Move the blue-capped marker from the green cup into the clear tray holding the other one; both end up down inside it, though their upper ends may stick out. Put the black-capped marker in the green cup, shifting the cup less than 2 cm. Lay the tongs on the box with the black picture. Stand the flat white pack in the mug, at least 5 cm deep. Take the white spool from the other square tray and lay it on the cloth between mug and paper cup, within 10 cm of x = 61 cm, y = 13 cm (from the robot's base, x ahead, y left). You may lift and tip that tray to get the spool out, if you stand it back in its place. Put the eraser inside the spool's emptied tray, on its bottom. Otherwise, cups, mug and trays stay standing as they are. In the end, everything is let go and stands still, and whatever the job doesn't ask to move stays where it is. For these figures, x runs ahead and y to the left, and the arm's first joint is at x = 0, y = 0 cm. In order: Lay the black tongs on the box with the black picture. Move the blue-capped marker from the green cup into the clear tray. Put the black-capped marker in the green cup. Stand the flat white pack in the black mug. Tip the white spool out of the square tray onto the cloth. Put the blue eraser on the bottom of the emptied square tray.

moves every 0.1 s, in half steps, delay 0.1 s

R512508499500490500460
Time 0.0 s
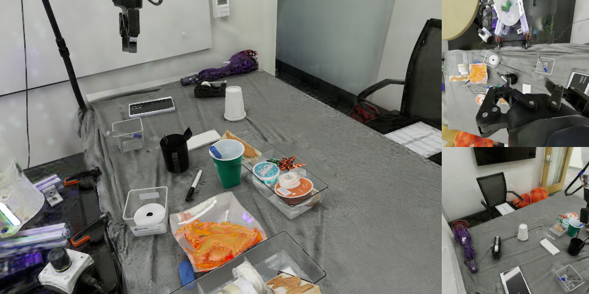C535 R430565461487594469453522586084e362468394

R524514500501480502460
R559534497502452503460
R591552496504430505466
R609574483503410508475
R613588472500398510485
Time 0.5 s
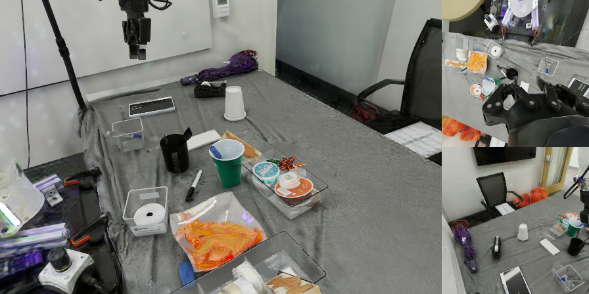C535 R437569460493595468434520572047e365469396

R597600449497392512495
R579604432494388512500
R545600413491388511500
R519594400488386511500
R488580392485392511500
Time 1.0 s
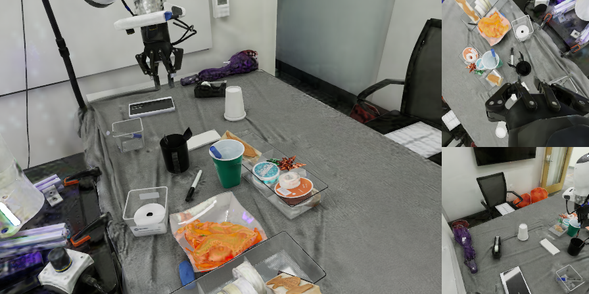C535 R453589451508594466402514513036e372470398

R469566389484396509500
R465540407489418505500
R469522426492436503500
R482502454497462500500
R494492475500478497500
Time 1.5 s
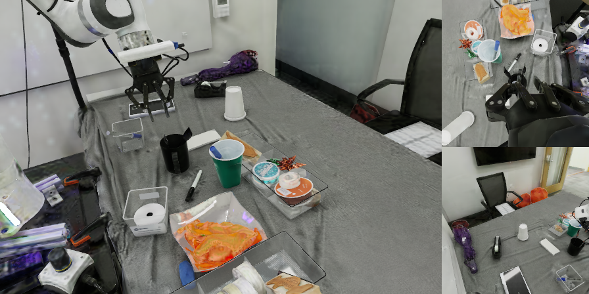C535 R448603434521592466409505458036e367469394

R502486486502488496500
R507488493502492496500
R509490491502494496500
R509490491
R507492493
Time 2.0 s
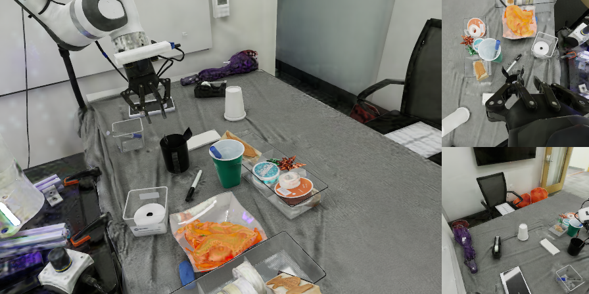C535 R447602433523591467411506454036e364468392

R504494495
R500496497
hold
hold
hold
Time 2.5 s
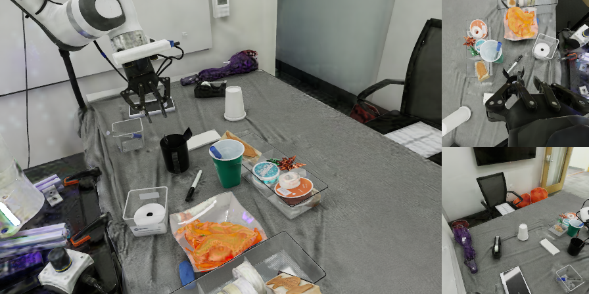C535 R448601432525591468412507453036e363468391

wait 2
R510524493499504498500
R519546481499506498500
R522568476499508498500
R522580476500508500500
R517574483500508500500
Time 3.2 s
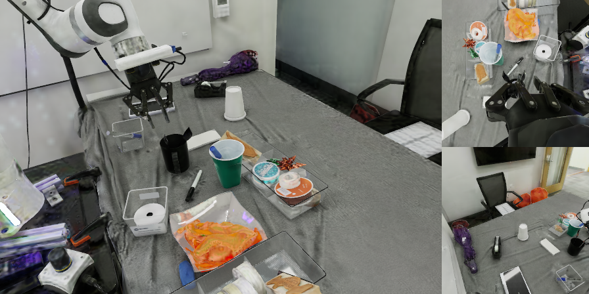C535 R450605429526591467412508453036e365468392

R513560491501506502500
R510546497
R513536501
R512524503
R511516505
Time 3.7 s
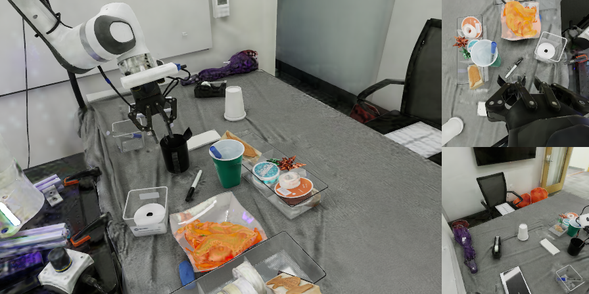C535 R451614426525591467412507454036e373470395

R510510507
R510508507
R510508507
R510508507
R510506507499504498464
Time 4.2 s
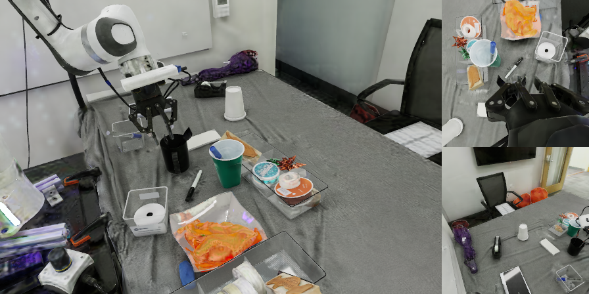C535 R452615426525591467411508454036e374470395

R507502507500502500464
R505500504500502500467
R501498502498502501477
R499498498498502501487
R498498497498500501495
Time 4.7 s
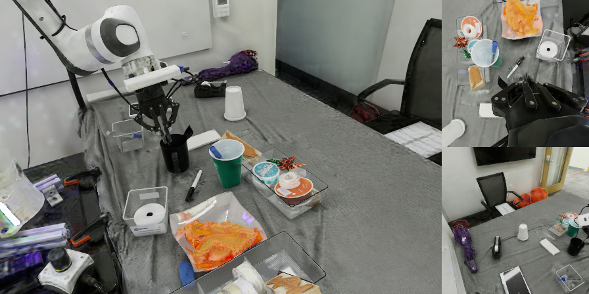C535 R453616427525591467411508455006e376470396

R496498498498500501495
R496496498498500501495
R496496498
R496496498
R496496498
R496496498
R495496496
R498496497
R497496500
R497496500
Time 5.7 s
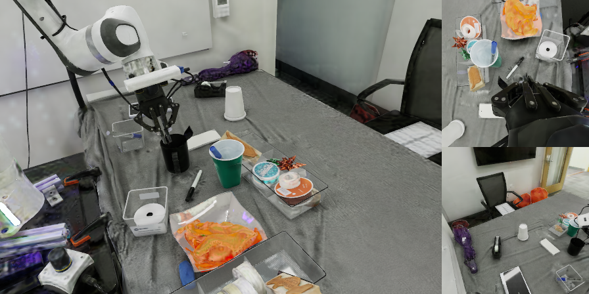C535 R453616426524591466411508456006e376471396

R498496501
hold
hold
hold
hold
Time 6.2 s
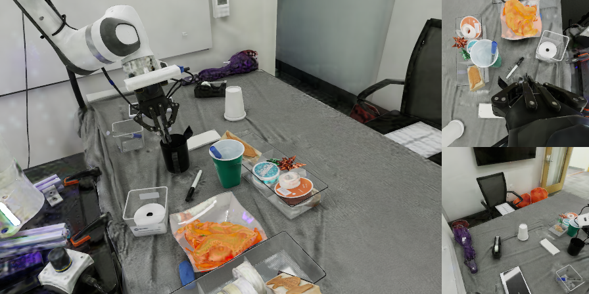C535 R453615426524591466411507455006e376470396

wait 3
R500486497
R503470493
R505438489
R508412487
R504374492500500497495
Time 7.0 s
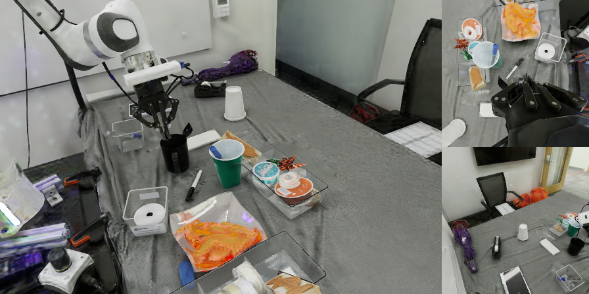C535 R453609426523591466411506456006e370469393

R500348497502502496495
R468370531509512489495
R437402560515524484495
R403450591522536479495
R382484606525546477495
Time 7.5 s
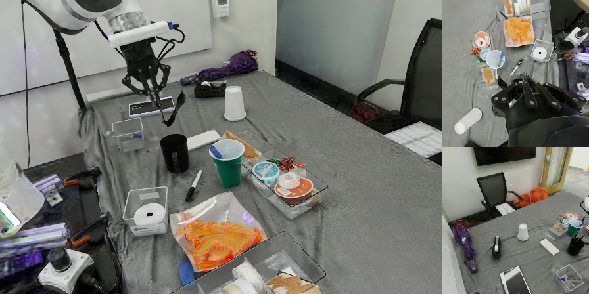C535 R447588434525592470407514465006e353468386

R377502614527552476495
R381506616528556474495
R393504622530556476495
R404502627531558478495
R415500638532558479495
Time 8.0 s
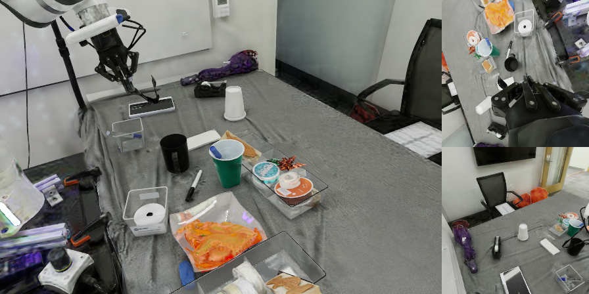C535 R425588455530593477405529495006e345469385

R424500651535558480495
R432504665534558483495
R435510673537558486495
R442518678536558489495
R452524678536558489495
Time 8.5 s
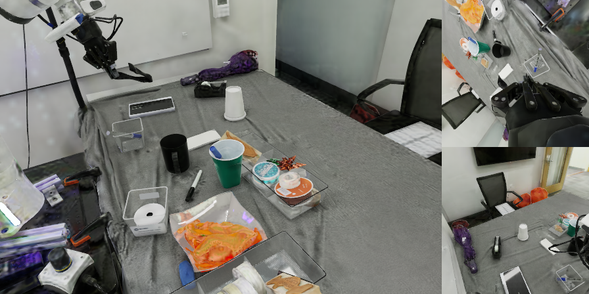C535 R407586481537592486414539533006e347469391

R464542675536558489495
R471558672536558491495
R482586669538558495495
R487608665539558499495
R491632662540558501495
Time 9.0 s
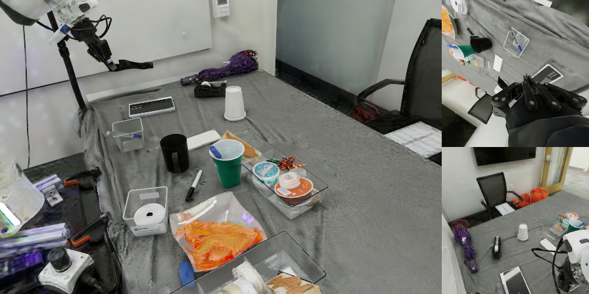C535 R397591509543590495435535567006e365472409

R494646658539558499495
R498656654539558499495
R498658654538558497495
R500654650536556496495
R501650648537552493495
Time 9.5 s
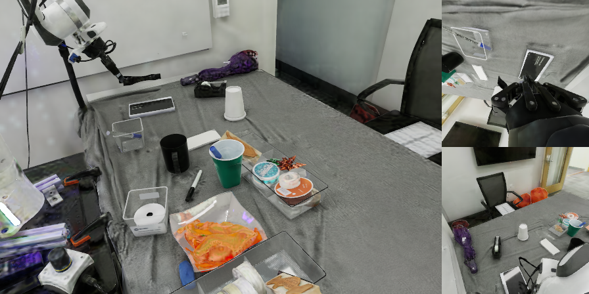C535 R394613534544590503462515591006e382488433

R505624622530542493495
R507598599524532495495
R513564565516522495495
R518538541511514495495
R519522526506508495495
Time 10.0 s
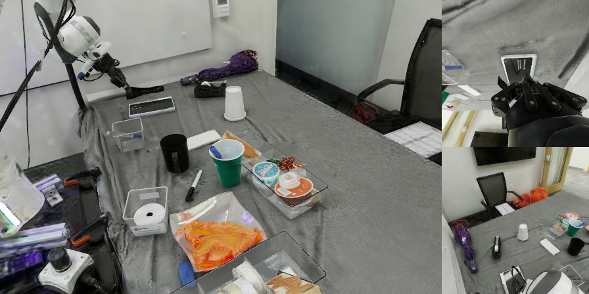C535 R392630550546588506483502599006e383505449

R517516517505504496495
R515518514
R513520511
R510520507
R505518506
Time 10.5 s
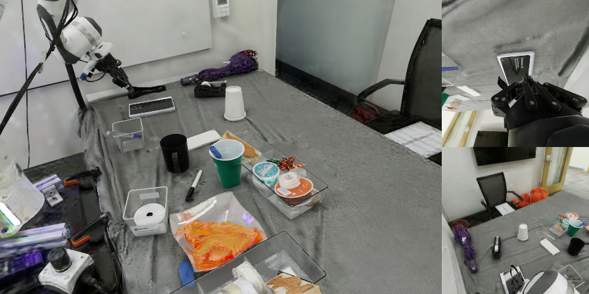C535 R394631552548588507486500599006e383507450

R502510506
R499502506
R498496504
R498496501
hold
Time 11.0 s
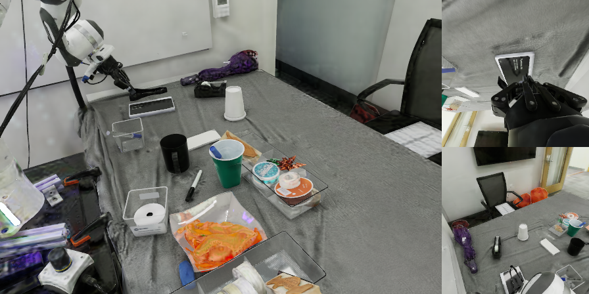C535 R394633553548587507486500599006e383509452

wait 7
R498518501
R497540502500502500495
R495564504
R495584506
R495578511
R496564515
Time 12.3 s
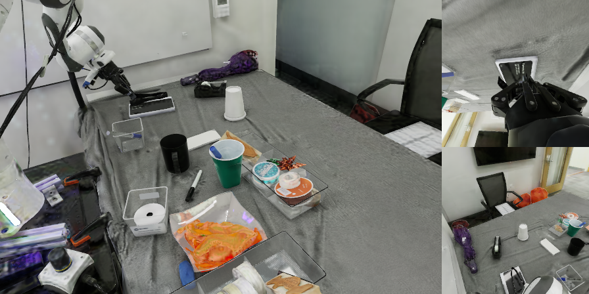C535 R394640552549587506486501599006e382511453

R499540518
R500522520
R500510520
R500508517
R499508516503500500524
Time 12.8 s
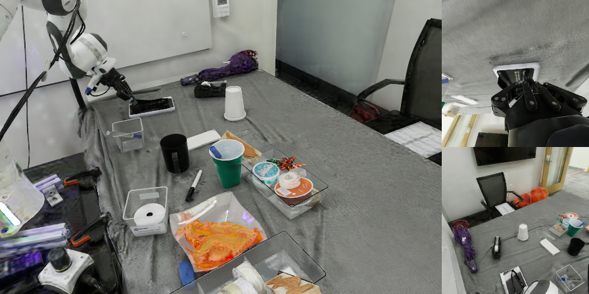C535 R394645552548587506486501599006e382516455

R499510513503500500524
R498510511501500502522
R497508507501500502513
R498506504
R500502503
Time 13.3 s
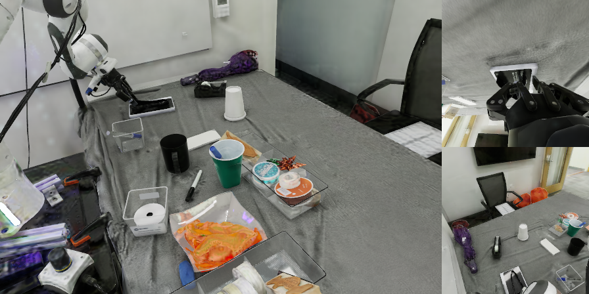C535 R394646554548587507486500599030e382517456

hold
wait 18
R498484497
R492468496
R489434491
R483404483
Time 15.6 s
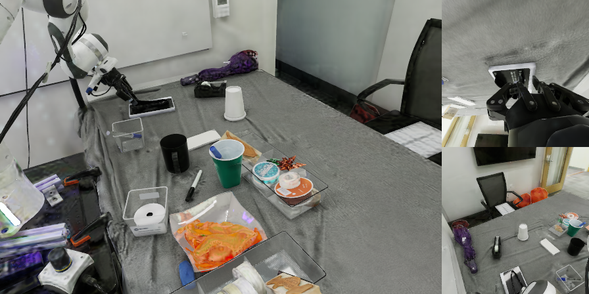C535 R393645555548587508486499599030e382516455

R509392444495496504506
R538388403489492505506
R570394365486488508505
R585400344488486511500
R586404336489484513500
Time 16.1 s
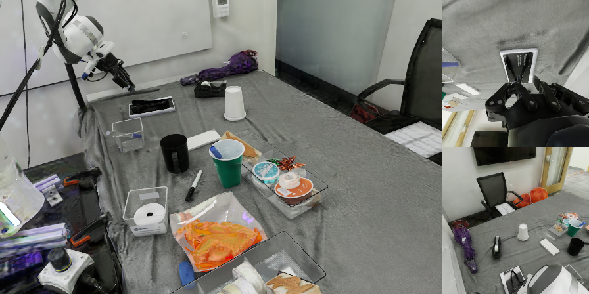C535 R398627548547588509481500598036e383501445

R581404332489482513500
R575408332489482513500
R572412334490482510500
R572426334490482510500
R575438334491482509500
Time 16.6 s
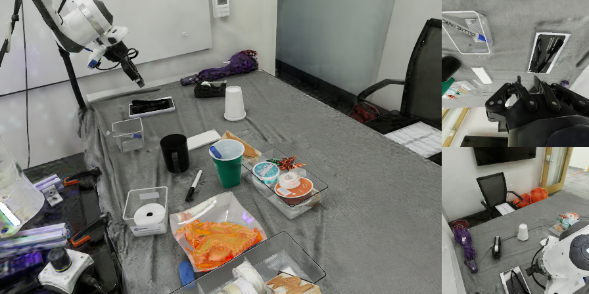C535 R417610520538592509469503595036e384481420

R577456333493480510500
R581470332494480509500
R584482333493480507500
R586488336493480507500
R587492338493480507500
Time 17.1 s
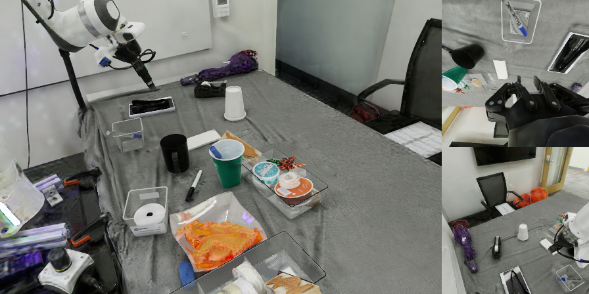C535 R435605491530595509457505590036e375472404

R588494342496480508500
R588494345496480508500
R589496347496480508500
R587496348496480508500
R588498352496478508500
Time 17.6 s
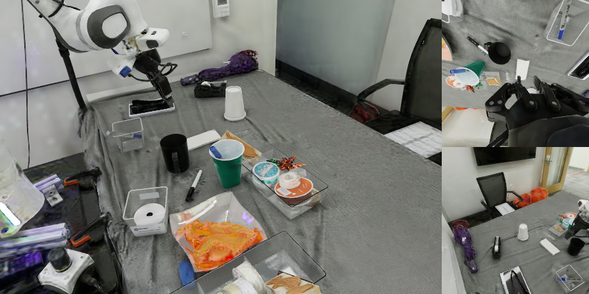C535 R451604465524597510448504585036e371470397

R588498352497478510500
R587500355497478510500
R587502355497478512500
R588502359495478514500
R590502368496478515500
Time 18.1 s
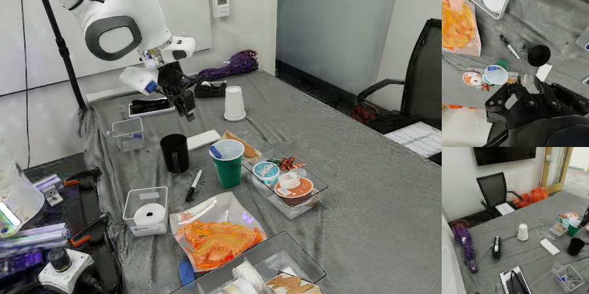C535 R469603435520597511438504578036e373469392

R590506375497480517500
R573510407499484516500
R559514435501486514500
R534514473501490512500
R518512494503494510500
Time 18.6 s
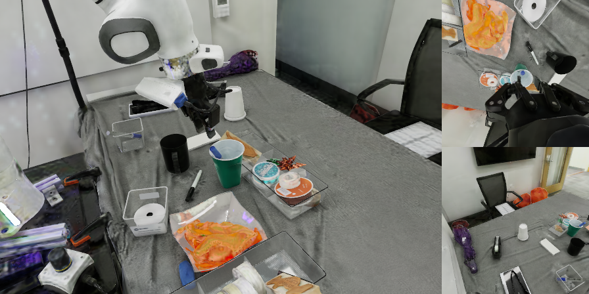C535 R483603413515598510430504572036e379471389

R507510507501496509500
R503508508501498509500
R502506506501498509500
R502506506501498509500
R505506506502498506500
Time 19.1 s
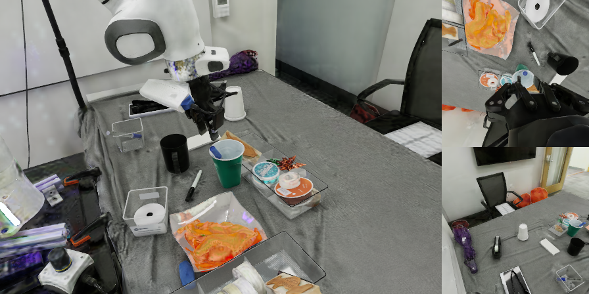C535 R484603412513599510429502570036e382471389

R504506505
R502504503
hold
hold
hold
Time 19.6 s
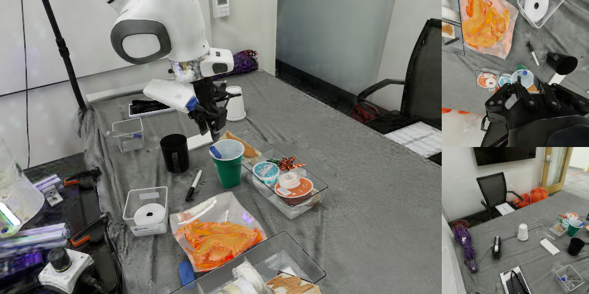C535 R485604413510599511428500570036e384472390

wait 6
R498518501500502500500
R499540506500504500500
R503562508
R507582510
R510578507
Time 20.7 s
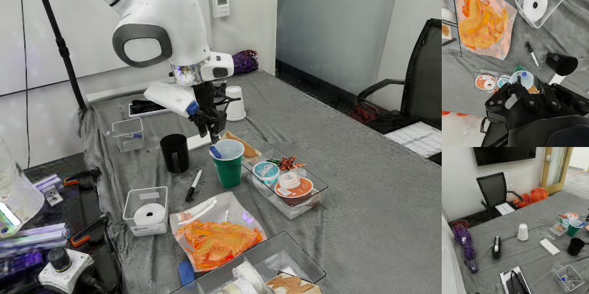C535 R484608414509599511429499570036e386473390

R512566506
R515548504
R515534504
R517522503501500494500
R517514503501500494500
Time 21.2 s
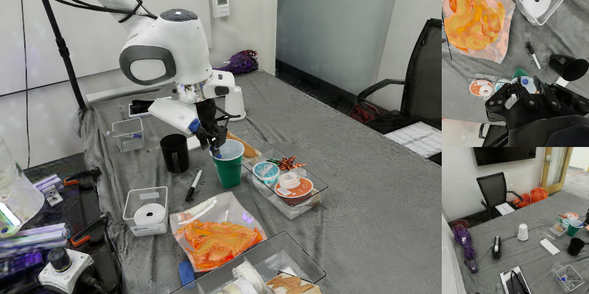C535 R483617415508599511430498571036e393476392

R517510503501500494500
R516508501500502493500
R516510501500502493500
R513510501
R508506501499500496464
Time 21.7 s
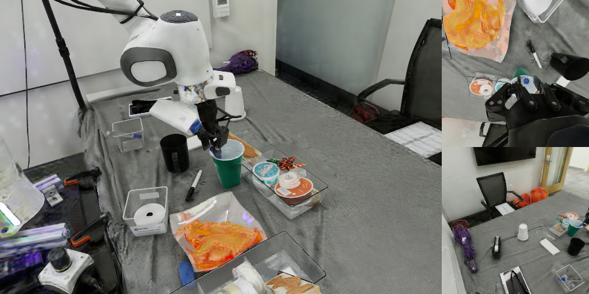C535 R485618415510599511430499571036e394476392

R504498499499500498464
R503494500500500500467
R503492500500500500477
R502494499500500500483
R500494500500500500483
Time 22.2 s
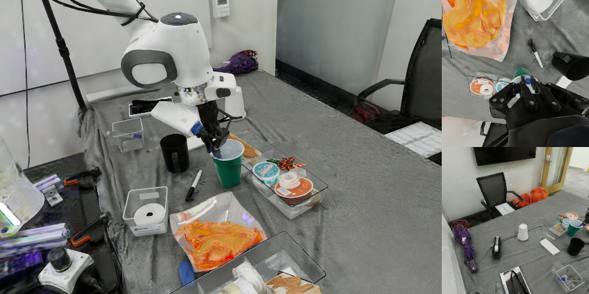C535 R486618415511599511430500571017e395476392

R500494500500500500483
R500494500
R500494500
R500494500
R500494500
R499494498
R499496498
R497496500
R496498498
R494500499
R494500499
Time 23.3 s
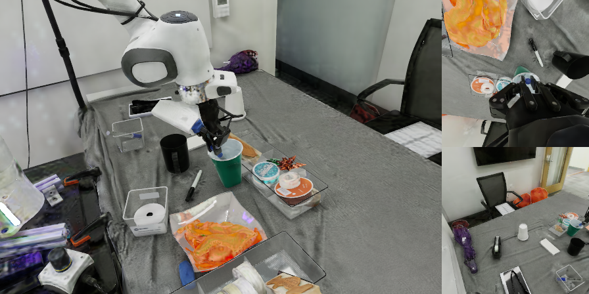C535 R486618415511599511430500571017e394476392

R494502499
R496500498
hold
hold
hold
hold
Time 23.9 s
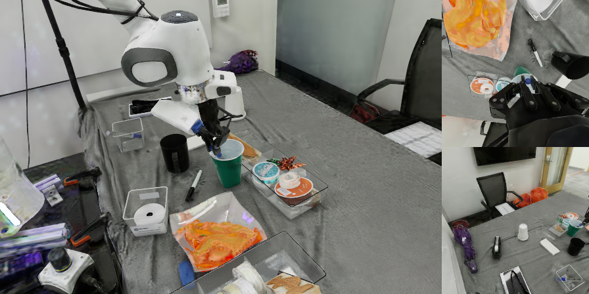C535 R486618415511599511430499571017e394476392

R501494502495500504490
R504488505490500510490
R511476509483500515490
R519468516479502518490
R521452519480502517490
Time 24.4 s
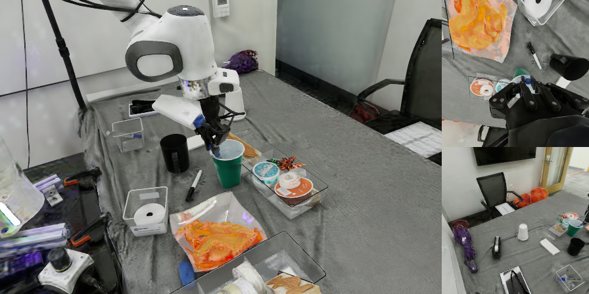C535 R485616415505600506429499571017e393476392

R521440519483502515490
R515410511489502508490
R508384501492502503490
R499354496
R490336493
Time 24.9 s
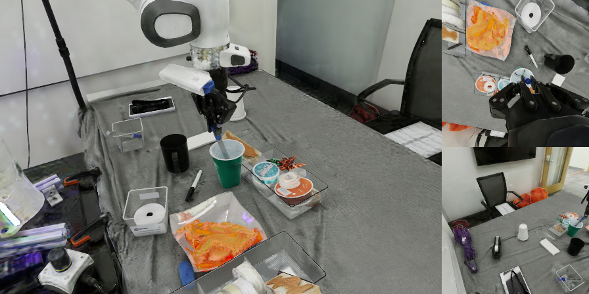C535 R487601416497600499430498571017e389474392

R472334513492490506490
R459340535488480511490
R443370568485470516490
R433402595485462521490
R421448616486458525490
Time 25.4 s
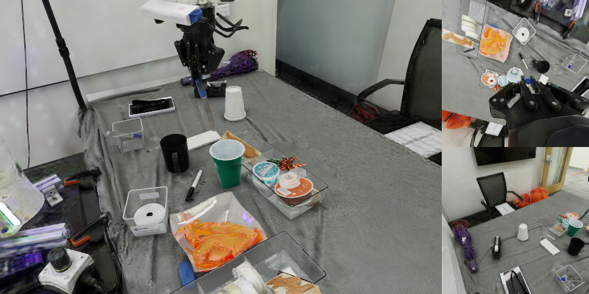C535 R479570420491599493424497565017e376470390

R412480628487458527490
R409502633488458528490
R409512637490458530490
R410514642491458531490
R410514645492460533490
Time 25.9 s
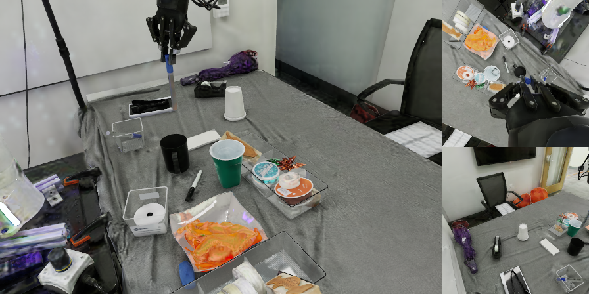C535 R456564444476595479411487543017e375470395

R409512650492460533490
R407512654493460535490
R410518652494460536490
R412526651494462536490
R424552637495464538490
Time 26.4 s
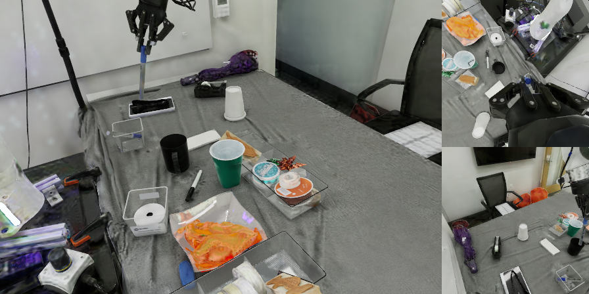C535 R437564465466588467407473523017e381474404

R431574627497464540490
R447610608499466543490
R457636593498468546490
R468654578498470546490
R473664569500472544490
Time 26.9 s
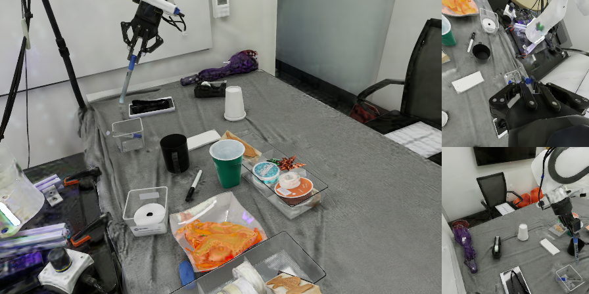C535 R423580482455577454413451502017e394485420

R482636557500478534490
R489606550502482526490
R497564540502488516490
R502532533503490508490
R504514526502494503490
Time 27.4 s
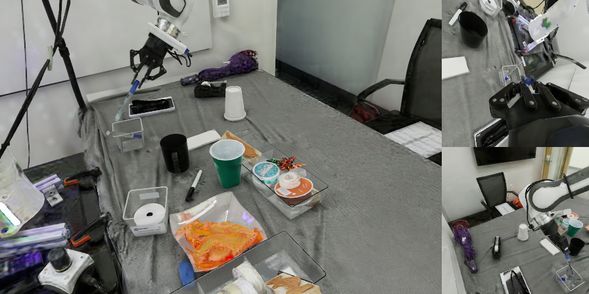C535 R420598487448568449422437496017e404498429

R504508522503494500490
R502510520
R499514518
R499516516
R498516511
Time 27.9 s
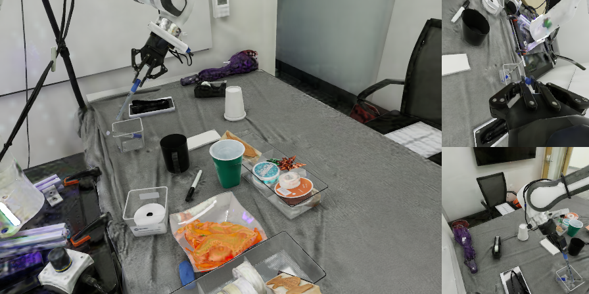C535 R420598489449569449423437493017e405500431

R500510507
R502504503
hold
R503496498
R500496497
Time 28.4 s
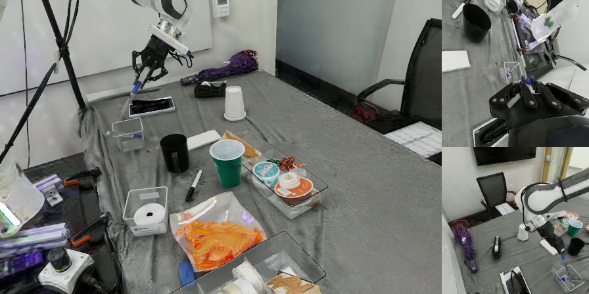C535 R420600490449568448423437493017e406502432

R499496496
R499498496
R499498496
R499498496
R499498496
R499498496
R499522496
R498546497
R498578497
R498608501
R499618506
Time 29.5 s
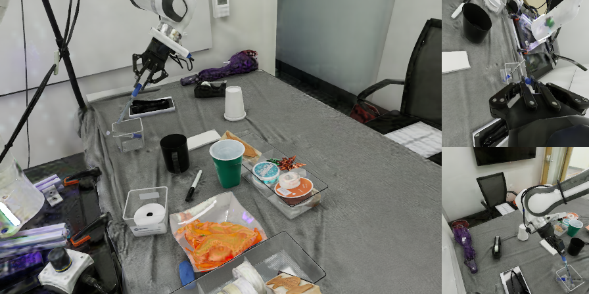C535 R420603489448568448423436493017e406503433

R500616507
R500592510
R501568512
R502542513
R503526515
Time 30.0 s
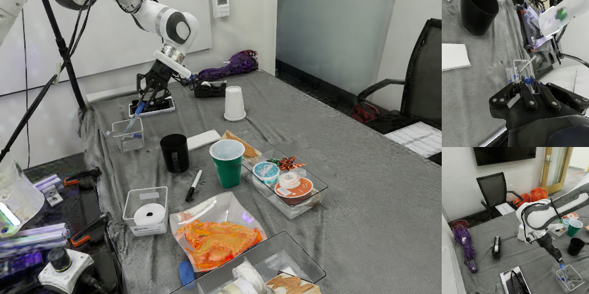C535 R420619488447567447424435494017e410510435

R505518514
R505516514
R503514510502500496518
R500512507500500497517
R498508504499500498517
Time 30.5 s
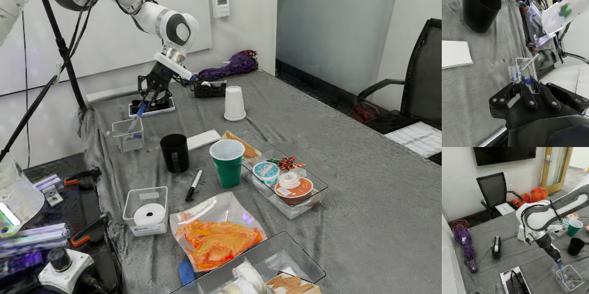C535 R420621489448568448423436493021e410511436

R500506503500500500509
hold
hold
hold
hold
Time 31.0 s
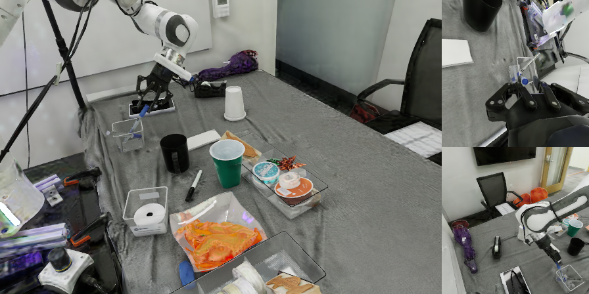C535 R420622490449569448423437493035e409511436

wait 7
R506486505
R511474512
R527448517500502500496
R537426517499502498500
R552426470507508490500
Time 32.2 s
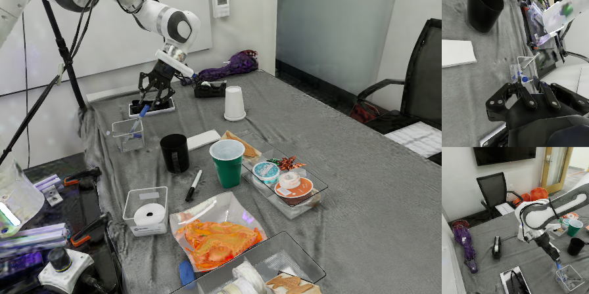C535 R424617492449570450422438493031e409509434

R560432419513512481500
R566440366518518474500
R564446333522520469500
R556454311524522468500
R544462305525522467500
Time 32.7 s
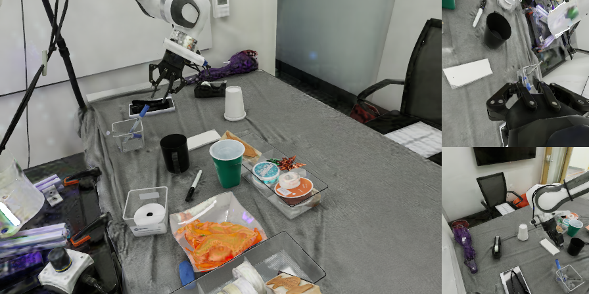C535 R439609480454580461415448495031e407497423

R533476308525522467500
R527486312528524467500
R524502322529526469500
R524514329530526470500
R524534339532526472500
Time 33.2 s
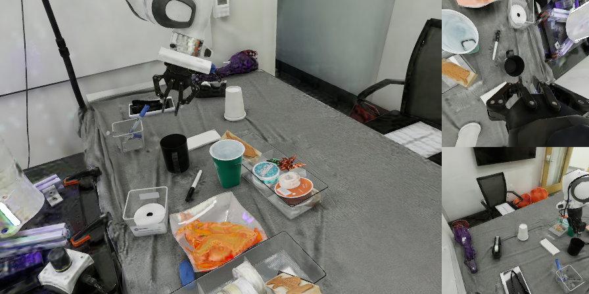C535 R454607445468593483405468501031e395478402

R523552348533528474500
R522574360534528475500
R521590369534528475500
R521600379531526478500
R522604388529526479500
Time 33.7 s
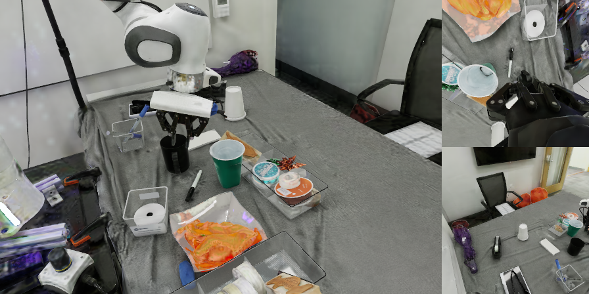C535 R463618421481598505403480511031e391475393

R517588414523520484500
R512570435515516487500
R503542463509510491500
R497520485505506494500
R492506499502504496500
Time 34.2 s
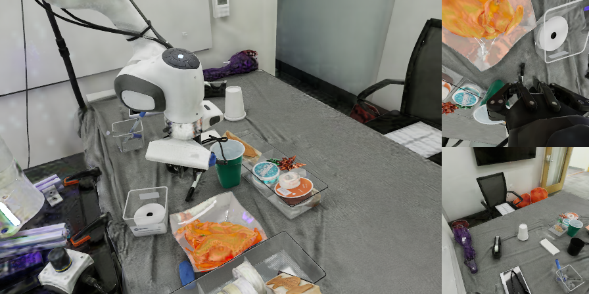C535 R467633407490598518403487519031e399479388

R491498501
R490498500
R490498497
R489498495
R488498494
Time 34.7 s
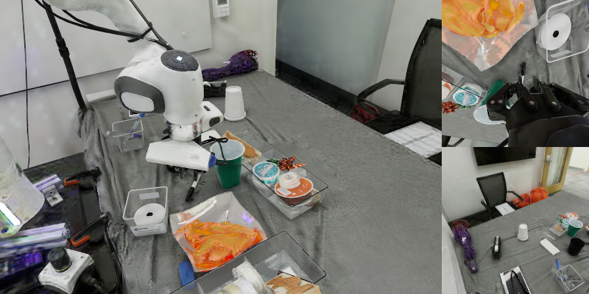C535 R467633408491598519403488520031e400479388

R491496494
R493494497
R497494500
R498494501
hold
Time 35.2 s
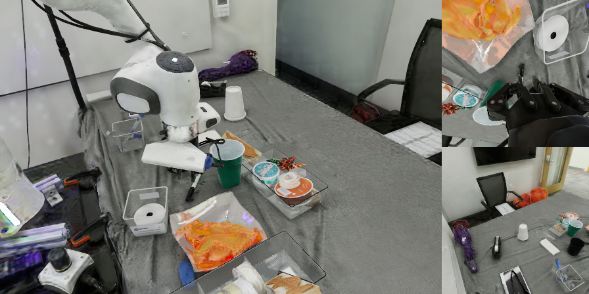C535 R466633407492598519403488520031e399479388

hold
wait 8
R501520502
R501538504501502502500
R499570508
R501598512500504500500
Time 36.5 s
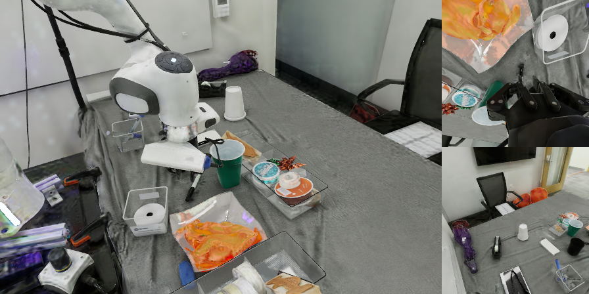C535 R465635407492598520403488521031e401480388

R503596510
R507586510
R515564507
R519544506
R521530505
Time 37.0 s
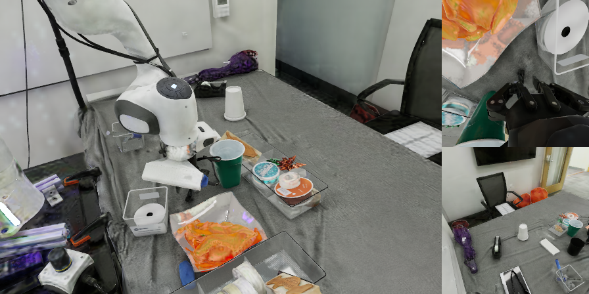C535 R463647408491598519403487522031e410486388

R519522506
R516520505
R514520505
R515518504
R515514504
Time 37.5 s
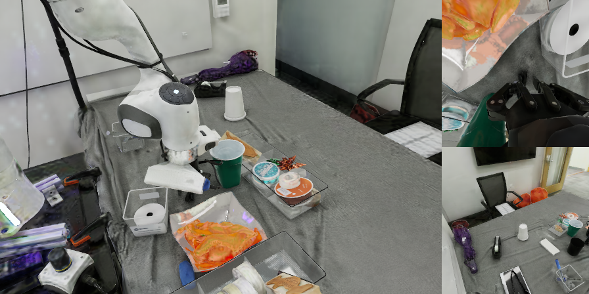C535 R464650409491598519403487522031e412488388

R515512504502500499470
R515510504502500499470
R514510502502500499473
R511510502502500499483
R508510501500500500486
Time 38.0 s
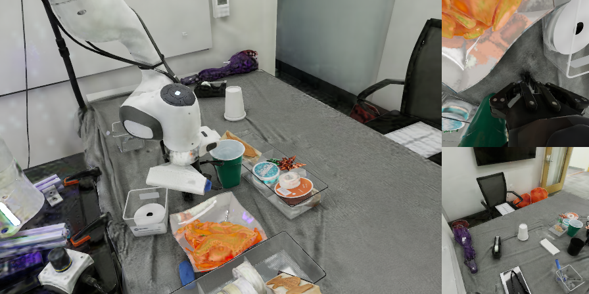C535 R465650409492598520403488522015e413489388

R506508501500502500486
R503508500500502500486
R500508500
R500508500
R500508500
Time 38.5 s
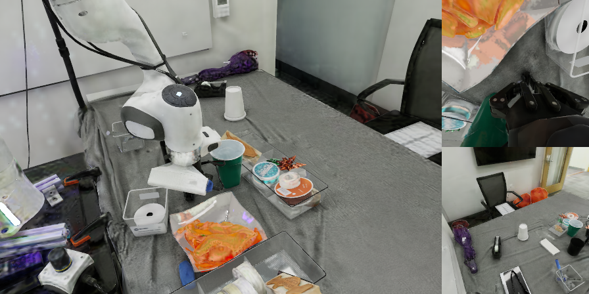C535 R466650409492598520403488522015e412488388

R500508500
R500508500
R500508500
R500508500
R500508500
R500508500
R500508500
R500508500
R500508500
R500508500
R500508500
R500508500
R500508500
R500508500
R500508500
R500508500
R500494500
R500480500
R500444500
R497410500497500500490
R494366499482500506490
R488334497467502512490
R482310499447504516490
R480300502434508518490
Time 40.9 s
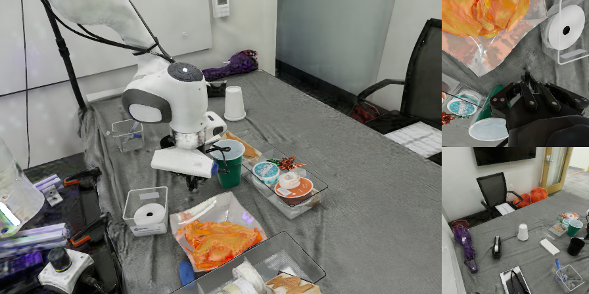C535 R469638409490599512403488522015e405483390

R479298498425510520490
R485302489421512518490
R494312482419512517490
R505320476416512517490
R532350486415510515490
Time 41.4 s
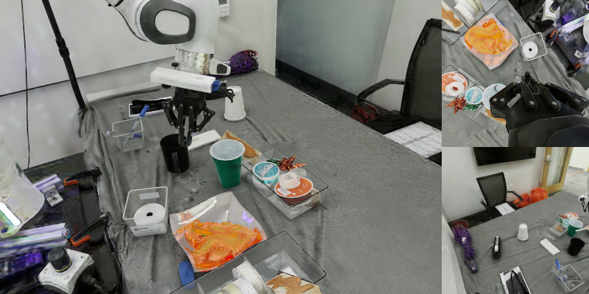C535 R467601411477591466405487529015e392477398

R560378501413510513490
R600424519412510512490
R623458530415510512490
R609480527431510508490
R607492528442508502490
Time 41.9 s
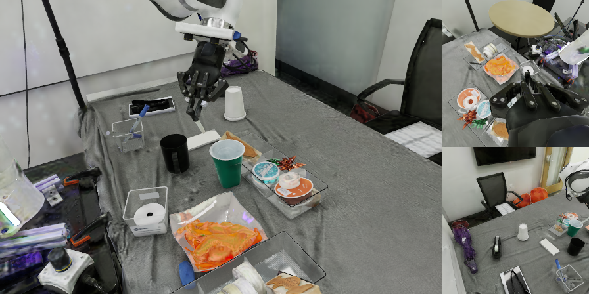C535 R477588413469567433406491534015e404487409

R603482529449508498490
R572478517460508497490
R545482512471506494490
R525474504479506495490
R513460498484504495490
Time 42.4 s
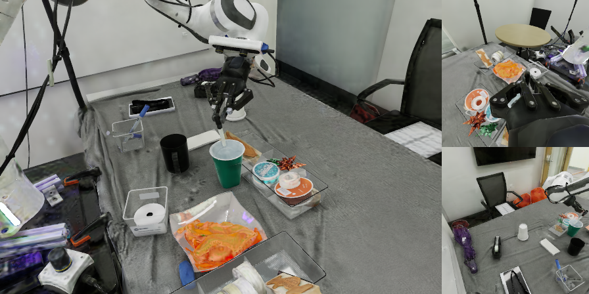C535 R490596418466552422407495537015e420510421

R509448496485504493490
R505444496485502493490
R503444493485502493490
R501446494486502495490
R499456496489502495490
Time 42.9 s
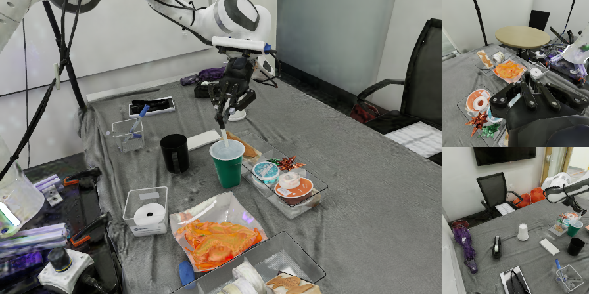C535 R492595418465550421408496538015e421513423

R498470497492502496490
R498484497
R496494495
R496498495
R498500497
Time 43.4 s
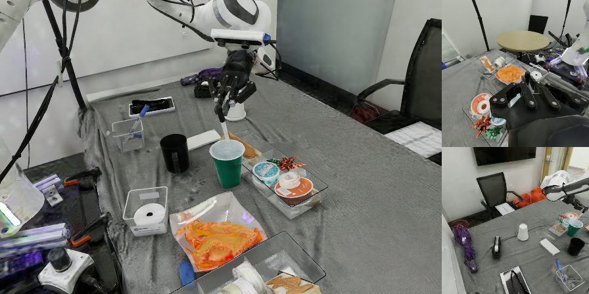C535 R492590418465547419408500539015e421513424

hold
hold
hold
hold
hold
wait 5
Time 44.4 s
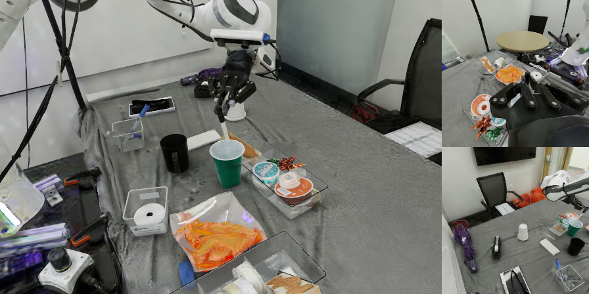C535 R492590417465547419408500539015e420513424

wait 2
R501504502
R501504502
R501526502
R503546500
R503578500
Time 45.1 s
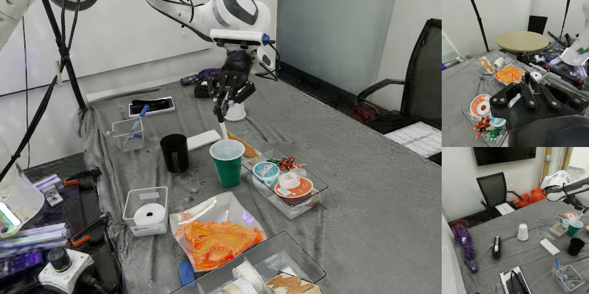C535 R491591417465546419408500539015e421514424

R506604501
R506622501
R507630503
R505620504
R506606505
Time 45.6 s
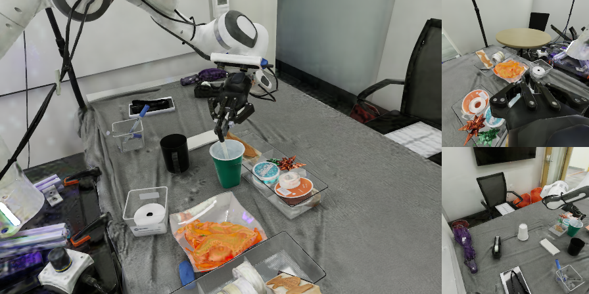C535 R490607416466546418408500538015e423518424

R510580507
R513560511
R514538512
R515526514506502498490
R514520512
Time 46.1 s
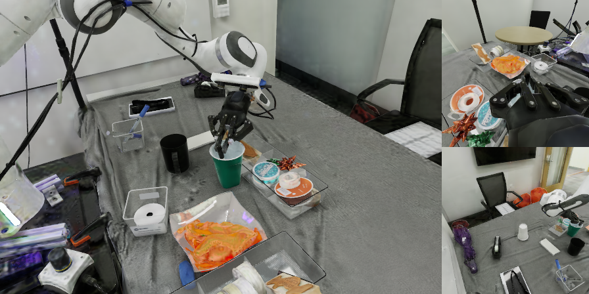C535 R490618416466545417408500538015e425524425

R514518512
R513518511504502499516
R511516509504502499516
R512516506503502500516
R510514503502500499507
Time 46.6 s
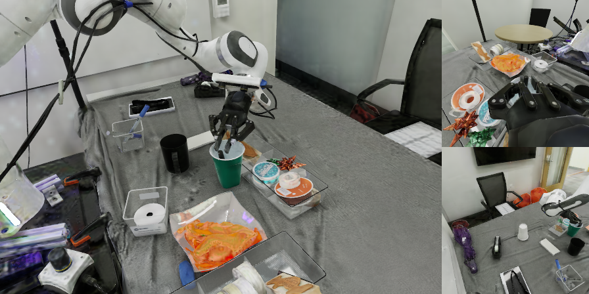C535 R490619417466547419408500539027e425525425

R507508503
R503504500
hold
R500496500
R500494500
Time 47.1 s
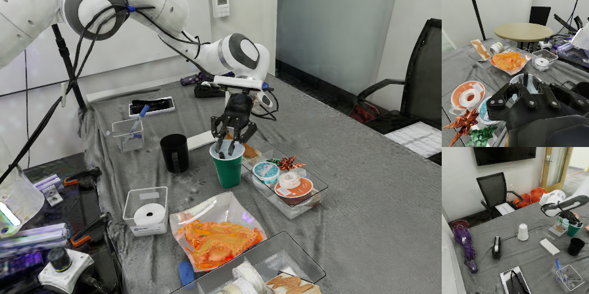C535 R491621417466548419408500539031e426527425

R499496498
R499496498
R499496498
R499496498
R499496498
R499496498
R499496498
R499496498
R497496500
R497496500
R497498500
R497498500
R498498497
R498498497
R498498497
hold
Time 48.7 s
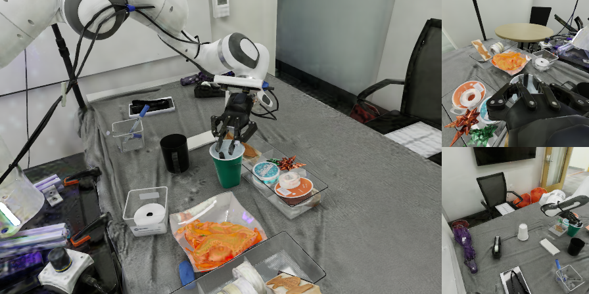C535 R492620417466547419408500538031e426527426

hold
hold
hold
hold
hold
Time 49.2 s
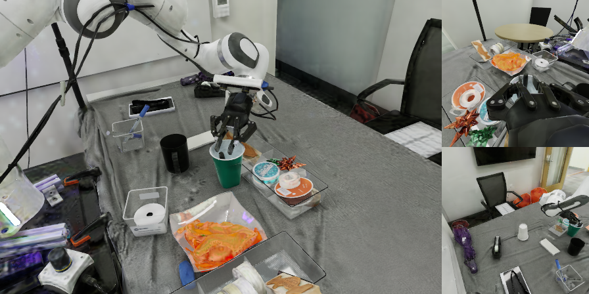C535 R491620417466547419408500538031e425526426

R503490508
R507476513
R509448526
R509424540500502500500
R473444562507512493540
R437474580514522485540
R403512595521532478540
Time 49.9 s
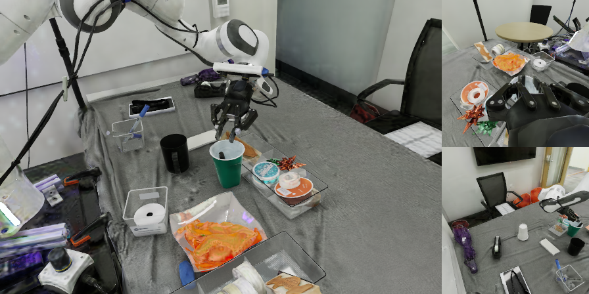C535 R490612425466552422409501541043e423522426

R387538599523538474540
R394552606523540471532
R405558614523542471523
R430560625524544472514
R449562634526546474505
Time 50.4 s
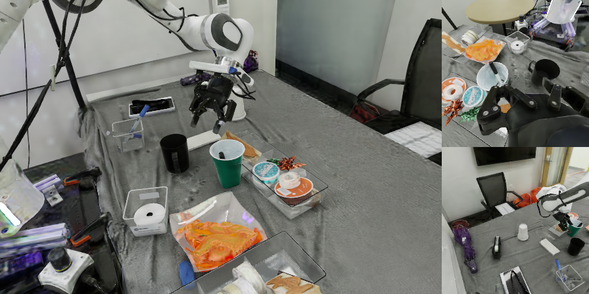C535 R475621444460569439420506560082e419513426

R478560640524548478500
R502560642523550481500
R528558640523550484500
R549562642522550486500
R550556617516540491500
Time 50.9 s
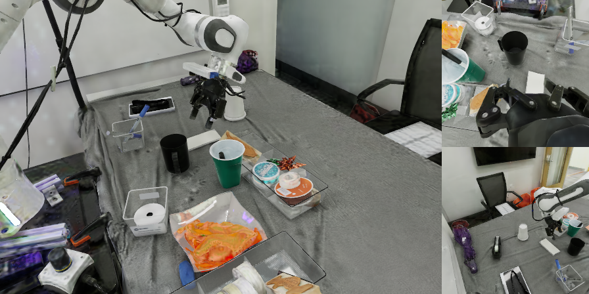C535 R471631472457584467443503582084e419515427

R545550593512532496500
R533538560506520498500
R523528538504514499500
R515518524503510500500
R511512519501508502500
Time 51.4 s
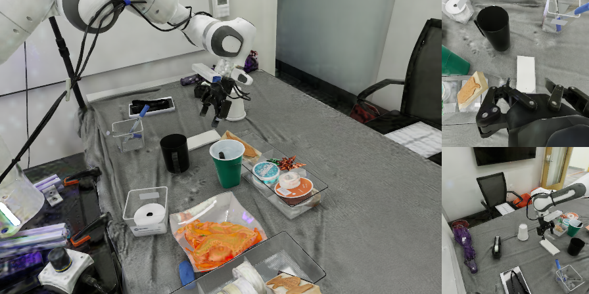C535 R476636481457587476452501588084e422523429

R509510516501506502500
R508510514501506502500
R507508510
R507504507
R508496504
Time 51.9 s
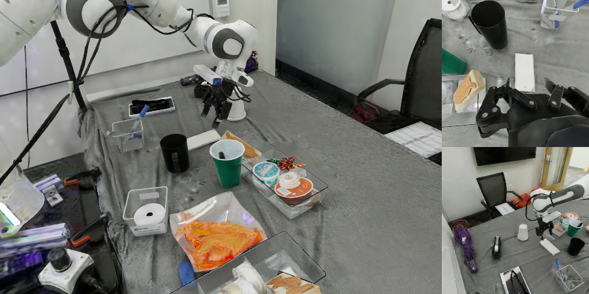C535 R476638483456587477454500589084e423526429

R503492500
R500490500
R497492500
R496496498
R496500498
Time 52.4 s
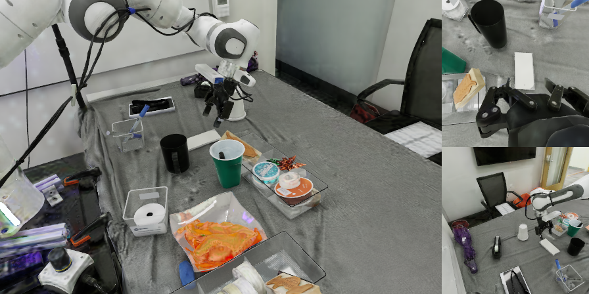C535 R477637484455587478455499589084e423527429

R498500497
R498500497
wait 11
R500522500
R500546500
R500570500
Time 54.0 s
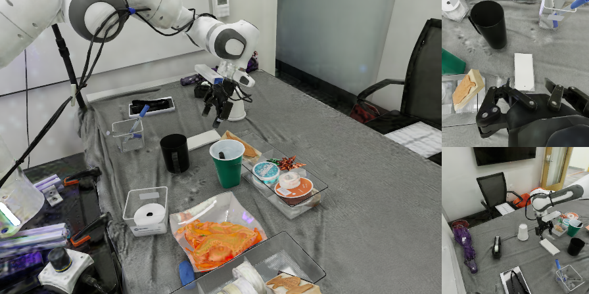C535 R476638483455586478455500589084e424528429

R505590504
R511586505
R515572507
R519552509
R523536511
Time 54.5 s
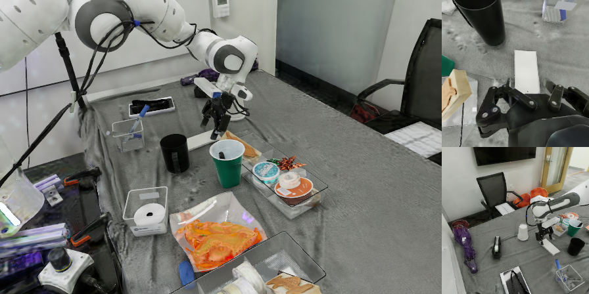C535 R474649482453585477455500590084e424533430

R524528512
R524526512
R523526511
R523528511
R521526509
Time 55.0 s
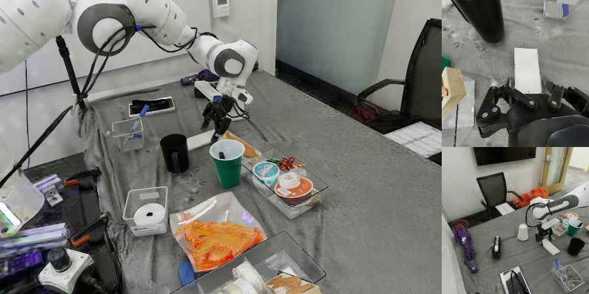C535 R474651482453585477456500590084e425535431

R523522511
R521520509
R521518509
R521518509
R516516508
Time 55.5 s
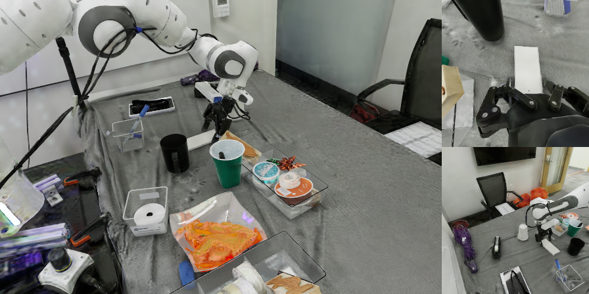C535 R475653483454586477456500590084e425536431

R512512506
R508508504
R504502502
hold
hold
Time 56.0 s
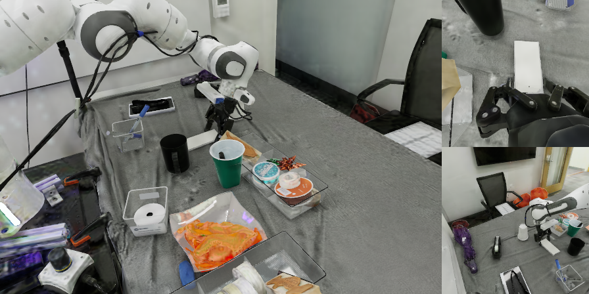C535 R477654484456587478455500589084e425539431

R499502498
R498502497
R498502497
R498502497
R498502497
R498502497
R498502497
R498498497500500503460
R498492497500500503460
R496494498500500503460
R491500494500500503460
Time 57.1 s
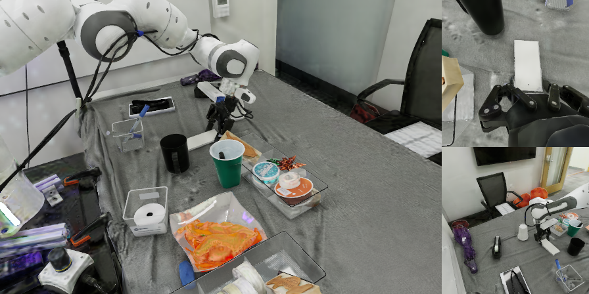C535 R478653484456587478455500589064e425539431

R487504492498500504460
R487504492498500504460
R487504492498500504460
R487504492
R487504492
R487504492
R487504492
R487504492
R487504492
R487504492
R487504492
R487504492
R487504492
R487488492
R487474492
R487436492500500503490
R489398491502500503490
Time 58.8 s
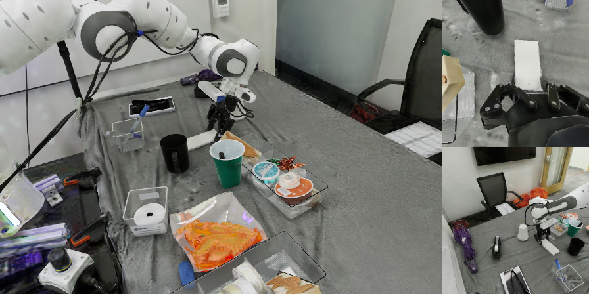C535 R479652484457587478455500589064e425536430

R495352484520490503490
R500320473537480503490
R503300460560470504490
R503296453574466503490
R500298446583462502490
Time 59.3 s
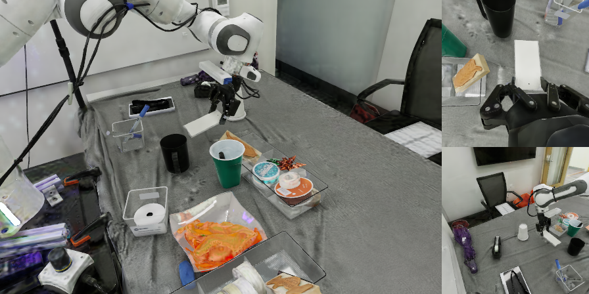C535 R485630484460591490445485582064e424522424

R493304443584460501490
R480326438585458498490
R473344436584458493490
R454378420584458486490
R441404405583460482490
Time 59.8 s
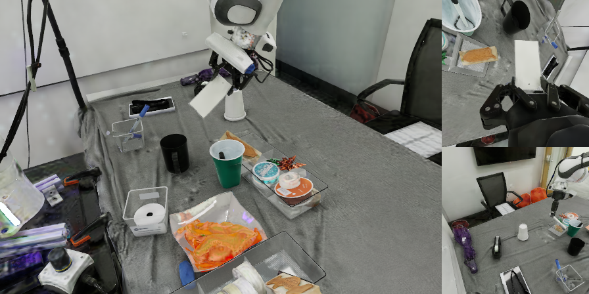C535 R491595473458585532426447541064e419497399

R417438382583464474490
R400462362582466470490
R380480365581470466490
R367488374580472464490
R343490426575476463490
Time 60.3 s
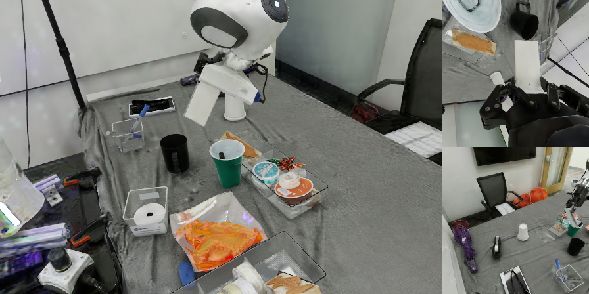C535 R483588452459567562414450497064e410486383

R326490471570480464490
R352502504549486472490
R383516513530490480490
R421522510513496488490
R452526505507500493490
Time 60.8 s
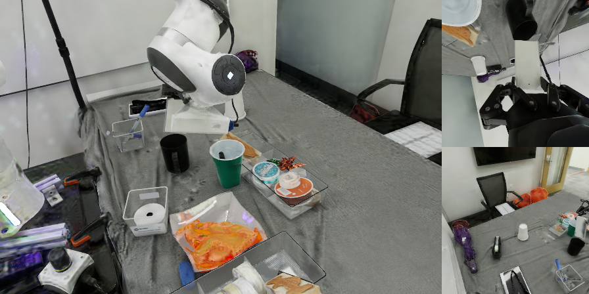C535 R462591446460547579409471471064e401480377

R471518501501502494490
R478508501
R484502502
R484500502
R482500503
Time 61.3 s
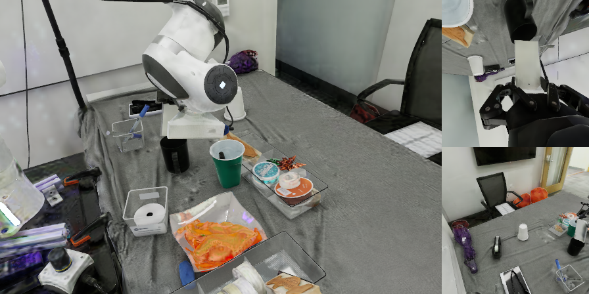C535 R460594446460547579408473470064e401480377

R482500503
R484498502
R486496498
R492494496
R495494496
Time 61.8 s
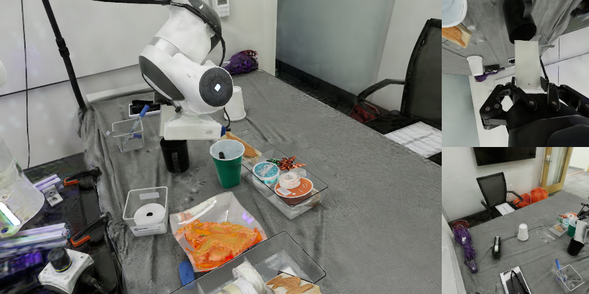C535 R458595446461546580408474471064e400480377

R499496498
hold
hold
hold
hold
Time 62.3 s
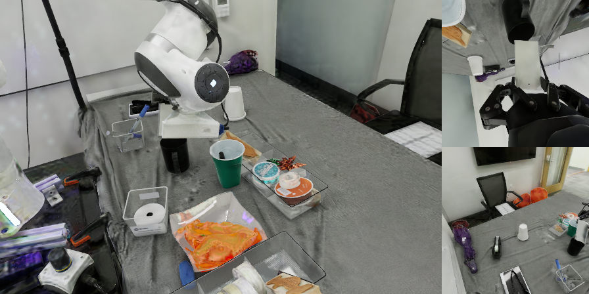C535 R457594446462547579408474471064e399479377

hold
R503510500502500503490
R504520502
R506530501502502506490
R507538500503502508490
R514534502503500508490
R520528503502500506490
R529520506
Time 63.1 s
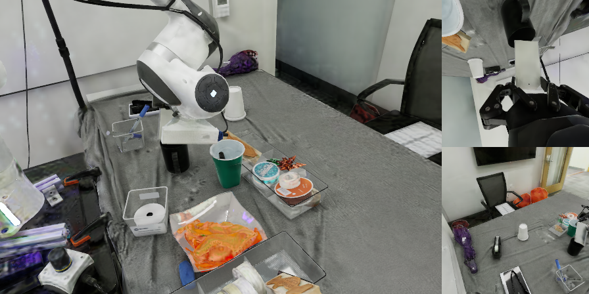C535 R457598446462546580408472473064e401480376

R534514505
R531514505
R522518504501496502490
R514522502500496500490
R508526501
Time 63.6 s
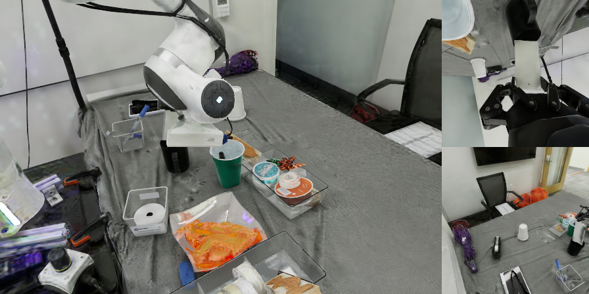C535 R460599447463545581408472473064e404483375

R502528499501496494490
R493528497503496490490
R488526497502496489490
R482524496503496488490
R488516497503498493490
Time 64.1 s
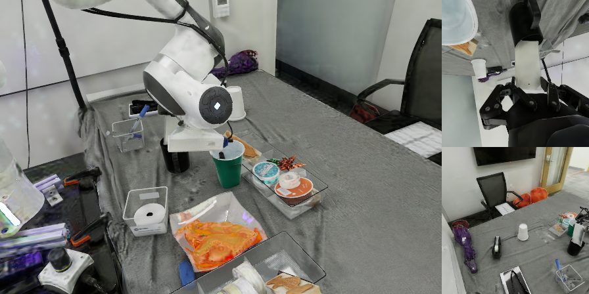C535 R459603446464546581407477472064e406484374

R492510496
R498504497
R500502497
hold
hold
hold
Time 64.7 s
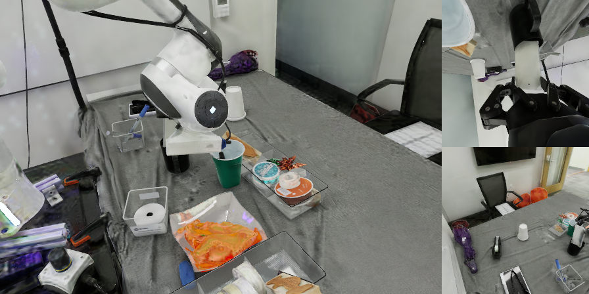C535 R458604446465546582407479471064e406484374

hold
hold
hold
hold
hold
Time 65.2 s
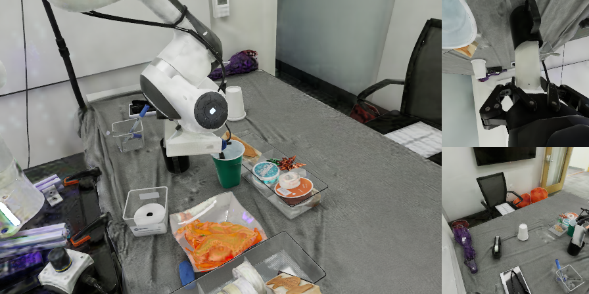C535 R459605446465546582406479472064e406484374

R492502499503498493490
R488502497503500488490
R477506492505500479490
R471510487506502474490
R469526485504502475490
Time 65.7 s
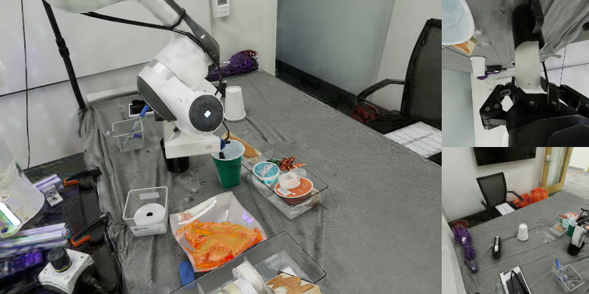C535 R457606446467545583406486470064e405483375

R474540484502502479490
R484550485501500487490
R492554489501500492490
R501548494
R504544499
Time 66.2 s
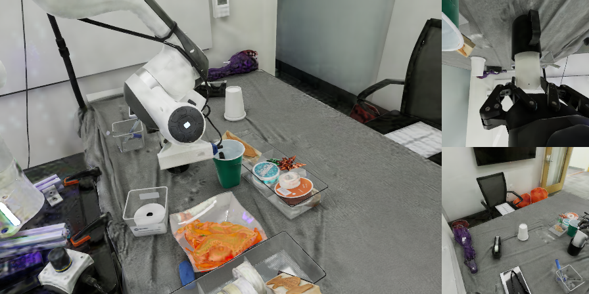C535 R453612444472548583405496470064e404483375

R506530501
R508518501e521520478
R511510502e515514479
R513506501
R513502501503502500521
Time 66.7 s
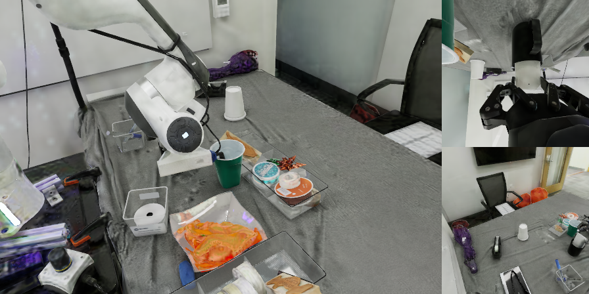C535 R452617444472548583405497470064e407485373

R511502502503500500521
R511502502503500500521
R508504501501500502513
R504504499
hold
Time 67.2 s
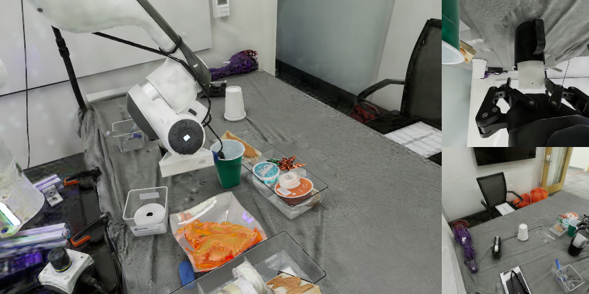C535 R453617444473546584404498471084e408486371

hold
hold
hold
hold
hold
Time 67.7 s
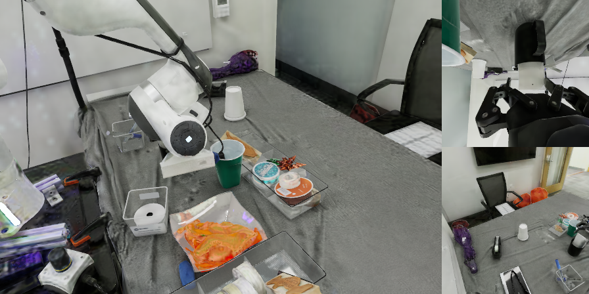C535 R453617444473546584404497471084e409487371

hold
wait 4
R500488490
R503476480
R511450457
R517426438498500501500
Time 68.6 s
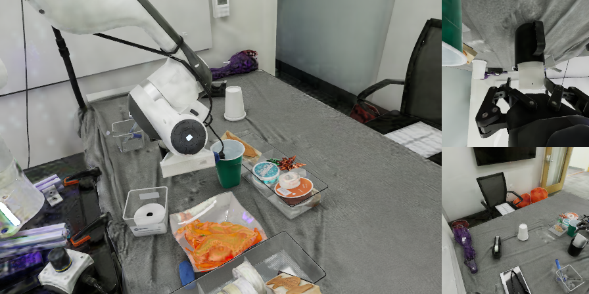C535 R454616443473548584404497471084e407485371

R527430418486508518460
R535444405470514534460
R542472401454522553460
R544492404445526564460
R539508405439532569467
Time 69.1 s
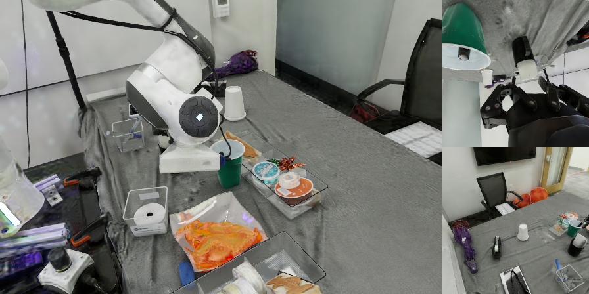C535 R461609427471558576405476482057e402481372

R535518405436536571477
R521526403433540571486
R512532400432542569500
R495536398429544566500
R484536396427546563500
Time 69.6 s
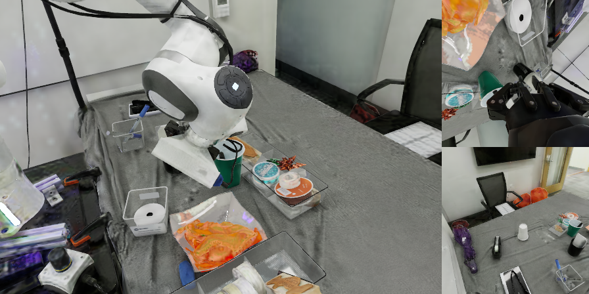C535 R467612406461575553423441525028e404482373

R467534400423548558500
R455532404421548555500
R440528410419548552500
R427526417418550547500
R418526424417548543500
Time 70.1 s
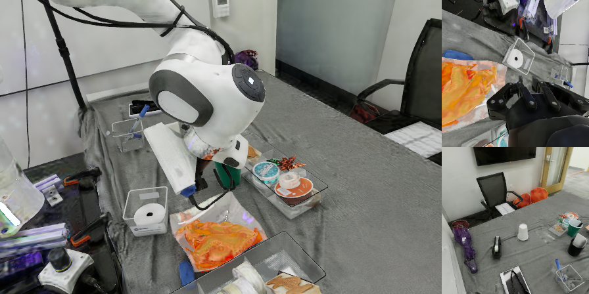C535 R461619386448581527459449575028e406484375

R408524428419548539500
R417518447435538533500
R430512462452528525500
R452504478471516518500
R465500489485510513500
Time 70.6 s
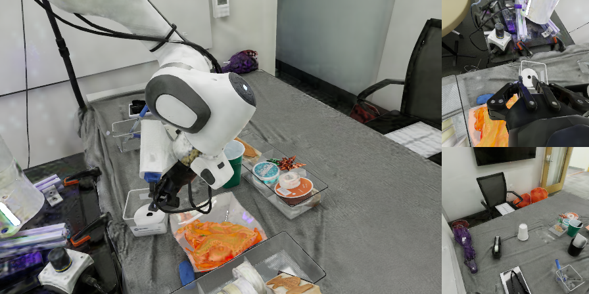C535 R450623374439579506487483598028e407484378

R474498494494504509500
R476498498497502510500
R477498499499502508500
R477498499499500508500
R481498501500500507500
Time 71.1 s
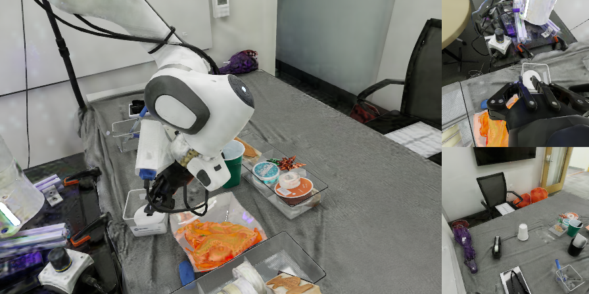C535 R449623373437578504491487599028e407484379

R487500502
R494500502
hold
hold
hold
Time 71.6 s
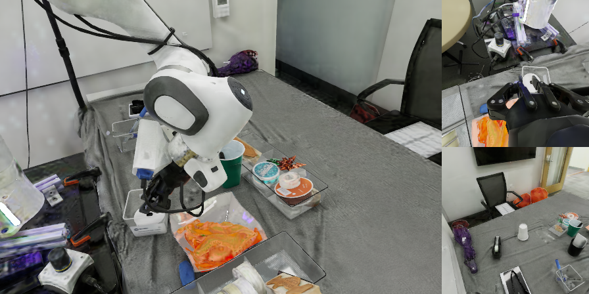C535 R446622373435576504491487599028e408485379

hold
R502524503
R502548506
R504564505
R508574504
R512566503
R517552503
R518540501
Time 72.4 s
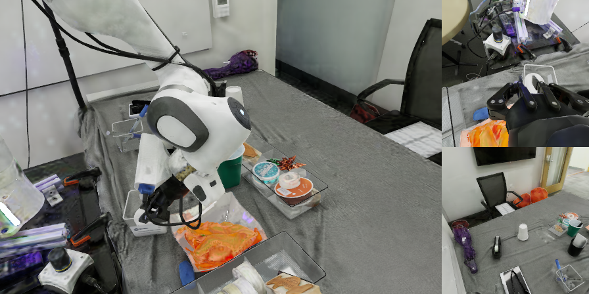C535 R444631374433574504491487599028e412488379

R521532502501500494500
R521524502501500494500
R520518500500500493500
R520514500500500493500
R518512501500500493500
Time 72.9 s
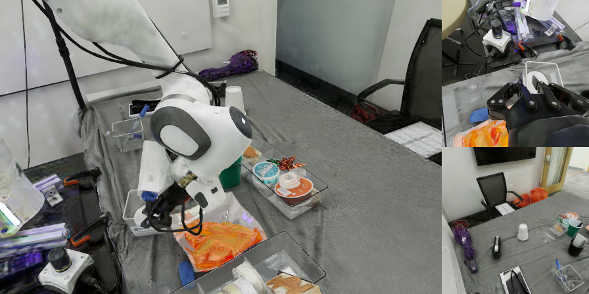C535 R444635374433574504491487599028e415491378

R517510500501500494500
R517510500501500494500
R513508501501500494472
R508508501500500497472
R504504502502500499476
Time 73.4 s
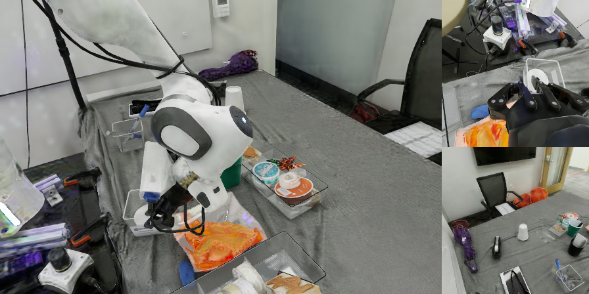C535 R446636374435575504491487599020e415491378

R501502502502500499486
R501500502500500500495
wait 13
R500484500
R500470500
R500428500
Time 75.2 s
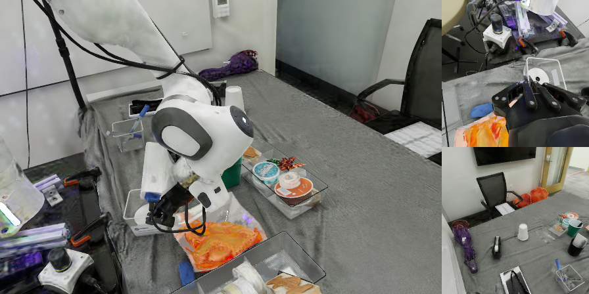C535 R447636374435576504491487599003e414490379

R496390501
R493352500
R490332500
R501334519504494499498
R513346538509490499498
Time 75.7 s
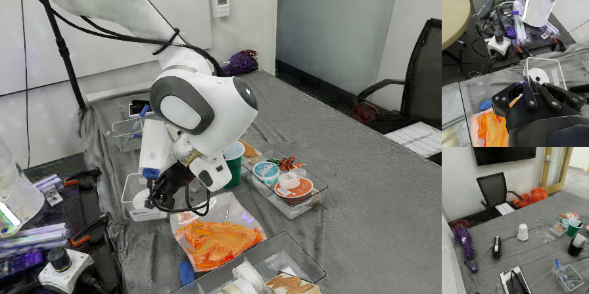C535 R449620374435576504491487599003e408485380

R538370573516482498498
R560388600520474498498
R576402615523470498498
R584410619524468500498
R589414619526468498498
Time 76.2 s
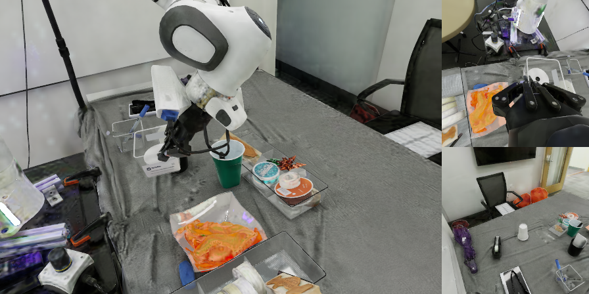C535 R460598390439579504478478595003e401480384

R590420617527466500498
R583430620529464499498
R574438626530460500498
R560452637533456498498
R546462645535452497498
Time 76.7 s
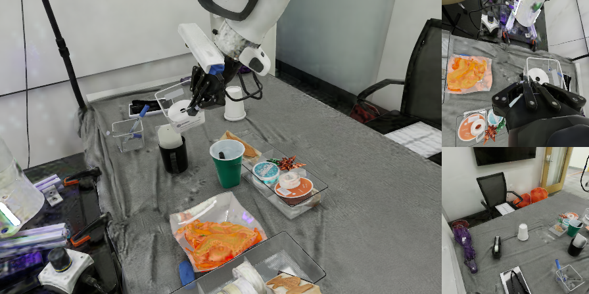C535 R476585419443582505454462580003e408484390

R530474654536446496498
R518480657538442495498
R510486661540440493498
R506490661541440492498
R501504655543438488498
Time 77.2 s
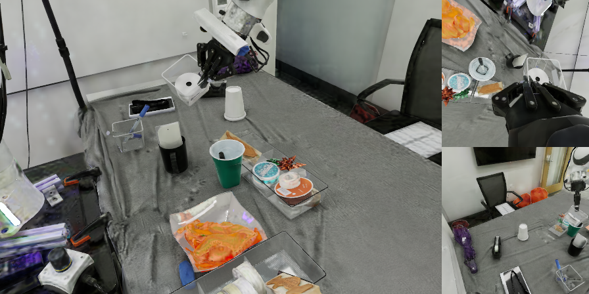C535 R479583447445583505430450551003e413490397

R498518650545436487498
R487542638545432484498
R475558629544428483498
R462580614543422481498
R448596602544418478498
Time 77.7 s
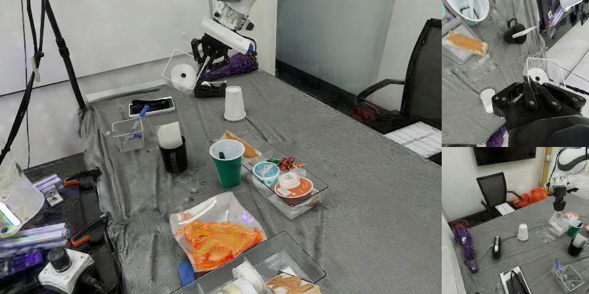C535 R473591480450586508414450496003e417496406

R437608593542416477498
R430614588542414477498
R426612586544414475498
R427612587544414475498
R431606585544416475498
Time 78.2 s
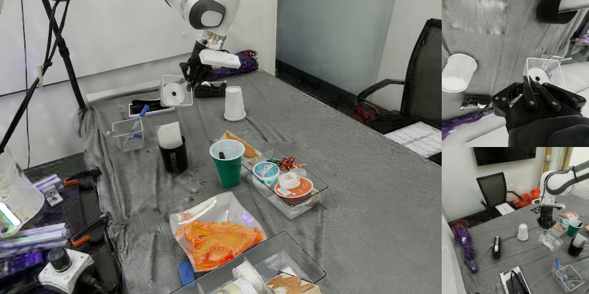C535 R459613500457590508425469441003e419502412

R433602585542418477498
R449578566535434480498
R466554549527448483498
R489524525516468488498
R504500509511482492498
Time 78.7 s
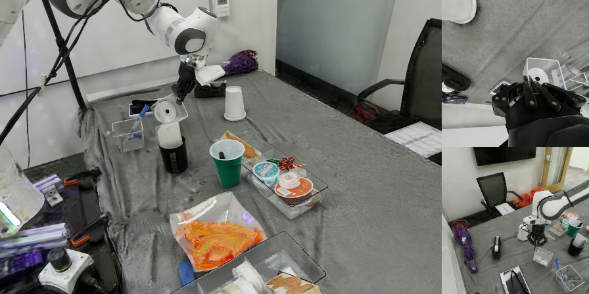C535 R448630513461591511451489414003e421508417

R510488500507490493498
R512484499505492494498
R510484497504494495498
R510484497504494495498
R508484497502496496498
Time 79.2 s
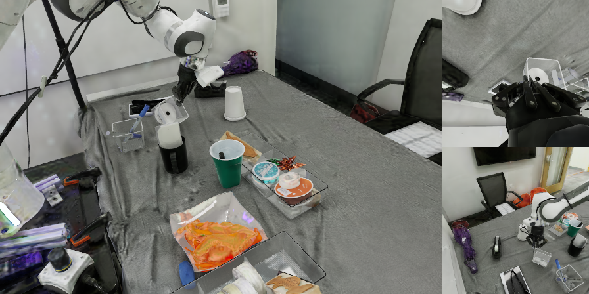C535 R449631514462592512455493411003e422509418

R505486496
R502490496
R499494496
R496498495
R494500495
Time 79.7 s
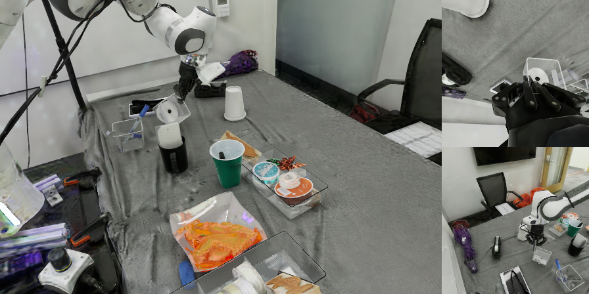C535 R450629514463592512456494410003e422509417

R494502495
R496502495
hold
hold
hold
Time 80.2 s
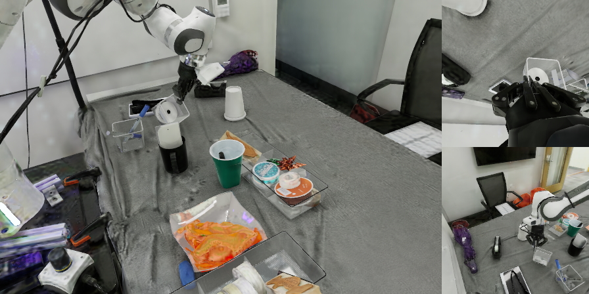C535 R449629514463592512456494410003e422509416

hold
R503502498504500505498
R506504495507500510498
R510508493514500522498
R510510493521502532498
R510514497525502541498
R515516504527502544498
R517516513528502546498
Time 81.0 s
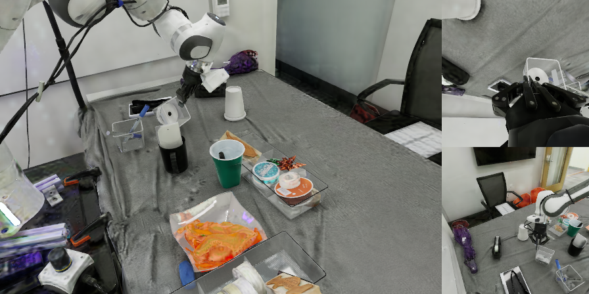C535 R451630509454587518457495410003e426511412

R516516518531502546498
R515512521530502545498
R518510521530502545498
R520506520529502543498
R521504519531502542498
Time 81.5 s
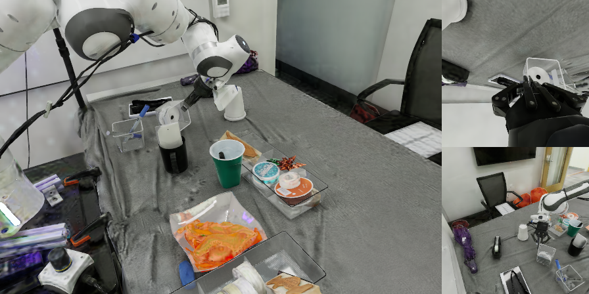C535 R454633506435571528458498409003e433524406

R523502518529502540498
R523502518529502540498
R523502515529504540498
R525502514529504540498
R524504512527504537498
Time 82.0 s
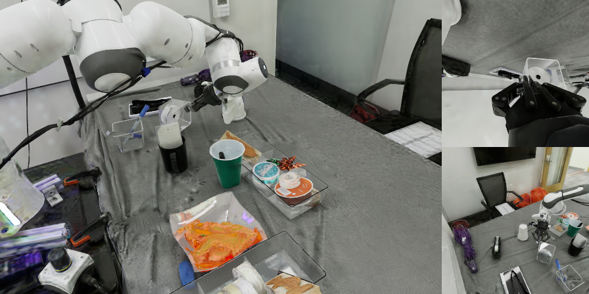C535 R456632506423552536458501409003e437539405

R523504511524504532498
R518506514518504524498
R512506516512504516498
R507504520508502511498
R501502519506500508498
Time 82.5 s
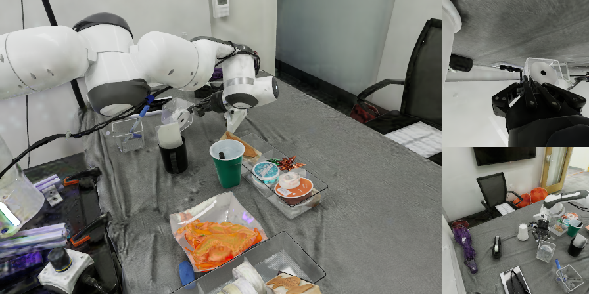C535 R459633505417538541457503410003e437552406

R500500517505500506498
R501502514505500506498
R505506511504502505498
R514506505
R518502501
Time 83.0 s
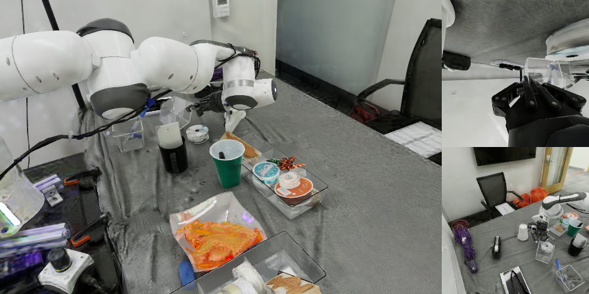C535 R457633507415534541458503409003e436555409

R518496497
R513494498
R506494498
hold
R494498499
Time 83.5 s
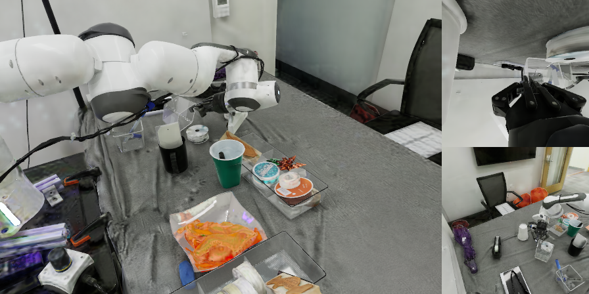C535 R460633507416534543456504410003e436558409

R494498499
R494500499
R496500498
hold
R498500497
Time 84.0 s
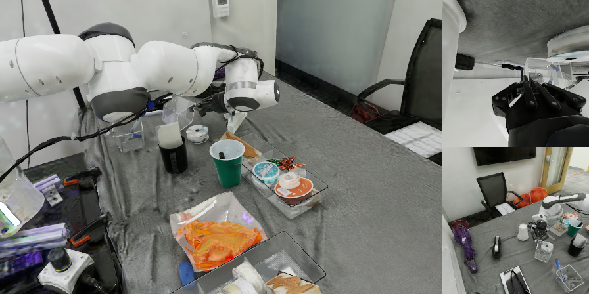C535 R459633507416534542457504410003e436558409

R498500497
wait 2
R502500496
R502502496
R503502498
hold
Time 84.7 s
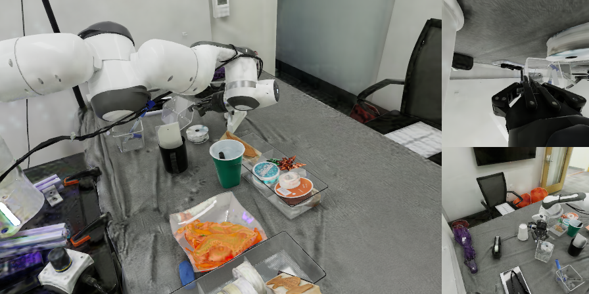C535 R459633507416534542457504410003e436557409

hold
hold
hold
hold
hold
hold
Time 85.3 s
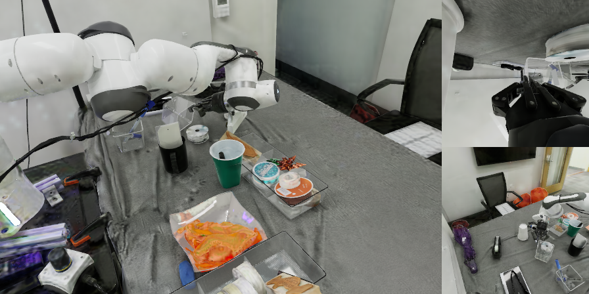C535 R459633507416534542457504410003e436556409

hold
R494488505498500494498
R485474511493500487498
R489446505483502483498
R495418496471504481498
R532392469454512491498
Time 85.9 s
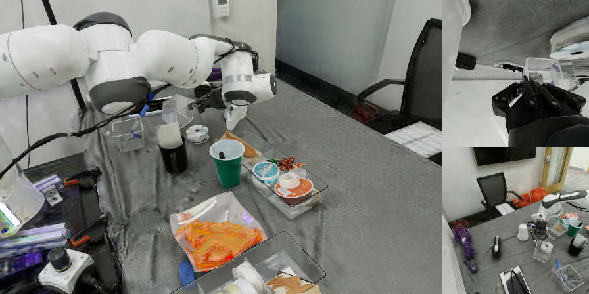C535 R459630510419540542455504411003e437550408

R567378446442520502498
R595376431434526511498
R605374424434530518498
R603386420435532520498
R594400422435534520498
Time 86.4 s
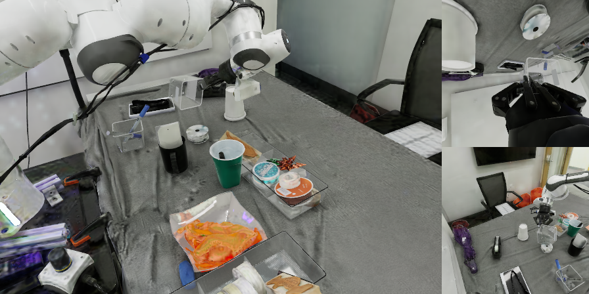C535 R475605498424554537442470424003e436534406

R570424409435534520498
R552442398437536519498
R527466374437538519498
R508476351437540519498
R487482329437540519498
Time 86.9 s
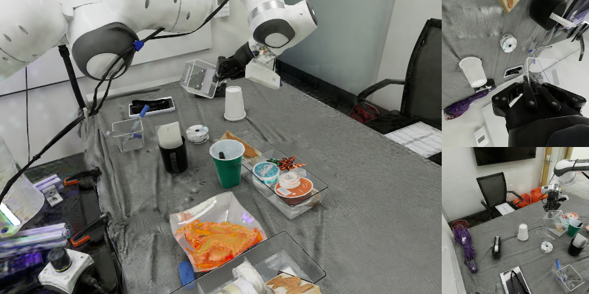C535 R488595478427561532432441457003e435529402

R473486317437542516498
R468490316436544514498
R461494321436544514498e446378423
R459496325435544513498e446394436
R459500327437542511498
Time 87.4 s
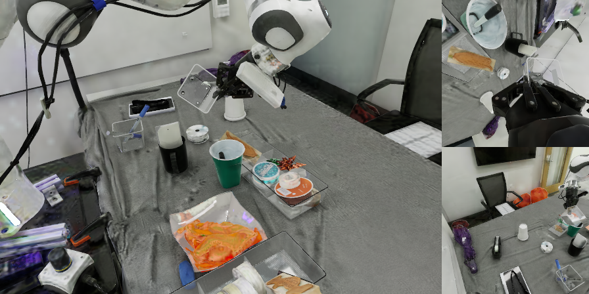C535 R487594445429565529432427496003e431512388

R463502327435540510498
R464502328435538510498
R468502330433538509498
R471502334433538509498
R462512349434540508498
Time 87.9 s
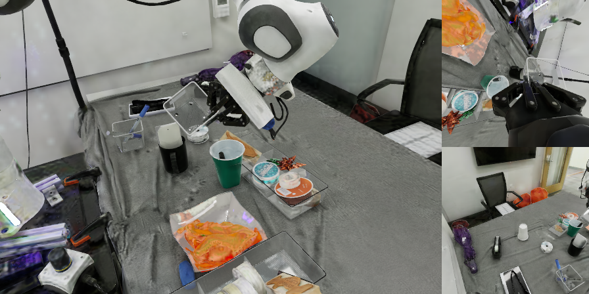C535 R482594407431569521444431545003e422499379

R453522361436540507498
R433540383436540507498
R416554401438542506498
R390572424436542504498
R372584442438542503498
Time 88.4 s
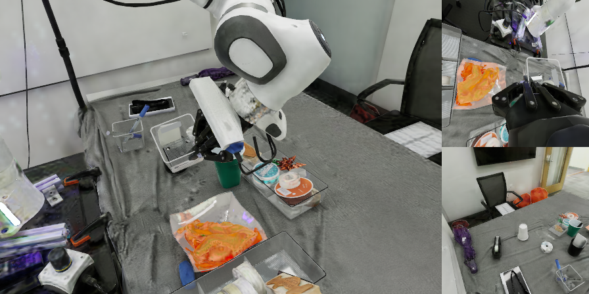C535 R474600384433572515463449578003e416492376

R361590455438540500498
R359590462438538500498
R384568473450530499498
R411548483460520499498
R453522492473510497498
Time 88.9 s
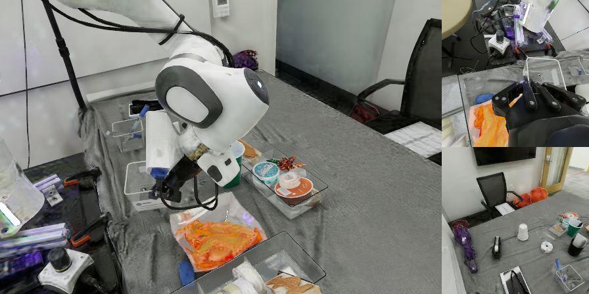C535 R450617374434575510488477597003e408485376

R482506499482502499498
R500498503486498498498
R507496503489496498498
R508498501490494500498
R508498501490494500498
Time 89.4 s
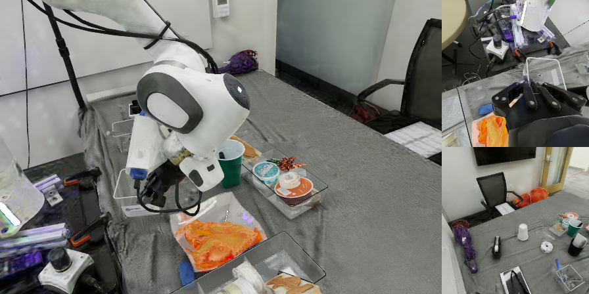C535 R445619373435576508493483598003e405482377

R507500503493494500498
R507500503
R506500501
R504500499
R503500498
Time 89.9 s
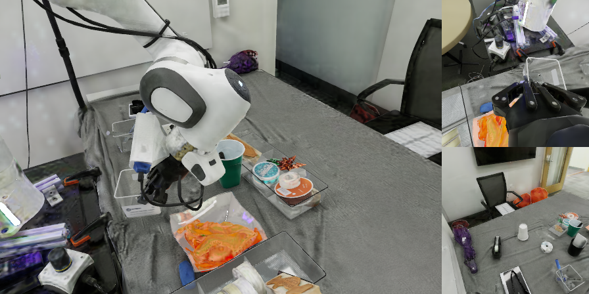C535 R446619374435576504490487599003e405482378

R504500499
R504500499
hold
hold
hold
hold
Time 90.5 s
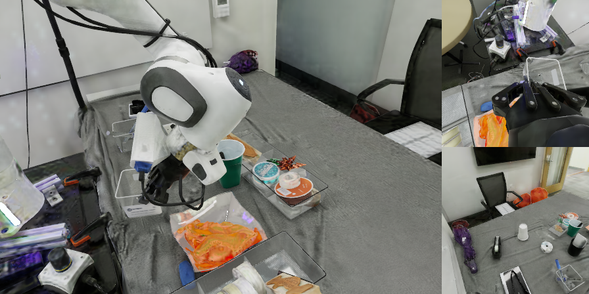C535 R446619374436576504490487599003e405483378

hold
R498522501
R498540501
R500568503
R501590502
R501588502
R502578499
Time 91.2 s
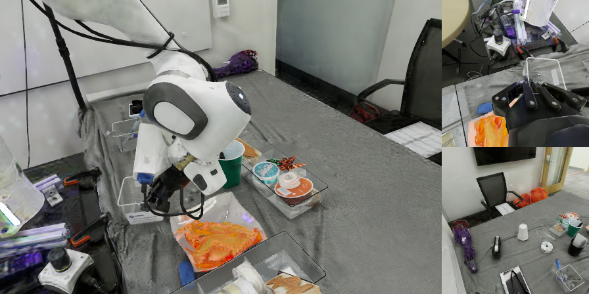C535 R446627374435576504490486599003e409485377

R504558499
R508540497
R508522497
R506512495
R505506496
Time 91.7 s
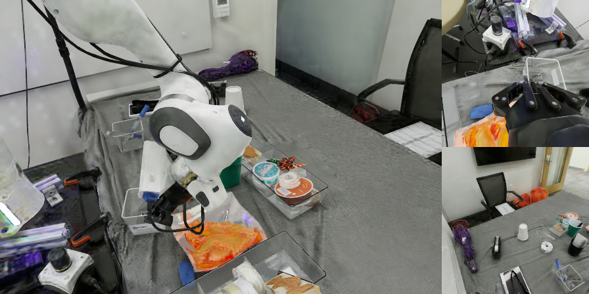C535 R446636374435576504490486599003e414491376

R503506498
R503506498497502500526
R502506499497502500526
R500506497500500500523
R499504498500500500513
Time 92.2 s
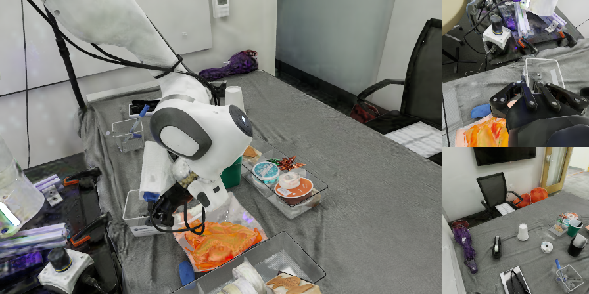C535 R446636374435576504491487599019e415491376

hold
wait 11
R503484500
R506468501
R512436499500504497540
R513406498501510494540
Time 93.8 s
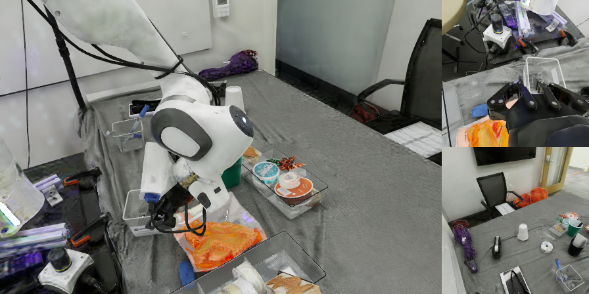C535 R448635373436577504491487599031e413489376

R515404494501528482540
R514412492505546469540
R510430490506560461534
R507448485507568455525
R508462484509570454516
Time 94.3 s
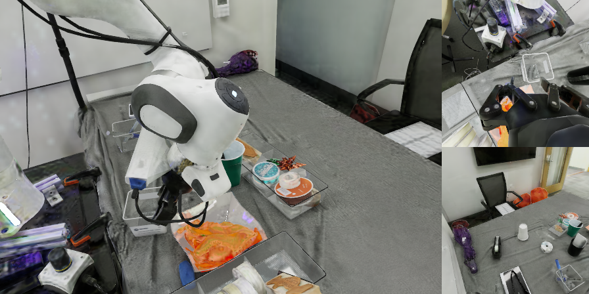C535 R455623370454587520513485598077e402482375

R510470483509570454507
R516478481513566456500
R520484476515564457500
R525492470519560459500
R529496464521560460500
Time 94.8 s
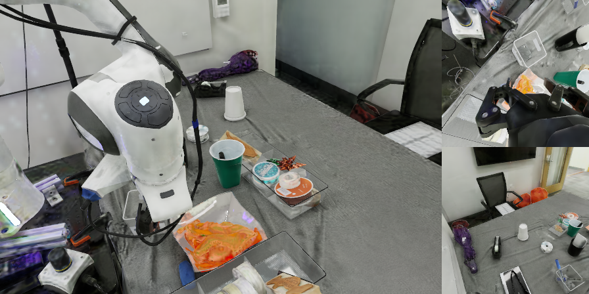C535 R462620365489592538545471585084e391476373

R531504460521558460500
R533510461519556459500
R530520463518554457500
R529530464518552457500
R525542467518550457500
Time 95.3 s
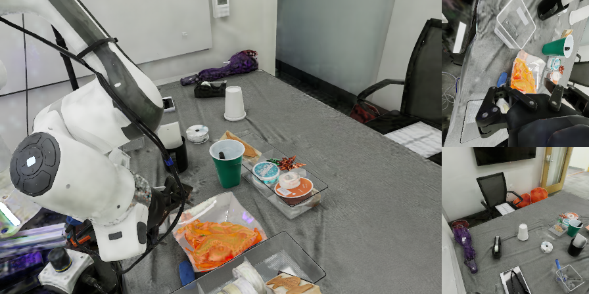C535 R470622356534581547561443555084e391477368

R525550467517548455500
R524554468515546457500
R526554474517546455500
R522542479515536462500
R518532484510528470500
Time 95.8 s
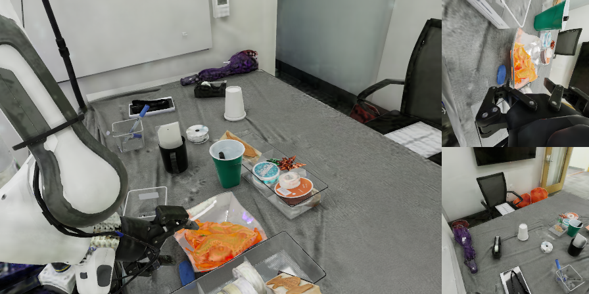C535 R474630350565565540557424532084e396481360

R516516491506516481500
R515502497503510488500
R514494499501504492500
R514490502500502493500
R511492502500502493500
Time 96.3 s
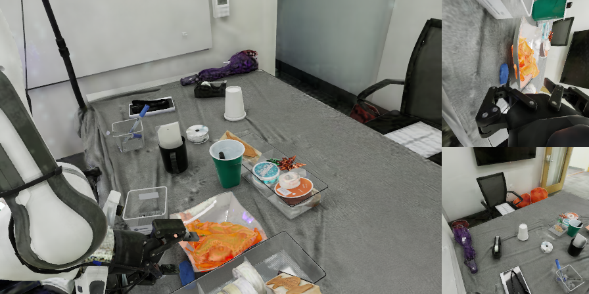C535 R475634348573558536553419524084e400486355

R508492504501502494500
R505496504
hold
hold
hold
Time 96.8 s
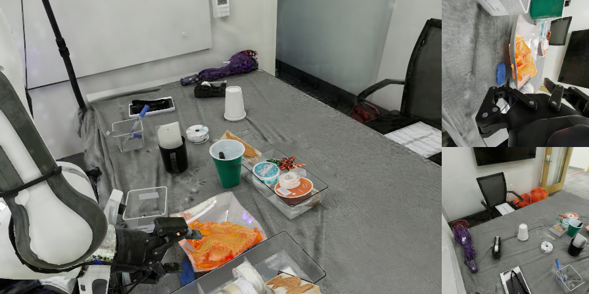C535 R477633348575556535551417524084e400486355

R496502501
R497500502
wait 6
R508506504
R515512507
R525522511
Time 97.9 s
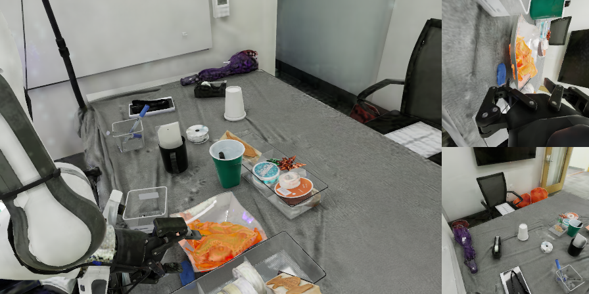C535 R477633349575556535551417523084e400487354

R534532513
R538536512
R539538509
R536536509
R533534508
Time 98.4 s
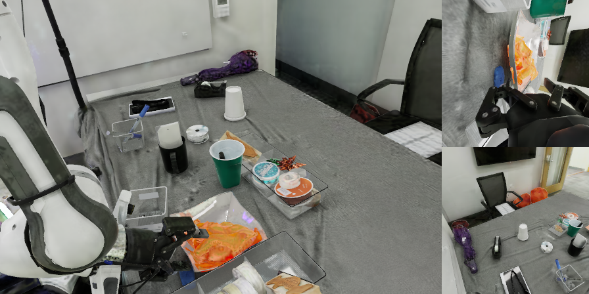C535 R481636352576555535550416522084e403489353

R529530506
R528528504
R521526502
R517526500
R513526498
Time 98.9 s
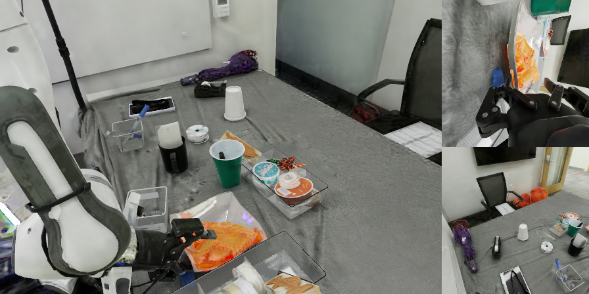C535 R484638353576554536550416522084e406492352

R510528497
R510524497
R509520499
R509516499
R510514497
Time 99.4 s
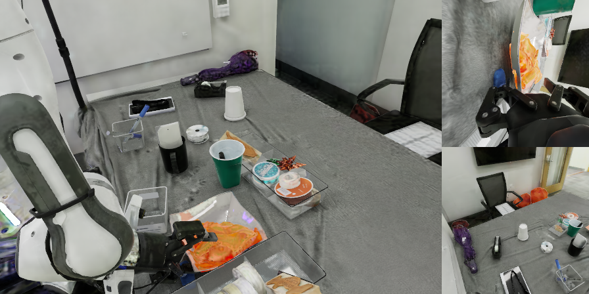C535 R484640353576555536550416522084e407493352

R510514497
R510514497
R506514498
R502512496
R499510496
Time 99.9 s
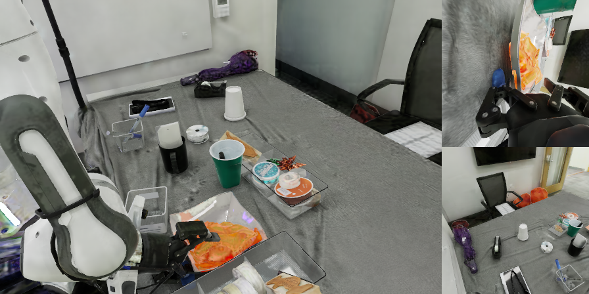C535 R486641353575555536550417523084e408494352

R498504494
R496502495
R496500495
R498500497
hold
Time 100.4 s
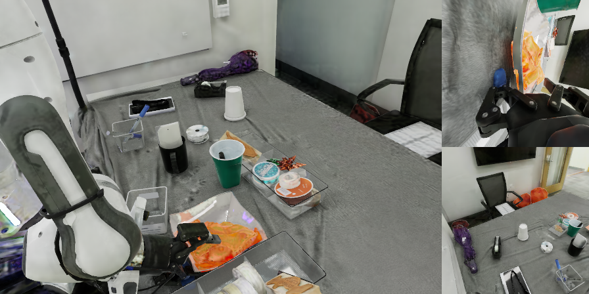C535 R486642353575556535551417524084e409494352

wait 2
R493498497
R486498495
R474498492
R465498489
R452498485
R441496483
R433496482
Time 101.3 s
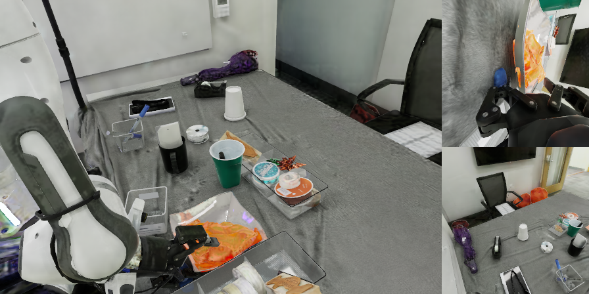C535 R484642351575557534551418524083e408494352

R429496485
R430494489
R433494492
R446494500
R456494505
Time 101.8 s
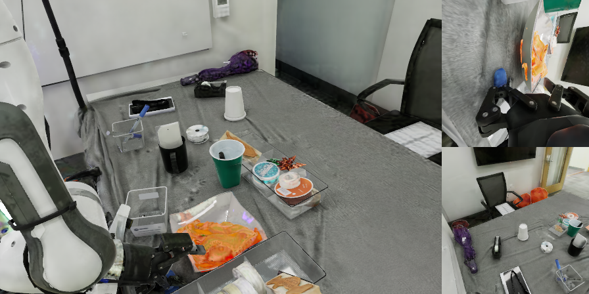C535 R477643347575557533553418523084e406493351

R467494509502496496500
R471494511502496496500
R472494513502496496500
R472494513502494496500
R474494512
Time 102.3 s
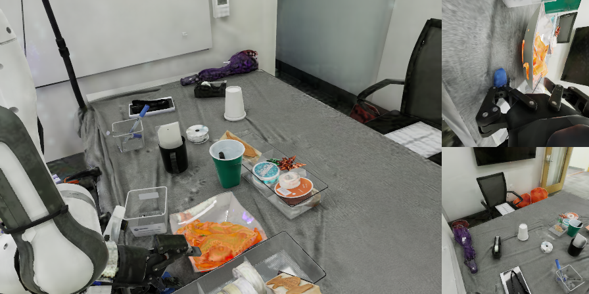C535 R475643346575557534552418523084e405493350

R483494510
R493494507
R502494506
R508494504
R510494503
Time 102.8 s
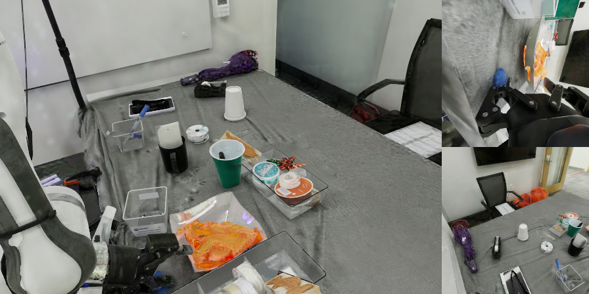C535 R471643347575556535551417523084e404492349

R511494502
R510494500
R510496500
R510496500
R509496499
R508498497
R506498498
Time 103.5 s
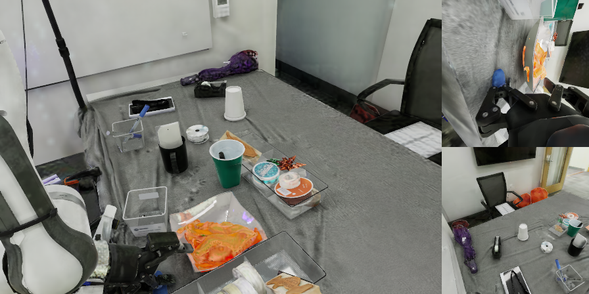C535 R472642348575556536551417524084e404492349

R505500496
R503502498
R503502498
hold
hold
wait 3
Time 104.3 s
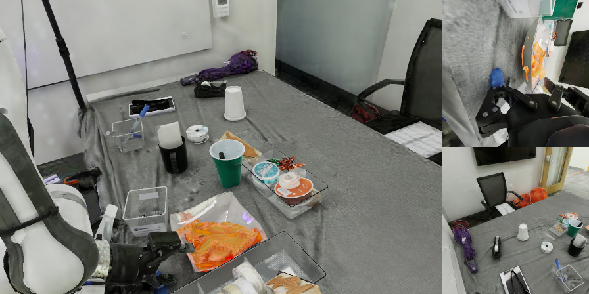C535 R472642348575556536551417523084e404491350

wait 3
R500488500
R502474499
R499452498499500506460
R495434496501500512460
R481434494503496528460
R465442493505492544470
R459454491504492554479
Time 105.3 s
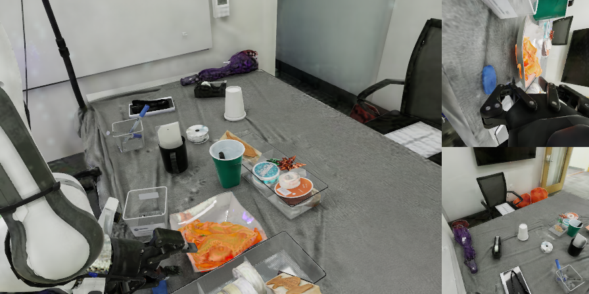C535 R473635346569561539558421521052e400486354

R455462488503492559489
R455474483501496559500
R455484478496498560500
R457498475493502559500
R458506473489502560500
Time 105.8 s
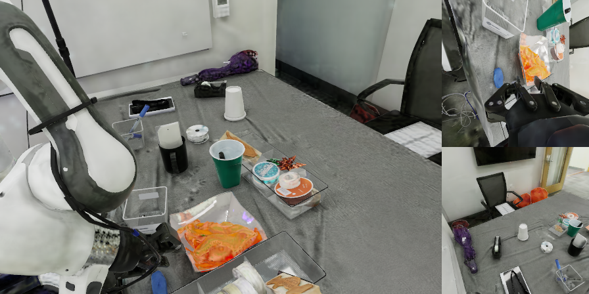C535 R466630345543579544580445522040e395480361

R460512472485504558500
R462516471482506557500
R463518470481506556500
R465520469480506554500
R473520473483506545500
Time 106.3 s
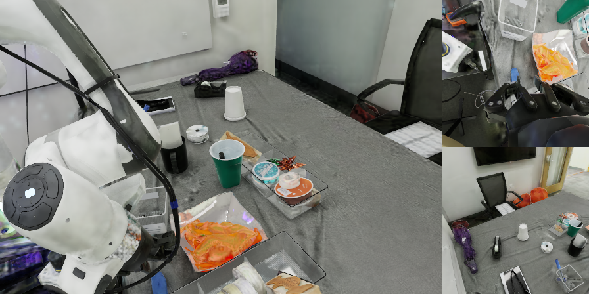C535 R458632341507593535596484523040e397480365

R479520481489504535500
R485516489495502524500
R489510491499500513500
R491506491501498509500
R493502493502498506500
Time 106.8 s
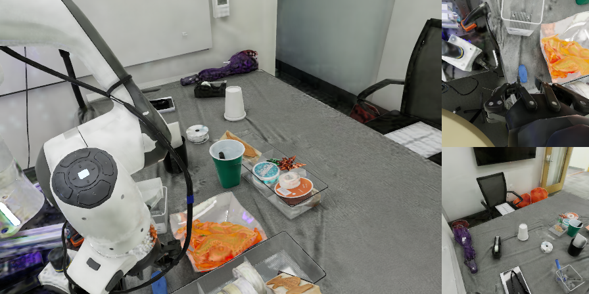C535 R456635339496596529598498521040e400481367

R494500495
R494500499
R496500498
hold
hold
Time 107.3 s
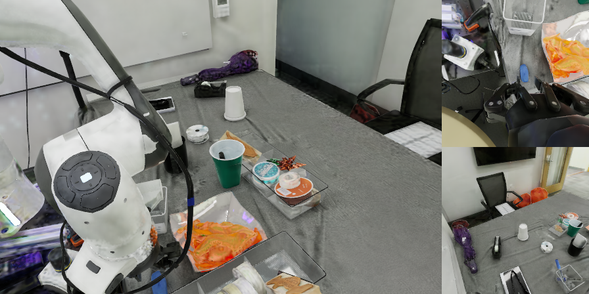C535 R455635338493595530598500521040e400482367

hold
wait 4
R499522508500496500500
R498544514502494499500
R498570521502492499500
R500588524500494497500
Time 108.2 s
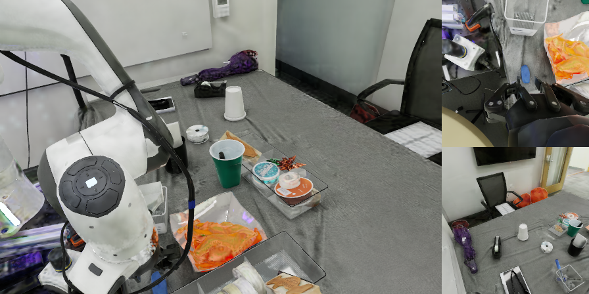C535 R454637339491595531597502523040e402483366

R506582518498496494500
R507570513498498494500
R508548504498498494500
R510532500497500492500
R512522496499500491500
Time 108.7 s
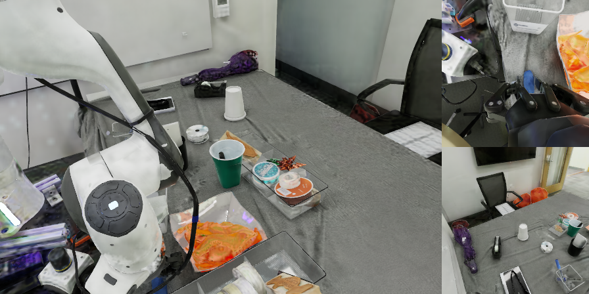C535 R453649343488594531597504525040e410489365

R510518497499500491500
R509518499499500491500
R506520498497500492500
R505518496497500492500
R505516496497500492500
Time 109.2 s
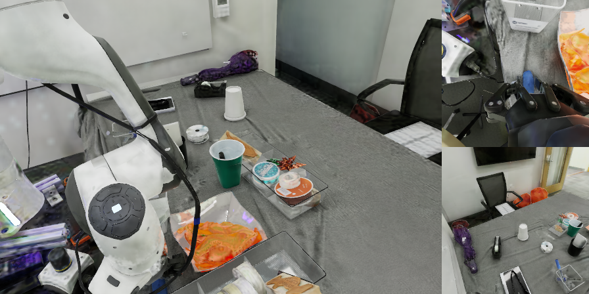C535 R453650344489594531597503525040e411490365

R505514496497500492500
R505514496497500492500
R505514496497500492500
R505514496497500492500
R505514496498500494500
R505514496498500494500
R505512496
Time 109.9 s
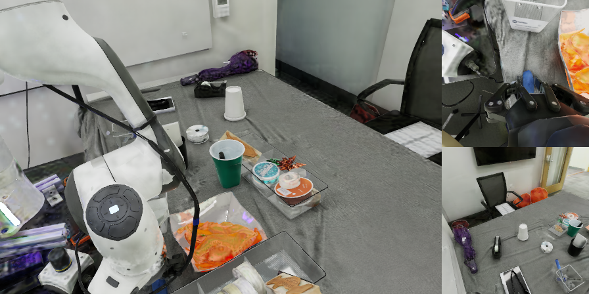C535 R454651344490594531597501526040e411490364

R505512496
R505512496
R505512496
R505512496
R505512496
R505512496
R505512496
R505506496496502498460
R505498496496502498460
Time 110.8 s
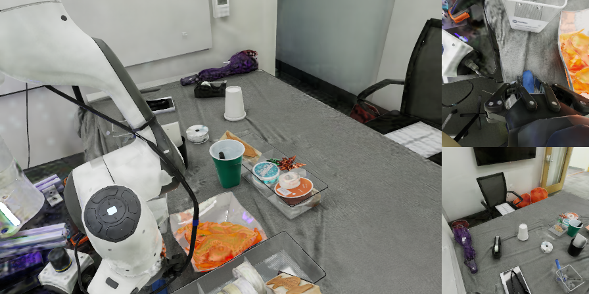C535 R454651344491594532597501526037e411490364

R502498496496500498463
R496500495496502498472
R496502495496502498473
R496502495496502498473
R494502495497502500474
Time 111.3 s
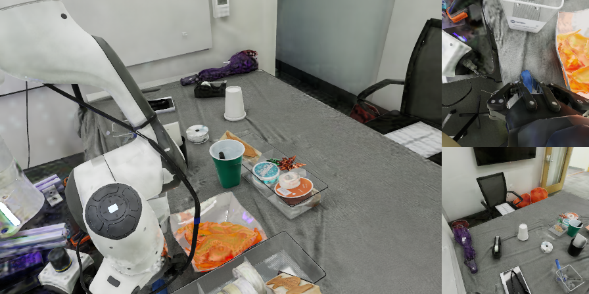C535 R455650344491595531597500526026e410490364

R494502495497502500475
R494502495497502500475
R494502495497502500475
R494502495
R494502495
R494502495
R494502495
R494502495
R494502495
R494502495
R496488491
R495476486
R498442477
R501408467
R493378497496488498490
R482356540499476498490
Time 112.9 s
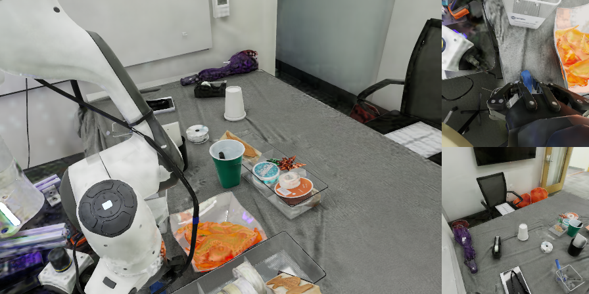C535 R456646340493596529597500526026e408488365

R465358595498460497490
R449366631496452498490
R434398657496446498490
R423424670494446499490
R418450673494444499490
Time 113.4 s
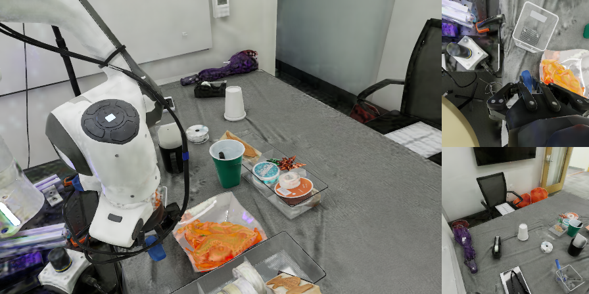C535 R453628355489597523586498551026e392476374

R420466669493444497490
R431482644492450496490
R439494621492456496490
R457506571493472497490
R472516533496486498490
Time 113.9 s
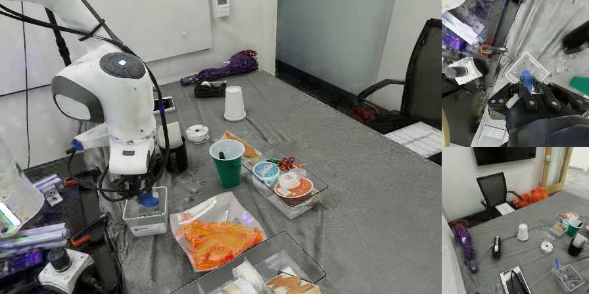C535 R443626385484597515565499576026e380471383

R485510506497494500490
R490504497
R493500497
R494498499
R494496499
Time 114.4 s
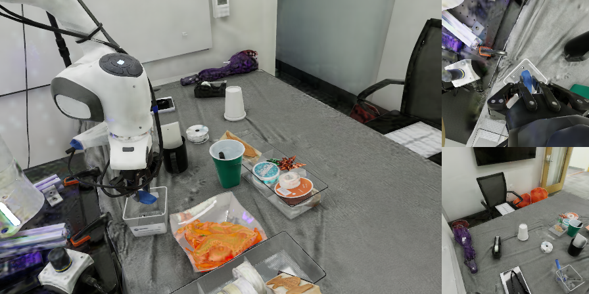C535 R441628387484598513562499578026e380471384

R494496499
R494496499
R494496499
R494496499
R497496500
R497496500
R497494500
R498494501
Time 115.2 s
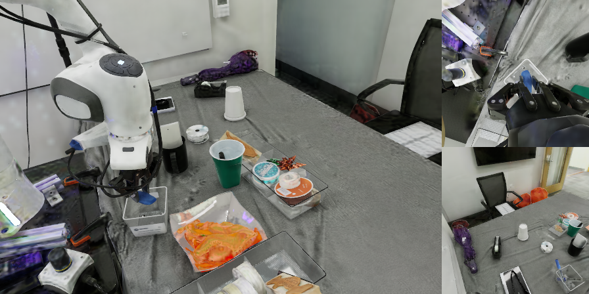C535 R440628387484598513561500579026e380471384

R498510501
R500526503501502502490
R500552503
R502574503
R505588504
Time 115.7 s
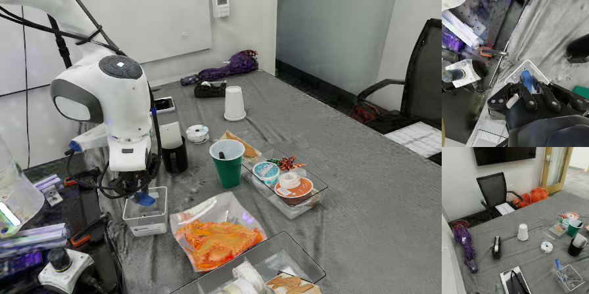C535 R439630387483598513562500579026e383472384

R508594504
R511580505
R516568505
R519548506
R519532506
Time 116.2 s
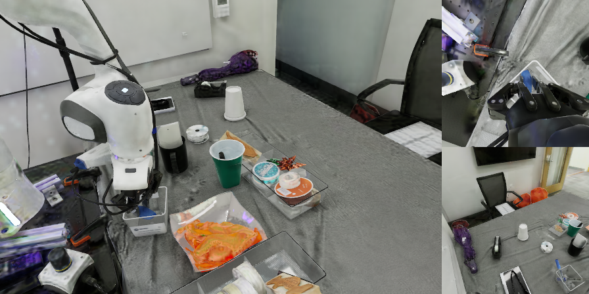C535 R438642387482598512561501579025e394476385

R518522504
R518516504
R518514504500504497514
R515514504500504497513
R512514503502502499514
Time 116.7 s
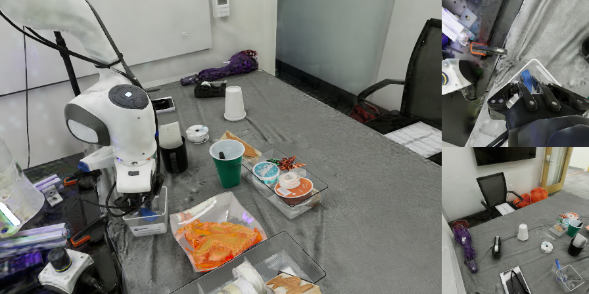C535 R439643387483598512562501579029e397477385

R507512500502502499505
R503508498
R502504496
hold
hold
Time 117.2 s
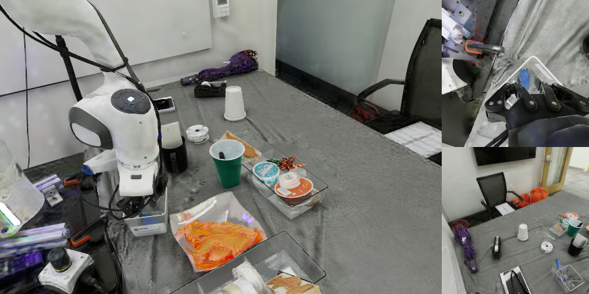C535 R440645387484598513563500578038e399479384

R498496501
R498496501
R498496501
R498496501
R498496501
R498496501
R498496501
R498496501
R498496501
R497496500
R497496500
R496498501
R496498501
R496500501
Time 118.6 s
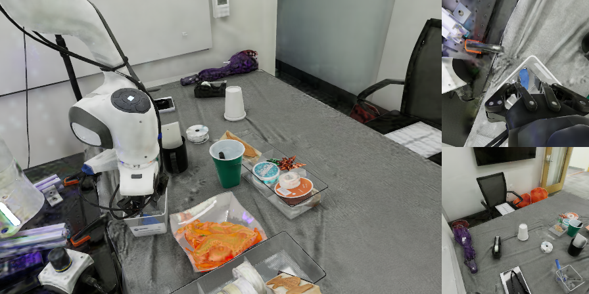C535 R441644387484598513563500578038e399478384

hold
hold
R500486500
R500474500
R500448500
R496426501
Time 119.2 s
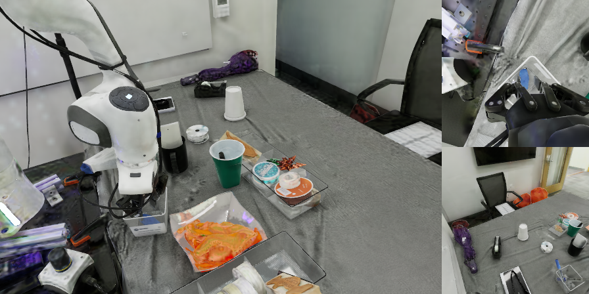C535 R441642387485598513563499578038e395477384

R493394500
R493370500
R490352500
R487342499
R486368498
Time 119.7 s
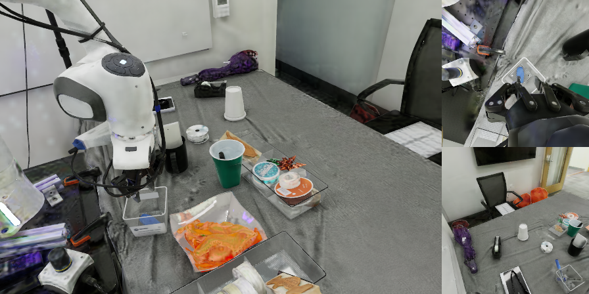C535 R442625388485598514562498578038e379471384

R484398495
R483442490
R483474487496502505500
R485494483496502508500
R488502484496502508500
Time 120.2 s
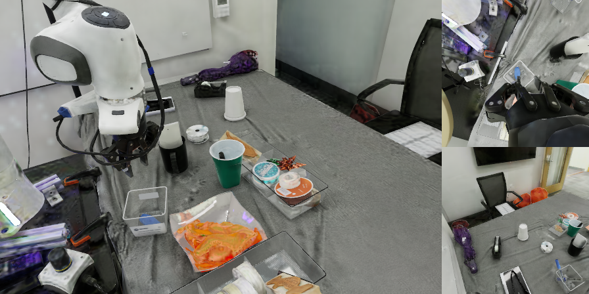C535 R442609389487598515562496578038e359468385

R491502484496502508500
R494500485495502506500
R498500487496500505500
R501500492
R504498495
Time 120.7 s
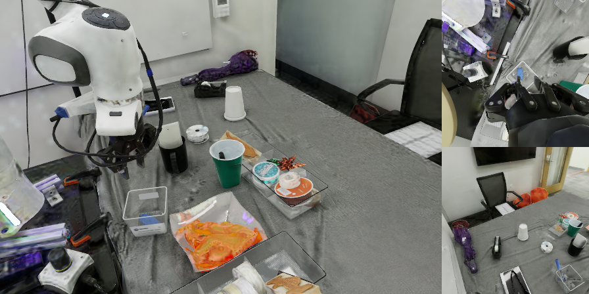C535 R440609387484598513562499578038e359468384

R506498498
R507500500
R506502501
R503502500
hold
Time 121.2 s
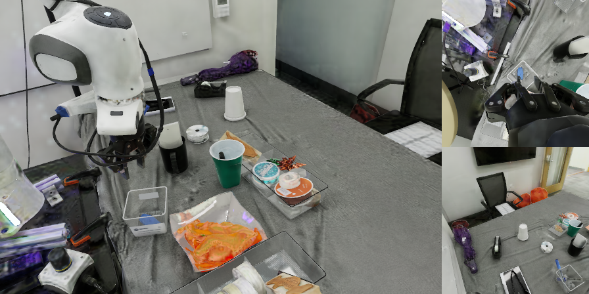C535 R440609387484598513562500578038e359468384

hold
hold
hold
hold
hold
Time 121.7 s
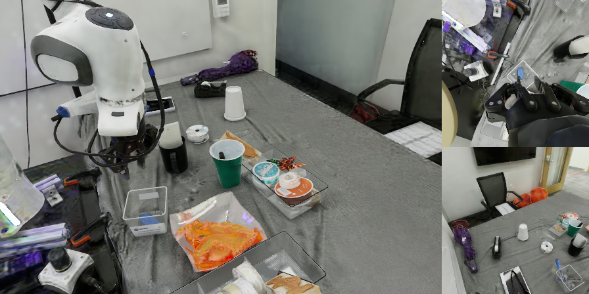C535 R440609387484598513562500578038e360468384

hold
hold
hold
hold
hold
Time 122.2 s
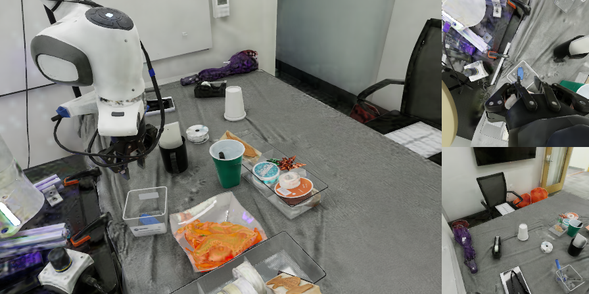C535 R440609387484598513562500578038e360468384

hold
hold
hold
hold
hold
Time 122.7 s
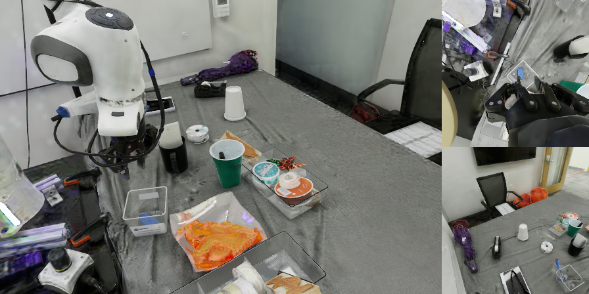C535 R440609387484598513562500578038e360468384

done
